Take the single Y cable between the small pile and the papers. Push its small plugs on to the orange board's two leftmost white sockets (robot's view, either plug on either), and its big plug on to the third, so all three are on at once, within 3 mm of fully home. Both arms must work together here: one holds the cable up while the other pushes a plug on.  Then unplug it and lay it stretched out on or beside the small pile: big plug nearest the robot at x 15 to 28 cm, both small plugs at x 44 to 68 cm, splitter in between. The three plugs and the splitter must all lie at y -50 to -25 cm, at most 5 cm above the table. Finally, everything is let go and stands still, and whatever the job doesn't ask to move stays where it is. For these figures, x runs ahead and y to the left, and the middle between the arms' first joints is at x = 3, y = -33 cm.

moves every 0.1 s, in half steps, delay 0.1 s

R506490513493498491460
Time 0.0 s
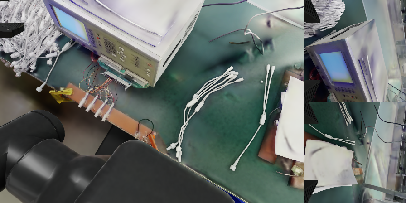C580 R625630219515560579599497483106e562641143 L407634348568561541551499414108e376625245

R511482530485494481460
R510476538480490475460
R510478538480490475460e556450471
R510478538480492475476e560444473
R510478533479492476486
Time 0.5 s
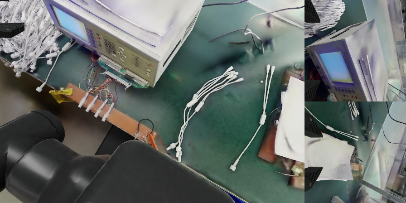C580 R629625227523567571597477490054e572634140 L407634348568561541551499414108e376625245

R510478535479492476495
R511478537480492478500
R510480538481490476500
R510478538480490475500
R503490523486494486500
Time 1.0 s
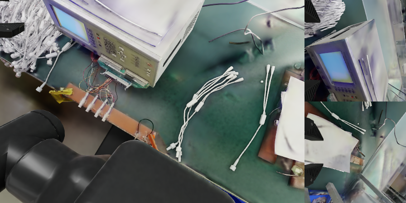C580 R632619235534572561590457501049e586621139 L407634348568561541551499414108e376625245

R497498510495498497500
hold
hold
hold
R500500503e500502500
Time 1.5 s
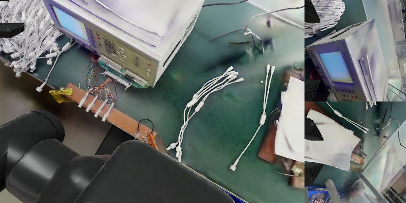C580 R632619236534573559589455503049e591617140 L407634348568561541551499414108e376625245

R499504508e500504503
R500510516501496502500e502506506
R500516526502494503500e502508509
R499520531504496505500e504510512
R497524541505494506500e509512518
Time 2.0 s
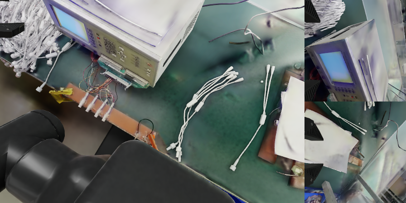C580 R632621241532572561590457505049e592618142 L407634348568561541551499414108e376625245

R493528549505492506500e510514523
R490532556506492508500e513514526
R484534564506492511500e515514529
R480534569506490511500e516514533
R474534577507488509500e516514533
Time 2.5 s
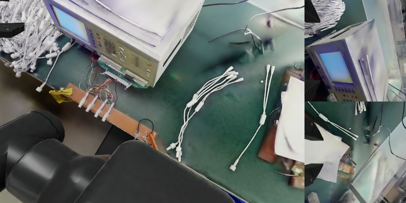C580 R629629256522571567592462510049e594622148 L407634348568561541551499414108e376625245

R467538582509490511500e516514536
R460538585510490513500e517514540
R454534587510490513500e518512542
R448534586508490514500e519510544
R444532584508492514500e520506545
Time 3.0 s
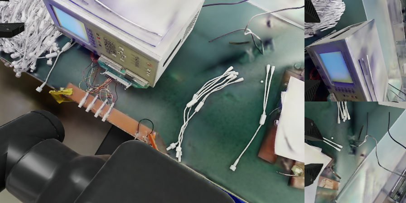C580 R617639279508566575595472515049e599625159 L407634348568561541551499414108e376625245

R440532583507494515500e519504546
R438532577505496516500e519502546
R437532572505498516500e519500546
R438534564502500516500e516498546
R442538556500502516500e517496548
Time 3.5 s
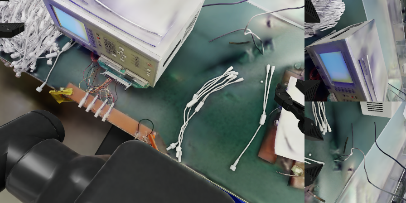C580 R601648297498563577598485515049e603625170 L407634348568561541551499414108e376625245

R449538548496506514500e517492548
R453542537493510513500e519490546
R461542528490510513500e516488543
R471548518486512511500e515486542
R482552509483516508500e515482542
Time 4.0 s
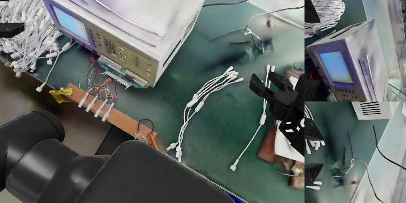C580 R591658304497569573600496507049e607623179 L407634348568561541551499414108e376625245

R487554500481518505500e514482537
R497556487477520503500e513480536
R507556479474520500500e513478533
R518554471473520498500e512478531
R523550464473520495500e511478527
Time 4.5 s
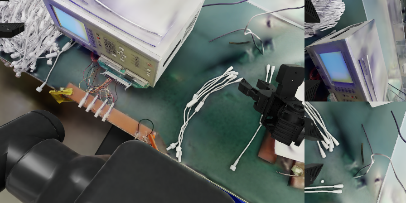C580 R592673298509583554599497488049e610618188 L407634348568561541551499414108e376625245

R529546457472522494500e510478523
R534544450471522492500e510478523
R538538448471520489500e508480519
R539530446471518489500e508480517
R539524446474518490500e507480515
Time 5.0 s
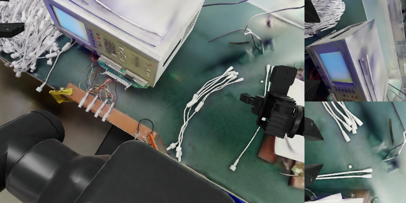C580 R600683285523593529595485472049e612613193 L407634348568561541551499414108e376625245

R540518448477518490500e506482511
R536514449477516490500e505484509
R534510456480514490500e505486509
R527506463484510492500e503488508
R522504470488508494500e504490505
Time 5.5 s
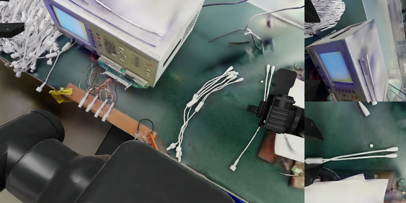C580 R607685274532594510590473466049e613610195 L407634348568561541551499414108e376625245

R518502478491506495500e502494503
R513500487495504497500e501496504
R505500496e500498503
hold
hold
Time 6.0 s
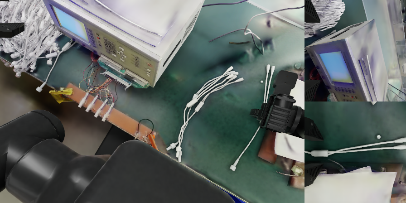C580 R609685271535594505588469464049e614609196 L407634348568561541551499414108e376625245

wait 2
R503502498498500501483 L500500500500500500460
R503504498498500501483 L500500500500500500460
R503504498500500500487 L500500500500500500460
R500506497500500500495e506482501 L500500500500500500460
R500506497e507478502 L500500500500500500476
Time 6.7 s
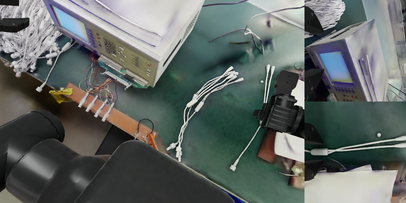C580 R610687270534594504588469464033e614608196 L407634348568561541551499414059e376624245

R503502500 L500500500500500500487
R500502500 L500500500500500500495e493488495
R500504497500498500500 Le492486493
R500504497
R500506497e504484502
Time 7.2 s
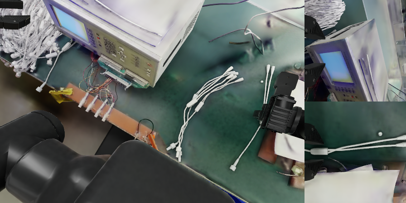C580 R611687270535594505588469464033e615605196 L407635348568561541551499414051e376623244

R499506498e505482503
R503500500
R501502502
R500504500
R499506498
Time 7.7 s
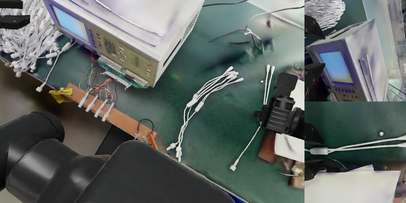C580 R611688270535594505588469465033e615603196 L407635348568561541551499414051e375623244

R499506498
R499508498e502486503
R500506500e504484505
R503500500
R501502502
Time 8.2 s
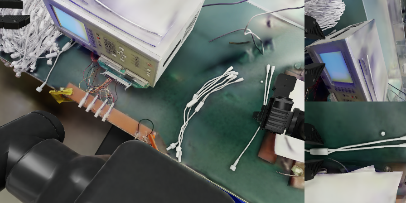C580 R611689270535594504588469465033e615602197 L407635348568561541551499414051e375623244

R500506500
R500506500
R499506498
R499506498 Le496490495
R499506498 Le495490497
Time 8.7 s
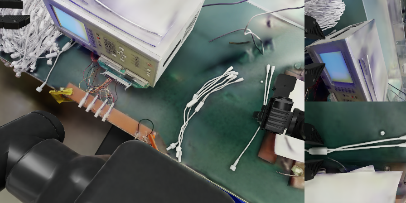C580 R611690270535594505588469465033e616602197 L407634348569560541551499414051e375623244

R499506498e502488503
R499506498e504488505
R503504500
R501504502
hold
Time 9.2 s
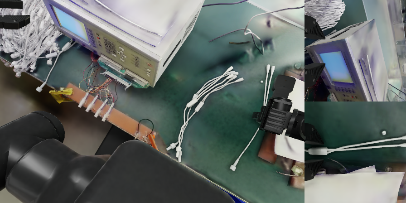C580 R612691269535594505588469465033e616600197 L407635348568561541551499414051e375622244

R500504500
R500506500
R499506498
R499508498
R499508498
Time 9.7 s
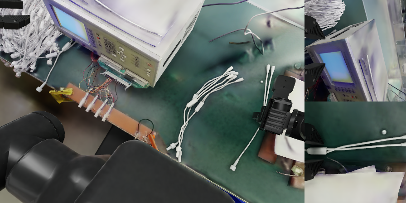C580 R612692269535594505588469465033e616600197 L407635348568561541551499414051e375622244

R499506498
R500500500
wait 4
R494502502506500511494
R491504505510498523494
R493504501510498525491
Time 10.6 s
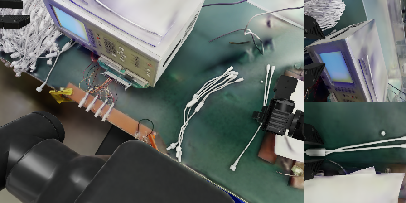C580 R611692270525596509591480464028e616599194 L407635348568561541551499414051e375622244

R494502499510500525494
R494502502510500525494
R496502501510500525500
R500502500507500515477
R506500498502500503478
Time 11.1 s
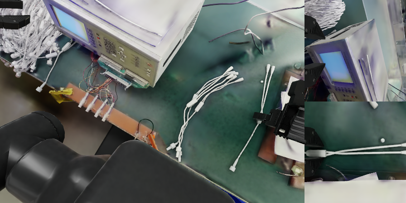C580 R609693271506598517593500464015e617597188 L407635348568561541551499414051e375622244

R500500500500500500486
R500500500500500500487
R500500500500500500487
R500458500
R500416500
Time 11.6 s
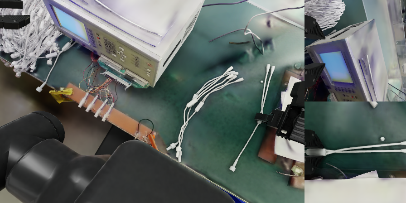C580 R609689269506599515593500464015e617595187 L407635348568561541551499414051e375622244

R503390508
R502388509
R488396504504494502490
R477402503505490503490
R458416495508484507490
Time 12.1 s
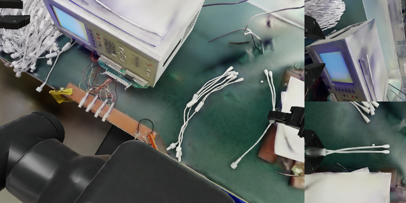C580 R606666269503599516594502467015e618589184 L407635348568561541551499414051e375622244

R443424492510478510490
R426434484511474514490
R418436483511472514490
R415440483511470514490
R414440484514470514490
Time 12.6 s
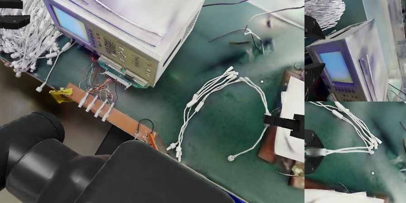C580 R585648265484596524598518493015e618585179 L407635348568561541551499414051e375622244

R415440483514470514490
R416440480511470514490
R414440481511470514490
R414440481512470516490
R414440481512470516490
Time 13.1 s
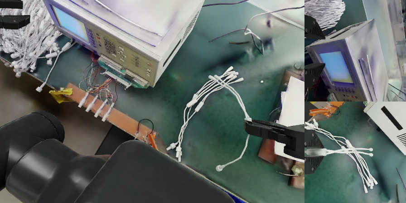C580 R563634260464589527593531521015e617582178 L407635348568561541551499414051e375622244

R415440483511470514490
R412440482511470514490
R411440481514470514490
R413442480514470514490
R416442480511470514490
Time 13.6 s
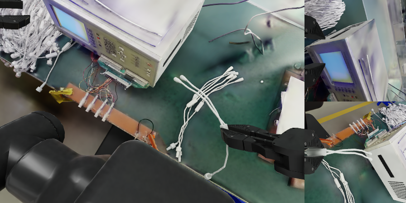C580 R541619255445580523579540547015e618580182 L407635348568561541551499414051e375622244

R413442480511470514490
R411442481512470516490
R447464488509482508490
R483488498504494502490
hold
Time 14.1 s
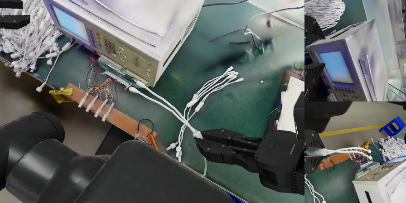C580 R528610252436574518567543561015e618579188 L407635348568561541551499414051e375622244

hold
hold
hold
L497504502501500502500e499498498
L488514507503498510500e497492492
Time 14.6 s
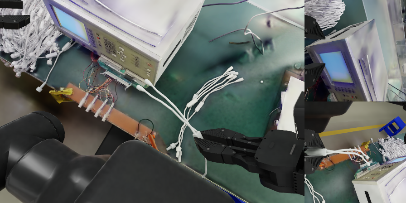C580 R528610252436574518567543561015e618579188 L406635348567561542552501414051e374620243

L474526513506496521500e492482486
L463536514511496530500e488472479
L454544516514498537500e486464473
L447548516515500544500e485454471
L446546515518502549500e484444470
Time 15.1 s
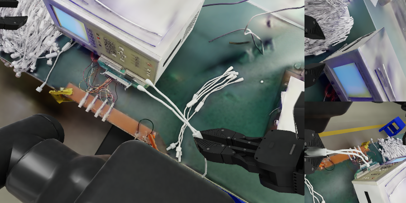C580 R528610252436574518567543561015e618579188 L396643353548572551551525418051e372613239

L450542511522510551500e484434467
L462538504522516551500e487426470
L475536497521522550500e487420474
L496532485520532545500e491414479
L517532474518540539500e494408487
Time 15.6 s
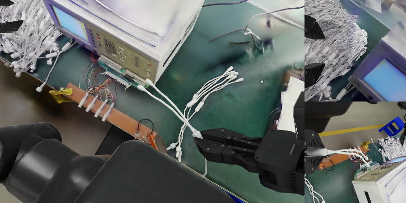C580 R528610252436574518567543561015e618579188 L388650356525573564519561423051e369595233

L537534456515544532500e498406491
L555536437511548524500e505404496
L566538415506550513500e508406504
L572536398499548506500e511410511
L569534384494546499500e515416516
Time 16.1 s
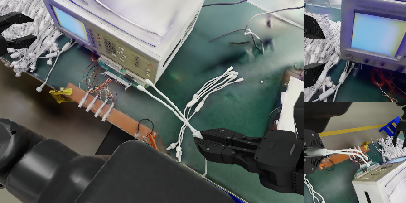C580 R528610252436574518567543561015e618579188 L403656341539570560476570433051e369573233

L569526374488542494500e516424520
L561518373485536491500e519432524
L553508380484530490500e519440524
L542502391483524488500e519450524
L531496410484518490500e514462522
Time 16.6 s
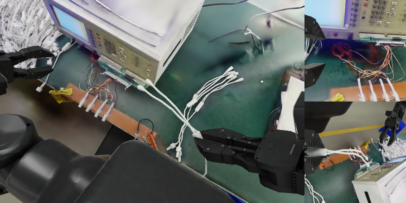C580 R528610252436574518567543561015e618579188 L420658311563570535462567436051e373557238

L520496431487512493500e512472516
L511498459491508495500e507484509
L504500482e502494503
L498502494
L498502497
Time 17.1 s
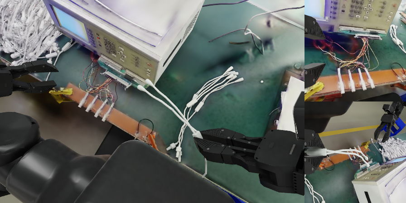C580 R528610252436574518567543561015e618579189 L422657304567569528461565434051e375553241

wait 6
R494502505e501500507
R475506517497500505490e500502523
R452512533494500512490e498506542
R429518546491502517490e495510562
R410524553489502519490e491514579
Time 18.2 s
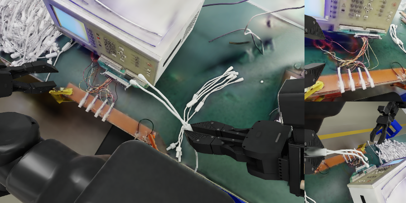C580 R516612260429568517563551558015e617581199 L422658303566569528461564434051e375553241

R392534554488500520490e485518591
R378544552487500523490e475520598
R372554544486502521490e468522599
R369560531486500518490e461522599
R371562517490498516490e454522597
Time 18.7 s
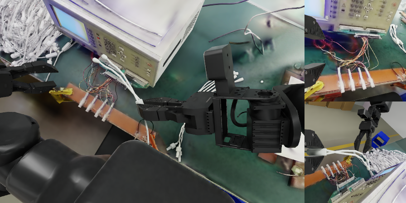C580 R485623273418555514553566552015e610585221 L422658303566569528461564434051e375553241

R378564507490498513490e450522588
R389562495491498512490e448522576
R405556489495498509490e451518564
R425548482495498507490e457516552
R445538482e467512536
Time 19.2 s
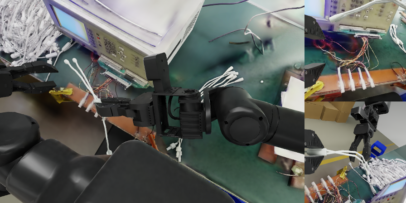C580 R462634273413548511546573550015e600589237 L422658303566569528461564434051e375553241

R469524489498500501490e479506522
R489512496e493502508
R499506498
hold
hold
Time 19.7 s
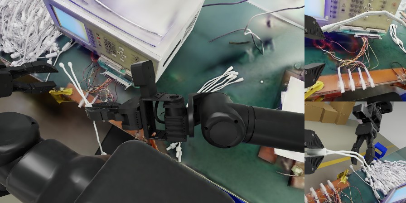C580 R458637272412547510546574550015e596591241 L422658303566569528461564434051e375553241

hold
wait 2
L506504495499500498500e500502503
L518514481491500492500e494508522
L536528462478502482500e490518551
L550542440466504473500e485532581
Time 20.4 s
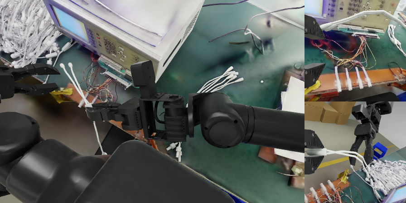C580 R458637271412547510546574549015e596591241 L427661298573565521466561428051e374558249

L555550424458502469500e484546596
L555552406450500468500e490560604
L553550390441498467500e496576608
L549546380435496469500e503592604
L541540374433492473500e512602593
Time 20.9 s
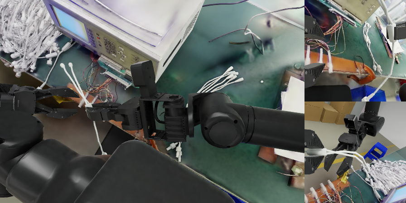C580 R458637271413547510546574549015e596591241 L441672273589544496481529406051e373575271

L534534374434490478500e518610578
L525526376434492483500e521612560
L518520384440492489500e525608541
L511514397447492494500e525598526
L508510413455494495500e523584513
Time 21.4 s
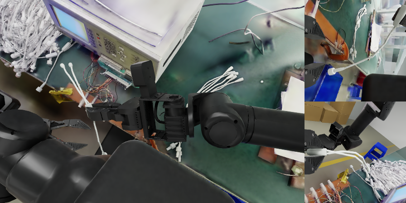C580 R458637271413547510546574549015e596591241 L447677248595528485489484402051e377597284

L505508435468496498500e519566505
L503504459479500499500e512538503
L502502486492500499500e506514501
hold
hold
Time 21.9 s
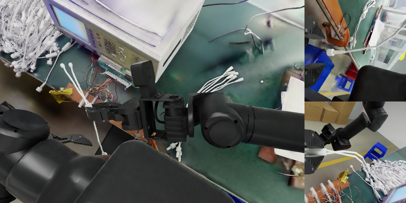C580 R458637271413547510546574549015e596591241 L448678239596524482490469405051e380608285

hold
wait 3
L532498498499498498500e501502502
L591494490493496495500e507508505
L610484488492498493500e509512508
L563482493493498495500e505506506
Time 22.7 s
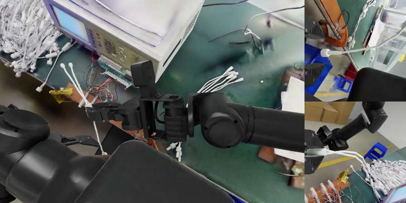C580 R458637271413547510546574549015e596591241 L461677237596521483491466406051e380609286

L517492499
hold
hold
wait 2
L499500498500500500460
L499500498500500500460
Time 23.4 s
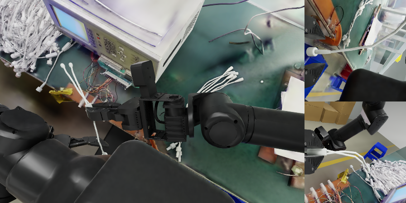C580 R458637271413547510546574549015e596591241 L463676237596521483491465407034e381609286

L500500500500500500460
L500500500500502500475
L500500500500502500483
L500500503502500499483
L500500503500498500483
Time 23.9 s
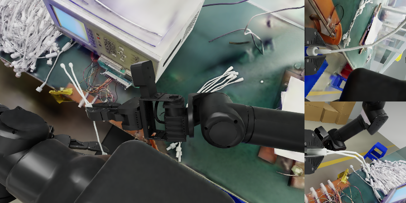C580 R458637271413547510546574549015e596591241 L463676237596521483491465407018e381609286

R498508497502500503490 L495504507514506499490
R495516494 L490508513529514498490
R493522488499500506490 L489510521536516497490
R493522488502502506490 L490510523536514497490
R494522487502502506490 L492510522536514497490
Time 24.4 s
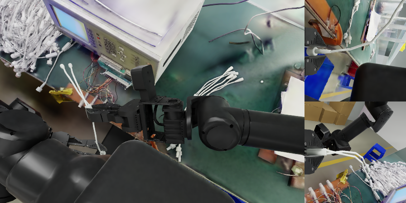C580 R457641270411544513544574552015e596596240 L460679239594524477479489403018e379603286

R494522487 L493508523536514497490
R494522489501502504490 L491508525535514496490
R493522488502502506490 L491508525535514496490
R492524483502500506490 L493508523536514497490
R493522488501500504490 L493506523536514497490
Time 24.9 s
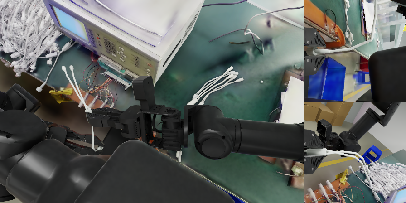C580 R455645268410540515542573554015e596602238 L457681243591530473467516407018e377596285

R494522489501502504490 L492506522535514496490
R494522489501502504490 L492508522535514496490
R493524488499502506490 L492508522534514498490
R493522488502502506490 L493508523534514498490
R494524489 L492506522535516496490
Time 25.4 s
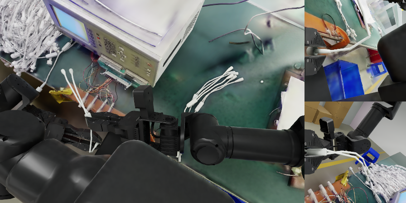C580 R453651265408536517539574555015e595609236 L453684248588538470454546424018e374588282

R494526489501502504490 L493506521535516496490
R494524492502502506490 L492508522536514497490
R494526489 L493506521535514496490
R495524491501502504490 L493506521535516496490
R494522492504502505490 L493506521535516496490
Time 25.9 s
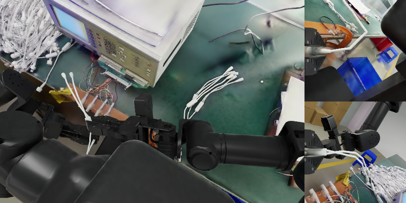C580 R452655264407532519537574557015e594614234 L451686251585544470447565446018e373582277

R493526488501502504490 L492506522535514496490
R494524489501502504490 L492506522534514498490
R494524489501500504490 L492506519534514498490
R493524491501500504490 L494506518533516497490
R496516495 L497502512520510497490
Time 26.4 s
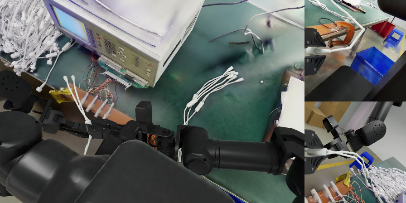C580 R450660262406528521535573558015e593620231 L448689256581552473443578476018e371577272

R495514494500502503490 L497502512518508496490
R495514494502502503490 L494504512523510497490
R495518491 L494504512522508498490
R495514494501500504490 L496502508519508498490
R496512495 L495504509519508498490
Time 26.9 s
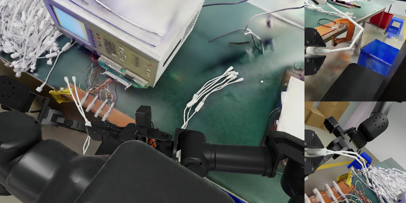C580 R449663260406525522533573559015e592623229 L446690259580555476443582494018e371574269

R498516494501502502490 L496502508517508499490
R496512495 L497502505514508499490
R496512495 L497502505514506499490
R498510497501500502490 L495502507513506497490
R498510497 L497502505512506499490
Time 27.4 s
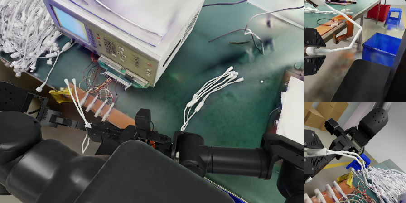C580 R448666259406524523533573560015e591626228 L445691260579557479444582509018e370572266

R498510497 L498504507510504500490
R498508497500500503490 L498502504510504500490
R498506497 L497502502510504500490
R500508497 L497502502507504499490
R499506498 L497502502507504499490
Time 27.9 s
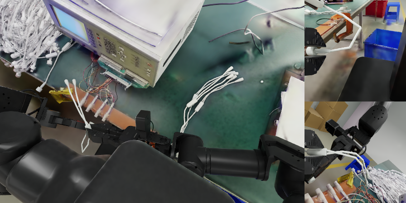C580 R448667259405522523532573560015e590628227 L444692262579559481444581519018e370571265

R499506498501502502490 L498502504507504499490
R498506497 L498500504507502499490
R499508496 L498500504507502499490
R499506498 L497502502507504499490
R499506498 L497502502507504499490
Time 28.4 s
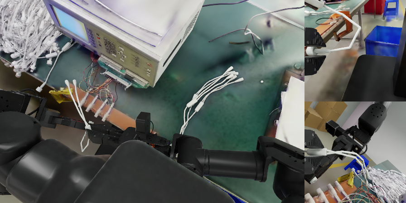C580 R447668258405522524532573560015e590629226 L443692263578559482445580525018e370571264

R499506498501500502490 L498502504507504499490
R499506498 L498500504507504499490
R499506498 L498500504507504499490
R499504498 L498502501506502498490
hold
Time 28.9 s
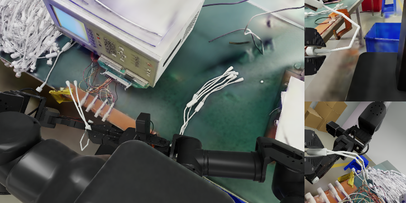C580 R447669258405521524532573561015e589629226 L443693264578560484447579531018e370571263

hold
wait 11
L504500502
L507502502
L505502503
L505500503
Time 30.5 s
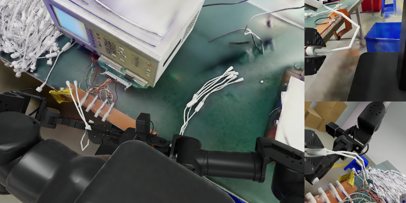C580 R447669258405521524531573561015e589630226 L443693264579559484447579532018e370571263

L505500506
L505500509
L506500511
L505500509
L505500509
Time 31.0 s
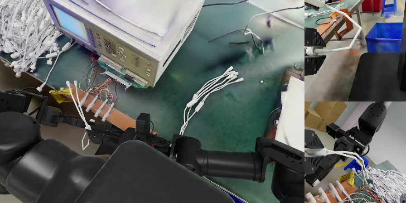C580 R447669258405521524531573561015e589630226 L444693265579559484447579532018e370572264

L505500509
L505500509
L505500509
L504500512
L504500512
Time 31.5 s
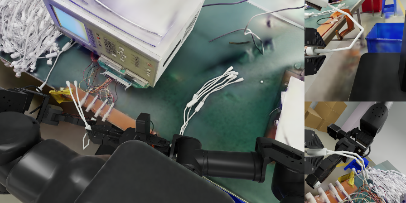C580 R447669258405521524531573561015e589630226 L445693267579559483447579531018e370573265

L505500509
L504500512
L504498512
L506498513
L507498515
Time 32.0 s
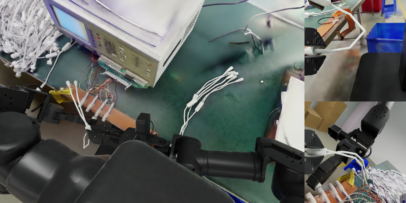C580 R447669258405521524531573561015e589630226 L446693267578560483447579531018e370573265

L508500517
L509500518
L508498519
L500500500500500500490
hold
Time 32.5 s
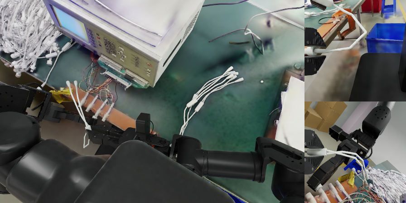C580 R447669258405521524531573561015e589630226 L446693268578560482447579530018e370573266

hold
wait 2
L502500506
L505500509
L505500509
L506500511
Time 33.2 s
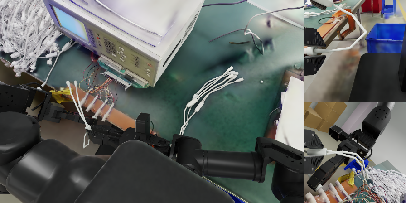C580 R447669258405521524531573561015e589630226 L446693268578559482447579530018e370573266

L508500514
L508500514
L510500515
L510500520
L510500515
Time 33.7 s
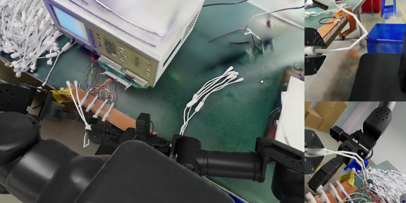C580 R447669258405521524531573561015e589630226 L447693269578560481447579530018e370574266

L510500515
L500500500500500500490
hold
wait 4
L501500502500500500517
L501500502500500500517
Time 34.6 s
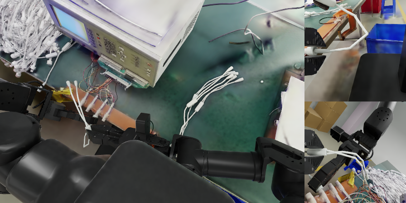C580 R447669258405521524531573561015e589630226 L447693269578559481447579530023e370574267

L501500502500500500515
L500500500500500500507
hold
hold
hold
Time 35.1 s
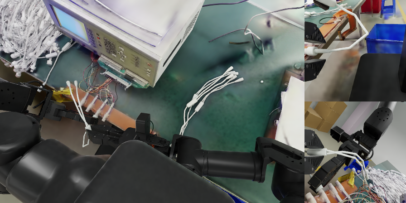C580 R447669258405521524531573561015e589630226 L447693269578559481447579530034e370573266

hold
L477482503
L457466506
L446464509498494501500
L452466510498490501500
L457470511493480501500
L466472512490470500500
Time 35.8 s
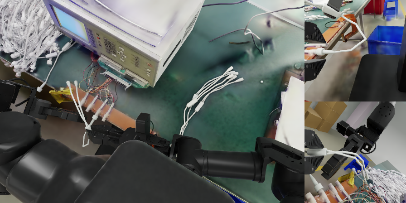C580 R447669258405521524531573561015e589630226 L436684272580558487445581521034e371564258

L467476510488466501500
L469476509487466500500
L469476509487468500500
L468478508487466500500
L468478508487466500500
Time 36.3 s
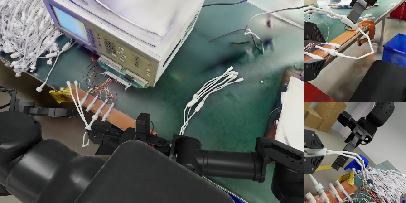C580 R447669258405521524531573561015e589630226 L430678275582557504443582498034e372558252

L468478508486466501500
L469476509487466500500
L469476509487466500500
L468476508487466500500
L469476506487468500500
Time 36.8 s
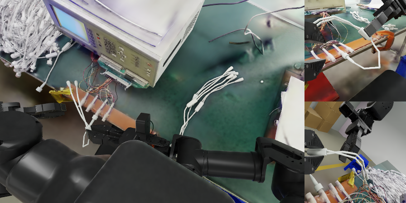C580 R447669258405521524531573561015e589630226 L422672278578558522448581472034e375552247

L469476506486468498500
L469476509486466498500
L468476508487466500500
L469476506487466500500
L469478506487466500500
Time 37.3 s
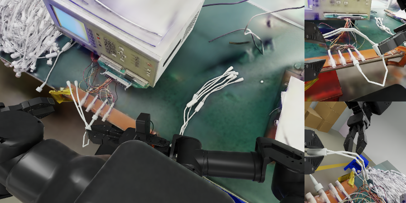C580 R447669258405521524531573561015e589630226 L415665281569561539463576447034e380545244

L468478508487466500500
L468476508487468500500
L469476506486468501500
L468478505486466501500
L471476505487466500500
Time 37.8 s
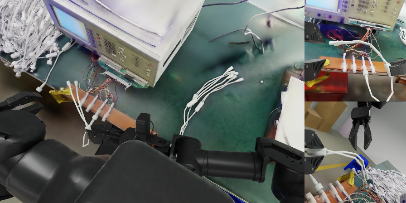C580 R447669258405521524531573561015e589630226 L407660284556565550480570432034e384539243

L484486500492480499500
L496496495
L503500498
hold
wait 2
R499500498508490501490
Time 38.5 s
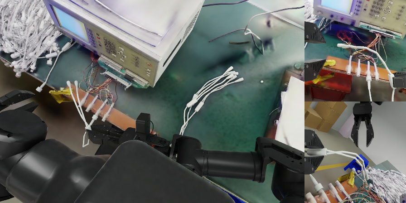C580 R447669258405520523530572562015e589629227 L405658284552567553486568428034e386536243

R499500498516480500490
R502504503520476500490
R502502503520476500490
R502504503519476498490
R502502503519476498490
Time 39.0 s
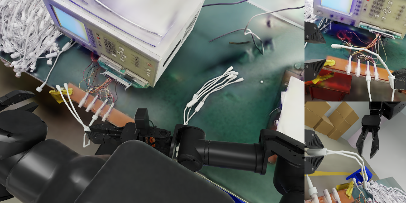C580 R447669256402517507516563576015e588625232 L405658284552567553486568428034e386536243

R502502506520478500490
R502502506518478501490
R501502504510486500490
R502502506504496499490
hold
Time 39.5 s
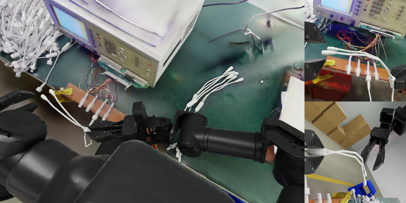C580 R447669257402516494504554584015e586622237 L405658284552567553486568428034e386536243

hold
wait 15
L509508505e497502500
L530530515501496504500e493508501
L549544523499492506500e490510500
L550534514498492501500e490510500
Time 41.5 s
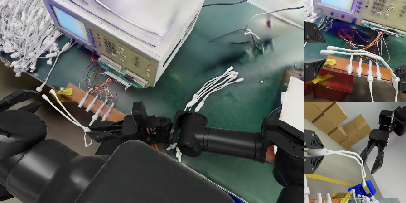C580 R447669257402516494504554584015e586622237 L411664287548569554487566427034e386537243

L528514506e494506499
L508504501
hold
hold
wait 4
L500500500500500500466
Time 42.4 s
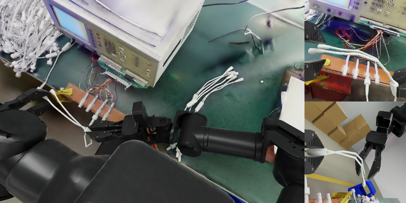C580 R447669257402516494504554584015e586622237 L413665287547569555488567426034e385538243

L500500500500500500466
L500500500500500500474
L500500500500500500489
L500500500500500500489
L500500500500500500489
R500500503493510498490
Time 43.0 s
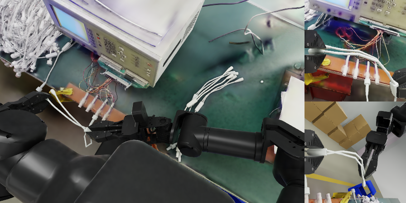C580 R447669257402517496506554584015e587623235 L413665287547569555488567426011e385538243

R500500503486520498490
R498496497480524500490
R498498494480524500490
R498498494480524500490
R498498494480524500490
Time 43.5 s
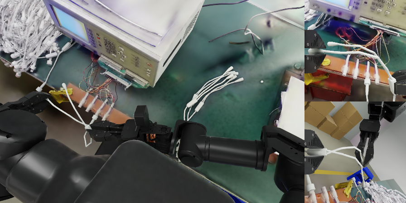C580 R447670259403519514524566572015e589626230 L413665287547569555488567426011e385538243

R497498492480524500490
R497498492480524500490
R495498491487514500490
R495496491
R499498496
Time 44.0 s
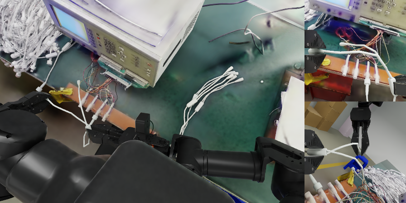C580 R447669258406522525533572561015e589630226 L413665287547569555488567426011e385538243

hold
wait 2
L502502499501502502490e500500500
L509508493501510502490e495506504
L520516484503522500490e488514507
L525522480504532502490e481522512
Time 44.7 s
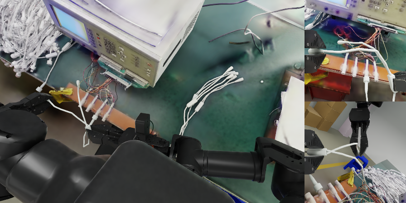C580 R447669258406522525532572561015e589630226 L416667285553569550479567429011e383541245

L527528476507538502490e478528517
L532532472510546503490e476534521
L532536470512552503490e473540524
L532538472516556500490e473544527
L532540472519560498490e473548531
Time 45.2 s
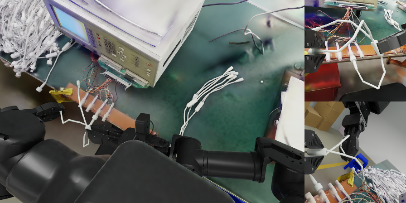C580 R447669258406522525532572561015e589630226 L424676276570566528450573452011e377549251

L530540477522562498490e476548531
L527538479524560499490e479546532
L524538486526560497490e482546532
L521536488525558496490e485546532
L519534495523552494490e488544530
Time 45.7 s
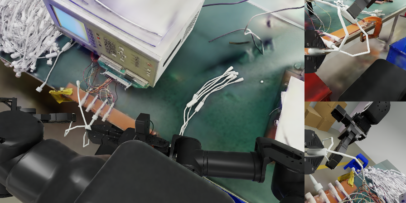C580 R447669258406522525532572561015e589630226 L431685270579562502438579495011e372560258

L518530496523548494490e491540527
L516526500522542496490e494534525
L512522503518534496490e496526521
L508516504513524497490e498520517
L504510505509514498490e499512508
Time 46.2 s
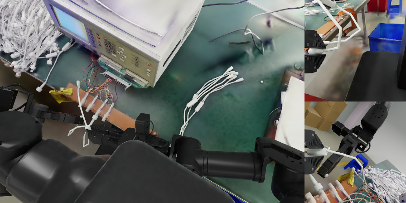C580 R447669258406522525532572561015e589630226 L435692269579560485446579529011e371568263

L498504504504506499490e500506503
L497502502
L496502501
L496502501
L496502501
hold
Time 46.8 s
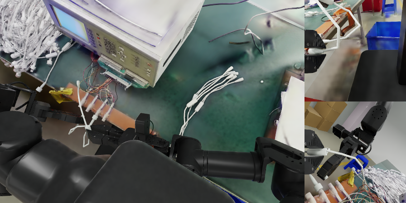C580 R447669258406522525532572561015e589630226 L434692269579560484447579531011e370569264

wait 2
L502502503
L505504503
L505502506
L503502508
L505500509
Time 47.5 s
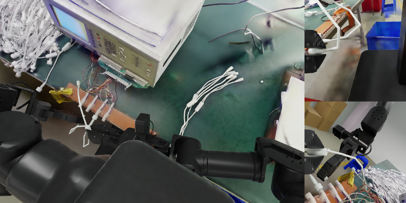C580 R447669258406522525532572561015e589630226 L435693270579559483447579532011e370569265

L506500511
L505500509
L503500508
L505500509
L505500509
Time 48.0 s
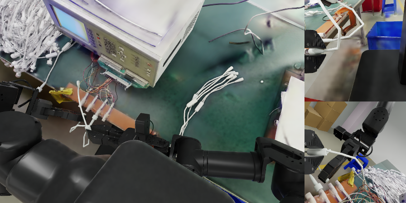C580 R447669258406522525532572561015e589630226 L436693272579559483447579532011e370570265

L505500509
L505500509
L503500508
L505500509
L506498511
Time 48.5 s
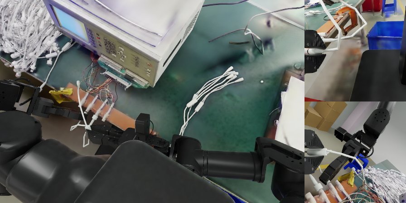C580 R447669258406522525532572561015e589630226 L437693273579560483447579531011e371571266

L506498511
L506498511
L507500512
L507500512
L508498514
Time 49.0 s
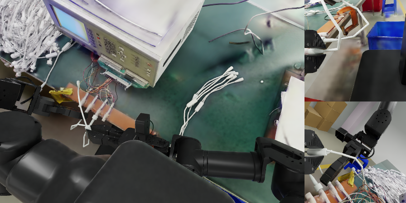C580 R447669258406522525532572561015e589630226 L437693274578560483447579531011e371571267

L508498517
L508500517
L510500515
L510500515
L500500500500500500490
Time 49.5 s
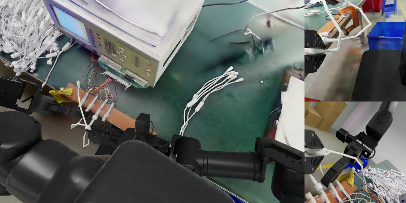C580 R447669258406522525532572561015e589630226 L438693275578560482447579531011e371571267

hold
hold
hold
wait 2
L500500500
L500500500500500500523
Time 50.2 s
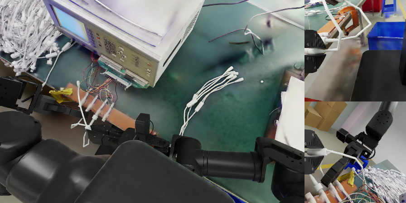C580 R447669258406522525532572561015e589630226 L438693275578559482447579531012e371571267

L501500502500500500523
L500500500500500500520
L500500500500500500509
hold
hold
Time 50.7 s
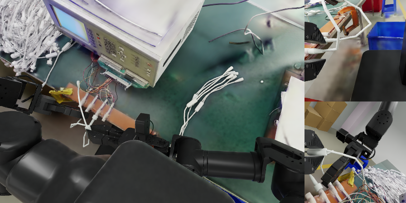C580 R447669258406522525532572561015e589630226 L438693275578560482447579531033e371571266

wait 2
L477482503
L457466506
L446464509498494501500
L453466509496490501500
L462470507491478502500
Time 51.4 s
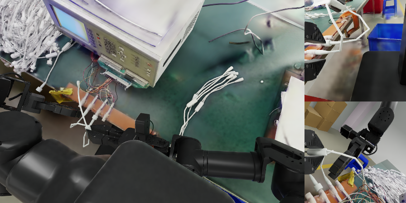C580 R447669258406522525532572561015e589630226 L430686276579559484447580528033e371565262

L472472509490470500500
L475476504487468500500
L477478503487468500500
L477476503487466500500
L477476503487466500500
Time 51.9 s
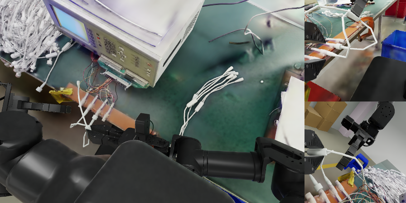C580 R447669258406522525532572561015e589630226 L424679278582558501442582504033e372559256

L477478503487466500500
L477478503486466498500
L477476503486466498500
L475476504487468500500
L477476503487468500500
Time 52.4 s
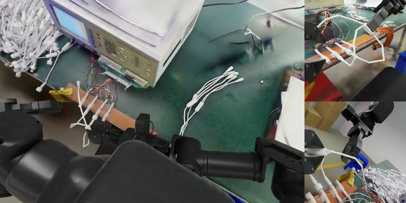C580 R447669258406522525532572561015e589630226 L418672280579558521447581475033e375553250

L477478503486466498500
L478478502486466498500
L477478503486466501500
L477476503486468501500
L480476500486468498500
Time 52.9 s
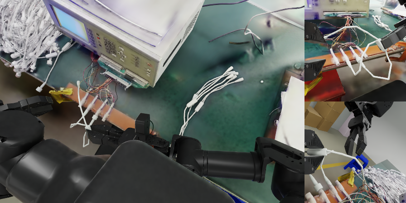C580 R447669258406522525532572561015e589630226 L413666283571561537459577451033e379546247

L480476500486466498500
L480476500486466498500
L480476500487468500500
L480478500487468500500
L483476501486466498500
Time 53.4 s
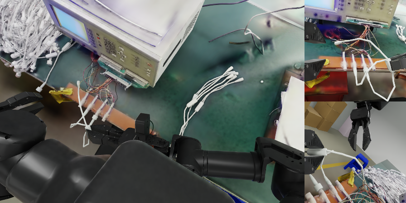C580 R447669258406522525532572561015e589630226 L408661284559564548475572435033e383540245

L483476501486466498500
L490486497492480499500
L498496494
hold
hold
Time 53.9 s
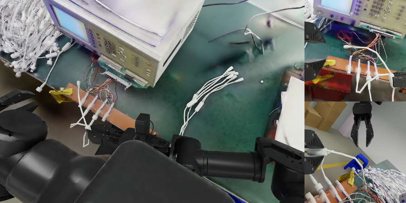C580 R447669258406522525532572561015e589629227 L405658284552567553486568428033e386536245

hold
R500500500508490501490
R499500498514478502490
R501504504518474501490
R501502504520476500490
R501502504520476500490
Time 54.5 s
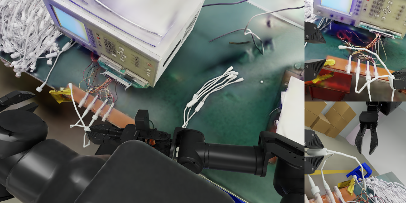C580 R447669257402518511520566573015e589626231 L405658284552567553486568428033e386536245

R500500503520476500490
R501500507520476500490
R499500506518474501490
R501502507513486500490
R499502506504496499490
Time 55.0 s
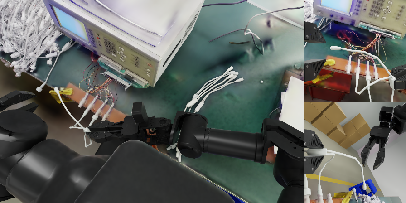C580 R447669257402517494504554584015e587622236 L405658284552567553486568428033e386536245

hold
hold
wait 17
L526524523500506497500e483520514
L578566561502514493500e455556540
L601570571505516491500e450566547
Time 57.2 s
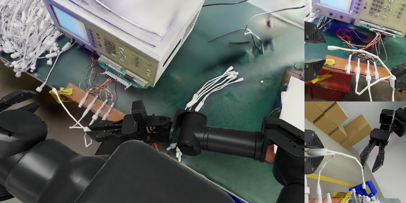C580 R447669257402517494504554584015e586621237 L410665289554567551484568428033e384539247

L567532539504510492500e474538525
L519506511
hold
hold
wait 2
L498502501501500502466
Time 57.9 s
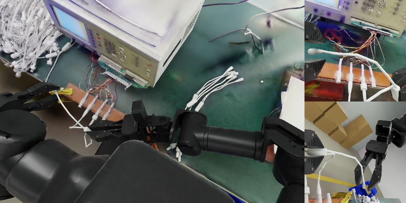C580 R447669257402517494504554584015e586621237 L419668294559564549484569430033e379545252

L498502501501500502466
L500500500500500500474
L502500499500500500489
L500500500500500500489
L500500500500500500489
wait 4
R496500501498506501490e499508493
R483500501492518503490e495528481
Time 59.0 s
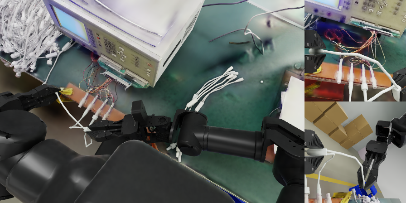C580 R446670258402517497507555584015e585625235 L419669294559564550483569430011e379545252

R469500496484534505490e490550465
R464502490475542507490e486564453
R471504482469542506490e484564447
R481508482470536503490e484554451
R490506485478522502490e490536465
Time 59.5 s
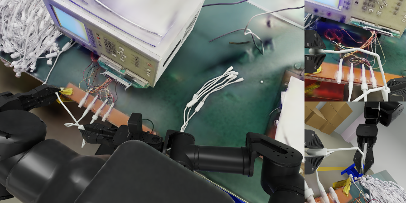C580 R440671257405517526530570565015e583634228 L419669294559564550483569430011e379545252

R497502490490510503490e496516482
hold
hold
hold
hold
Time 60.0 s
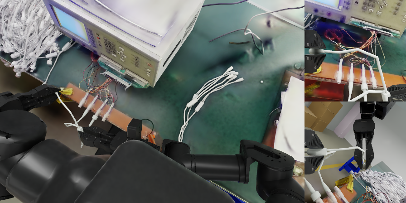C580 R440671257406517528531572562015e582637225 L419669294559564549483569430011e379546252

L502502499500502500490e498500501
L504508492501508502490e497504502
L508514484505518503490e493510508
L512520480509528505490e490516510
L514526476509536505490e488522514
L516530475512542506490e485528517
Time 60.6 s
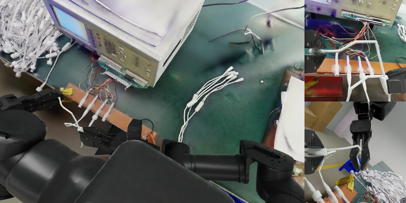C580 R440671257406517528531572562015e582637225 L422673288567564538465572440011e377549254

L515532473517546505490e485530520
L516534472518550504490e486532521
L513536472521552504490e486534521
L511534476522554503490e487536523
L511534479523554500490e489536524
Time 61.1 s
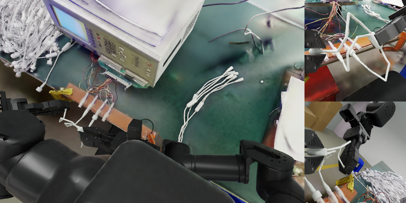C580 R440671257406517528531572562015e582637225 L425681280576562517443577471011e374557259

L511534481524554499490e489538524
L508532484524552499490e492534522
L507528487523548497490e493532521
L507526492520544497490e494530522
L505524493518538496490e496528518
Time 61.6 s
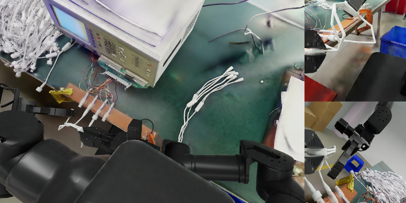C580 R440671257406517528531572562015e582637225 L427690274579560491442579518011e372565265

L503518498515532496490e497522515
L502514499510524497490e499516511
L501508502506514498490e499510508
L501504502e500504503
hold
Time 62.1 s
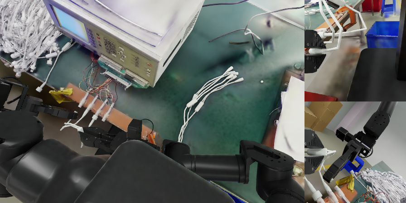C580 R440671256406517528531572562015e582637225 L427692274578559483447579531011e371568267

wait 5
L501500504
L501500507
L502500509
L503500508
L505500509
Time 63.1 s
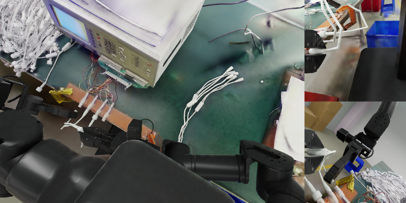C580 R440671256406517528531572562015e582637225 L427693275578559482447579531011e371569268

L506500511
L505500509
L503500508
L505500509
L505500509
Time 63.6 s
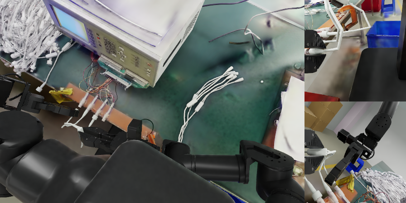C580 R440671256406517528531572562015e582637225 L428693276578559482447579531011e371569268

L505500509
L506500511
L506500511
L505500509
L504498512
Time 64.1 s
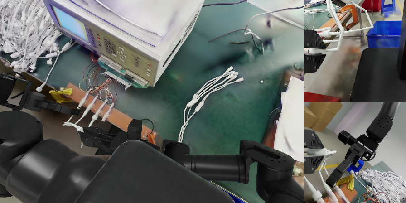C580 R440671256406517528531572562015e582637225 L429693278578559482447579531011e371570269

L504498512
L504498512
L506498513
L507498515
L508498517
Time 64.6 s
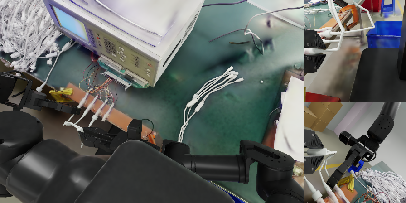C580 R440671256406517528531572562015e582637225 L430693278578560481447579531011e371570269

L509498518
L509498518
L510498520
L510498523
L510498523
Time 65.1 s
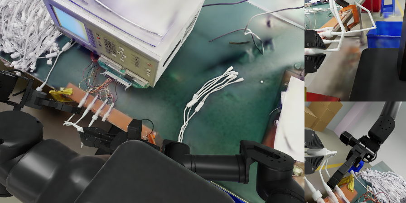C580 R440671256406517528531572562015e582637225 L430693279578560481447579530011e372571270

L510498520
L512498521
L500500500500500500490
hold
hold
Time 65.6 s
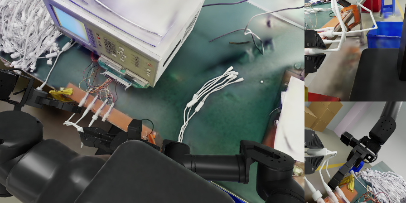C580 R440671256406517528531572562015e582637225 L430693279578560481447579530011e372571270

hold
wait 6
L498502494
L493504485
L488504479
L485502471
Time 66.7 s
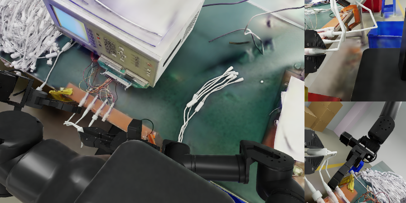C580 R440671256406517528531572562015e582637225 L430693279579559482448579531011e372570269

L481502466
L480502462494500502490
L475480491487488503490
L470454513480476503490
L473450537478472504490
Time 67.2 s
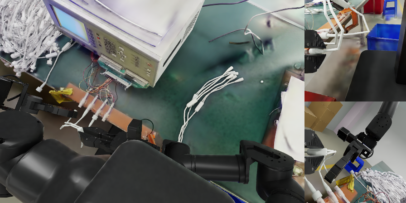C580 R440671256406517528531572562015e582637225 L426689276579559484444581520011e372568268

L484456541477472503490
L492458545478474502490
L493460546478474502490
L496460547478472502490
L496462547478472504490
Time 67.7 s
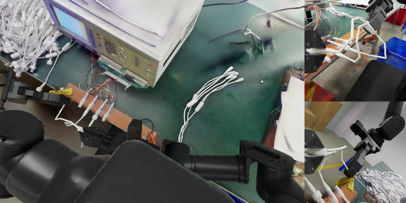C580 R440671257406517528531572562015e582637225 L424677289582557494443581485011e373563268

L495462545478472504490
L496460547477474503490
L494476525487484503531
L496492508496496501531
L498498497497500500527
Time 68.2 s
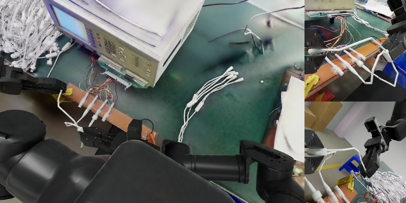C580 R440671257406517528531572562015e582637225 L424671296581559499444577468030e375561270

L500500497499500498512
hold
hold
hold
hold
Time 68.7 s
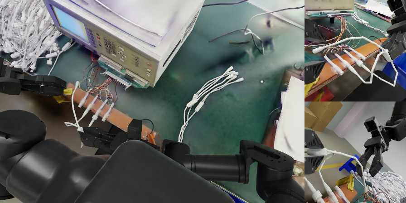C580 R440671257406517528531572562015e582637225 L423671296581558499445577468041e375560269

L476478496
L455460495
L440448479502498503484
L444440458501498502484
L468462466498500501488
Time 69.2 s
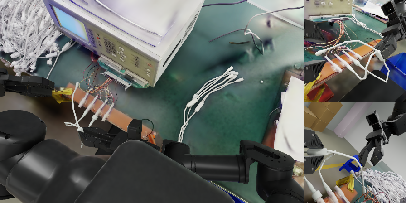C580 R440671257406517528531572562015e582637225 L413661291581558499445577468030e375556266

L493490491500500500495
hold
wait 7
L501510494501504502500e499502498
L503538478505512503500e494512499
L511572459512524506500e487526500
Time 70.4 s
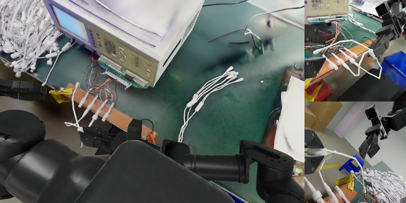C580 R440671257406517528531572562015e582637225 L412666287580560495441576475026e375556262

L526592446519536505500e483538501
L545596447526542500500e481544502
L564588455531542494500e482548504
L580572465533538490500e485546504
L587550475533534487500e488540504
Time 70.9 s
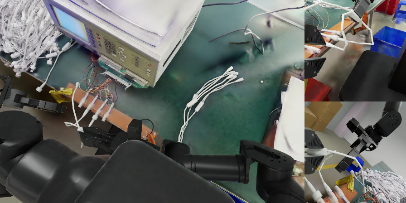C580 R440671257406517528531572562015e582637225 L423686277576563484439578513026e372564263

L579530481527526486500e491532505
L553514489515514490500e495520504
L522504496505504496500e498508501
hold
hold
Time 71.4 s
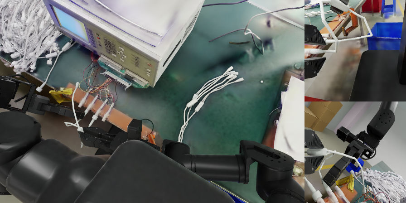C580 R440671257406517528531572562015e582637225 L434690274578560482447579531026e370570264

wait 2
L508508501
L518514501
L524514501
L516508500500500500474
L506502501500500500474
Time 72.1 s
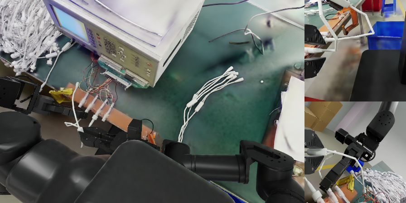C580 R440671257406517528531572562015e582637225 L438693274578560482447579531015e370572266

L501500502499500498481
L500500503500500500489
L498500501500500500489
L498502501500500500489
L495502494
L492502486
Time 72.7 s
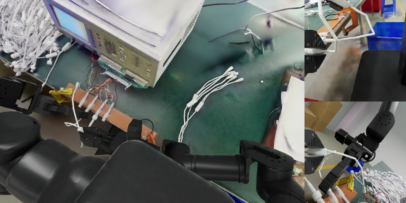C580 R440671257406517528531572562015e582637225 L438693274579559482447579531011e370572266

L488502479
L483502472
L481502469
L483502472
L476478496490488503490
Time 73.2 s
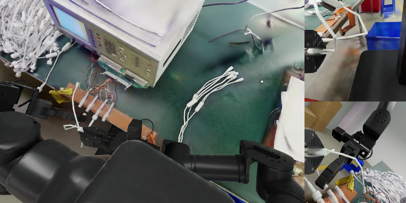C580 R440671257406517528531572562015e582637225 L435693270578560482447579531011e370570264

L470454516481476502490
L468450540478472502490
L470458552477472503490
L473460559478474504490
L474462561480474503490
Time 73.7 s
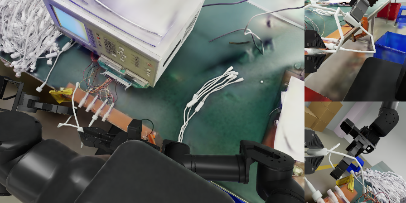C580 R440671257406517528531572562015e582637225 L429682278581558490442582501011e371565263

L477462564478472502490
L475464563477472503490
L475464563478474504490
L475464563480474503490
L484480538488484501531
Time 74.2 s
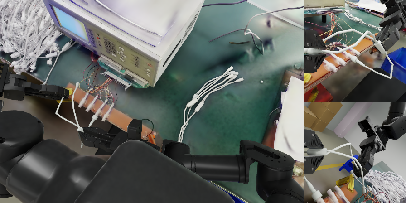C580 R440671257406517528531572562015e582637225 L425672294582557499445578471011e373563266

L491496512497496502531
L498500497498500501527
L499498498500500500512
hold
hold
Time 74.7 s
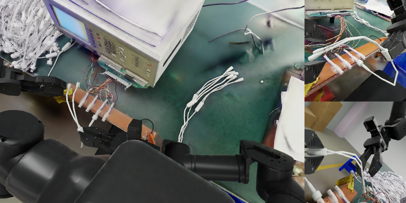C580 R440671257406517528531572562015e582637225 L423671296581558500445577469041e373562267

hold
hold
L478480497
L453462496
L440448479501500502492
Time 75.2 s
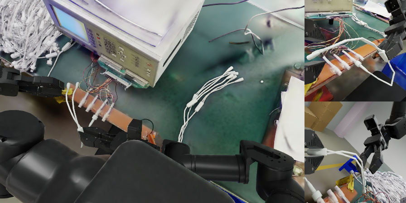C580 R440671257406517528531572562015e582637225 L419667295582558499445577469041e374560265

L443442456501500502492
L470464468500498500494
L493490491
hold
hold
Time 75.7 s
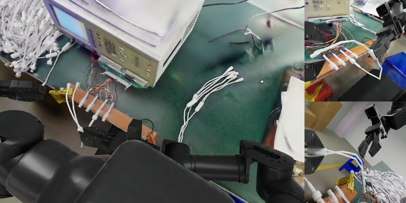C580 R440671257406517528531572562015e582637225 L412660289581558500445577469035e374555259

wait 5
L502512493501504502500e498504501
L511542471504514505500e494514502
L525578445508528507500e487528503
L548600429514538504500e482542504
L570602427523544500500e481550505
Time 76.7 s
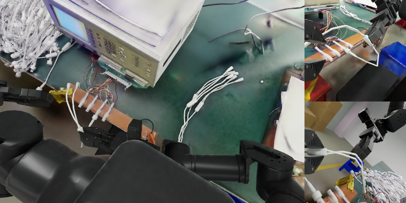C580 R440671257406517528531572562015e582637225 L417677279577563488436576489035e372561260

L593590434528546493500e484550505
L610568446531540488500e486550508
L616542463532534482500e489544509
L600520472526524485500e492534506
L569506484517514489500e497520505
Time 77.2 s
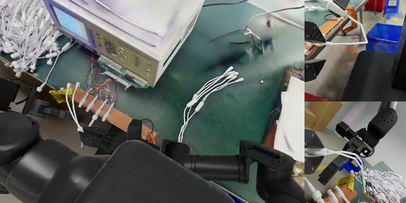C580 R440671257406517528531572562015e582637225 L439691270577561481444579526035e370570262

L531500491506506495500e498508501
L508500497
hold
hold
hold
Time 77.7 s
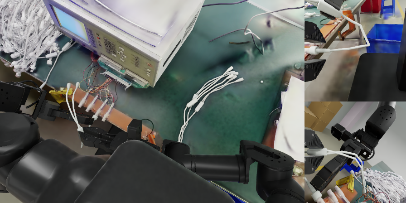C580 R440671257406517528531572562015e582637225 L443691269578560481447579530035e369573262

L510506500
L520512500
L527512499
L517506499500498497465
L507502502500498497465
L501500502500500500474
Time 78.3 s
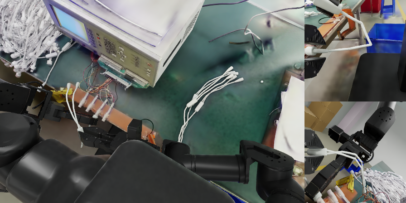C580 R440671257406517528531572562015e582637225 L447693268578559481447579530018e369575264

L501500502500500500483
L501500502500500500483
L500500503500500500483
L497502492
L493502485
L488502479
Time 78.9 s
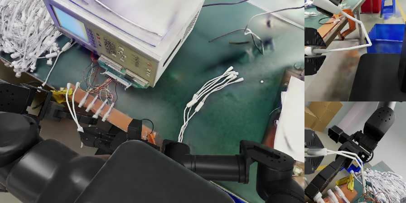C580 R440671257406517528531572562015e582637225 L447693268579559482447579530018e369575264

L483502472
L482502468
L483502472
R507484512498496497490 L498486471487494503490
R515468526497494492490e524468517 L511472471474488503490
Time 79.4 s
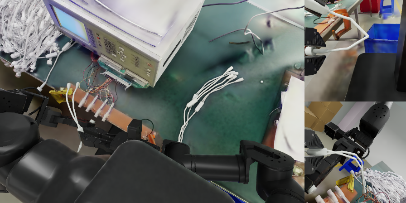C580 R440671256405518527531573560015e583635226 L444693262578559480446580526018e369573262

R520452535499494493490e527460522 L518466471470486501490
R520450532498496494490 L515468473471486502490
R520448525497498492490 L515466470470486503490
R519446521497500492490 L516466472470486503490
R518444516497500492490 L516466472471488502490
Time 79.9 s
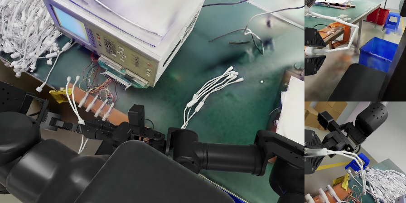C580 R445658263406526523535574558015e589624232 L449683254580554475443582493018e370570263

R518446516497498492490 L515466470471488502490
R519444518498498491490 L515466470470486503490
R519444521498500491490 L515468470470486503490
R516442518498500494490 L515468470471486502490
R518444516498498494490 L515466468471488502490
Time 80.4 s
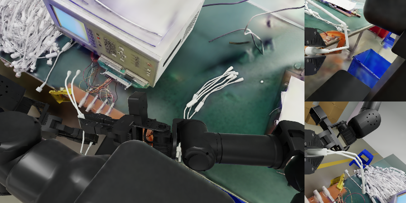C580 R449647266408533521539574555015e593614236 L453676249583549473444576468018e371569264

R519446518498498491490 L515466468470488503490
R520444522498500491490 L515466468470486503490
R511462517 L508480478481492502538
R504484512 L500494487493500501538
R502498506 L496500495498502501532
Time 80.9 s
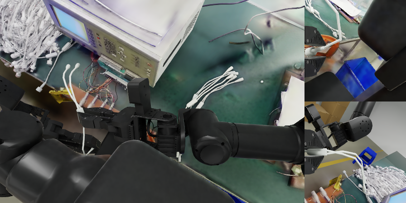C580 R452637269409538519542573554015e595605238 L457670243584545471446568450046e371568265

L499500498500500500515
hold
hold
hold
hold
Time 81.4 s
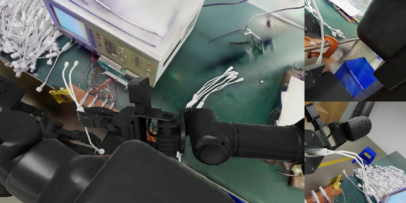C580 R452637269410538519542573554015e595604238 L457670243584545471446568450055e371567265

hold
R514480499499500496490 L472478509
R528460496499498493490 L445454518
R533446497501496492490 L430450524
R534448498500498490490 L433450525
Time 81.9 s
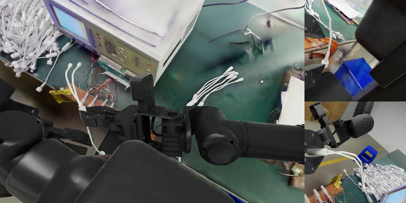C580 R458630269411543518545572552015e598598238 L446661246585544471447568449055e372561260

R520466500502498493490 L460472517
R506486498 L486494508
hold
hold
hold
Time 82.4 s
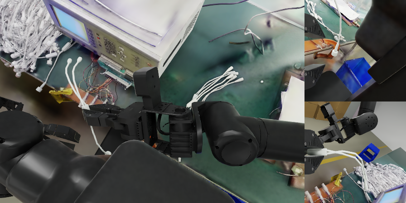C580 R459627269412545518547570554015e600593236 L443659247584545471446568450055e374557257

hold
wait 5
R510498503500502500490e507502492
R537492504499506496490e522498473
R572482507497508490490e540492448
R604472502496512485490e555486421
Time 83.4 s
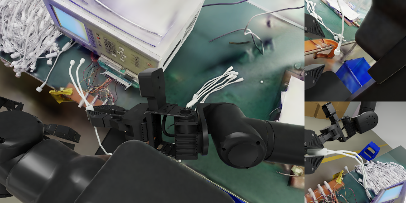C580 R466626268414548518550569551015e604592229 L443659247584545471446568450055e373557257

R630466494500514480490e561482396
R647466473502512473490e559478375
R656468456505512471490e551476361
R653476439507510467490e538474351
R644486428507510464490e522472353
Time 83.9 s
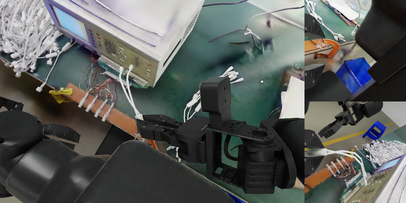C580 R503620258431568525570555546015e616586202 L443659247584545471446568450055e373557257

R627492426507508464490e508472364
R605498433507506467490e497476383
R578502447505504473490e491482411
R548502467504504482490e492488445
R521500488502502493490e496496475
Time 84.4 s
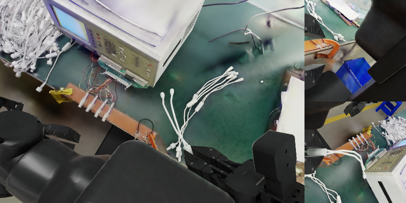C580 R526620242451582531583533544015e617581176 L443659247584545471446568450055e373557257

R504498499
hold
hold
hold
hold
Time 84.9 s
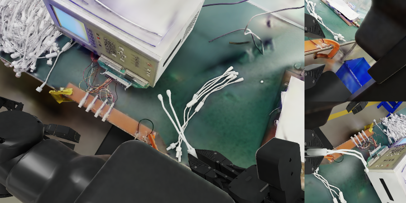C580 R526620242451582531583533545015e617581175 L443659247584545471446568450055e373557257

hold
R499500506500502500490e501500502
R497498515501506502490e501500507
R494496528502510503490e502502516
R491496540502514503490e504502525
R488498550501518504490e504502535
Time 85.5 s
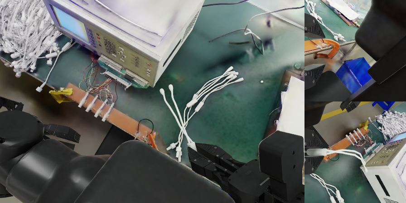C580 R526619248452580536586534538015e617581178 L443659247584545471446568450055e373557257

R489498557499522506490e505502539
R491502563499526506490e503502543
R494504563498528504490e501500547
R497508561497528502490e501498550
R499514560495530504490e499498554
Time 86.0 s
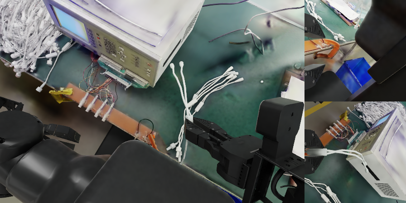C580 R525619265459579546591538516015e618581189 L443659247584545471446568450055e373557257

R502520554494532502490e496496554
R507524545492532499490e495494555
R510528538490532497490e493490556
R513530533489532496490e491490553
R516532523489528496490e490488549
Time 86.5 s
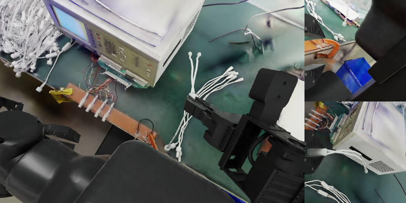C580 R528624277475582551591538484015e617580201 L443659247584545471446568450055e373557257

R515530516489526496490e491488543
R519530511491524495490e488490540
R515526506491520495490e490490536
R514522502492518496490e489490529
R511516501495512497490e492492522
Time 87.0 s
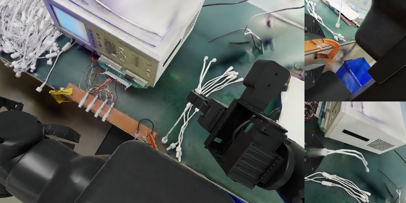C580 R532631280488587548587533462015e615578210 L443659247584545471446568450055e373557257

R507510499498506497490e496496514
Re496498508
hold
hold
hold
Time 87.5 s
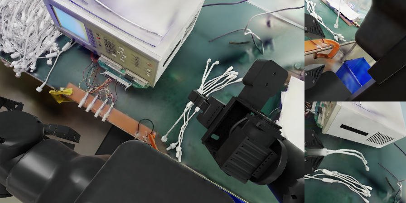C580 R533632280490588547586531460015e614578213 L443659247584545471446568450055e373557257

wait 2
R499506506e496502508
R499522524494502502490e493510521
R500550548488504504490e487520535
R502580567485504504490e481532548
R507612571482504504490e476542554
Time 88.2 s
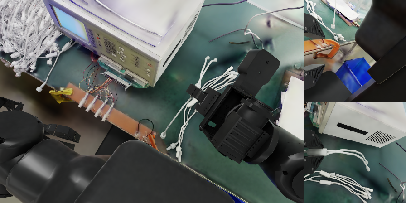C580 R533643291490590542585530456015e611582220 L443659247584545471446568450055e373557257

R513638569480504500490e472550555
R520658558478504497490e466554557
R522664544478502494490e464556554
R525660529480500490490e463554547
R524642514483500491490e466548537
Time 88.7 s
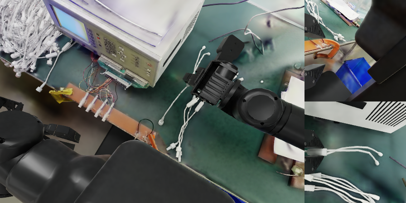C580 R538676304493596528585520452015e604592231 L443659247584545471446568450055e373557257

R520612502487498493490e473538527
R514570499492498496490e483524514
R506530498e494510505
R502508499
hold
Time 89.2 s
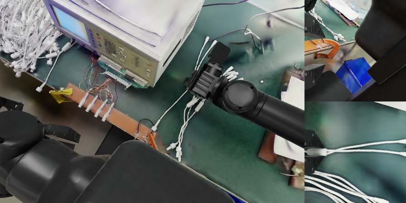C580 R540692304496597522586514451015e600598235 L443659247584545471446568450055e373557257

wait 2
R500502500500500500517
R500502500500500500517
R500502500500500500514
R500500500500500500506
hold
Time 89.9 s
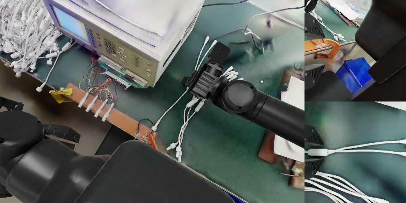C580 R540692304496597522586514451029e600597235 L443659247584545471446568450055e373557257

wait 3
R501472494
R503446488
R504416486
R506402485
R505394483
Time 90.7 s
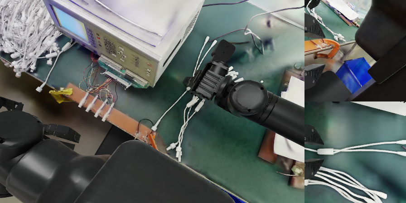C580 R541676299496598521586514451030e603592232 L443659247584545471446568450055e373557257

R505392483
R502432493
R502474503
hold
hold
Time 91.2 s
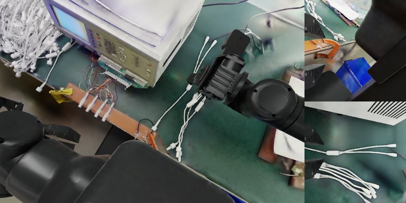C580 R541665298496597522586514452030e606586229 L443659247584545471446568450055e373557257

hold
hold
hold
hold
hold
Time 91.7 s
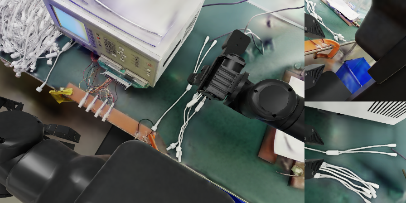C580 R541665298496597522586514451030e606586229 L443659247584545471446568450055e373557257

hold
hold
hold
hold
hold
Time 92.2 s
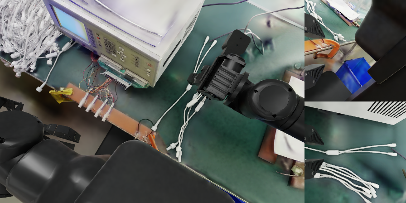C580 R541665298496597522586514451030e606586229 L443659247584545471446568450055e373557257

done
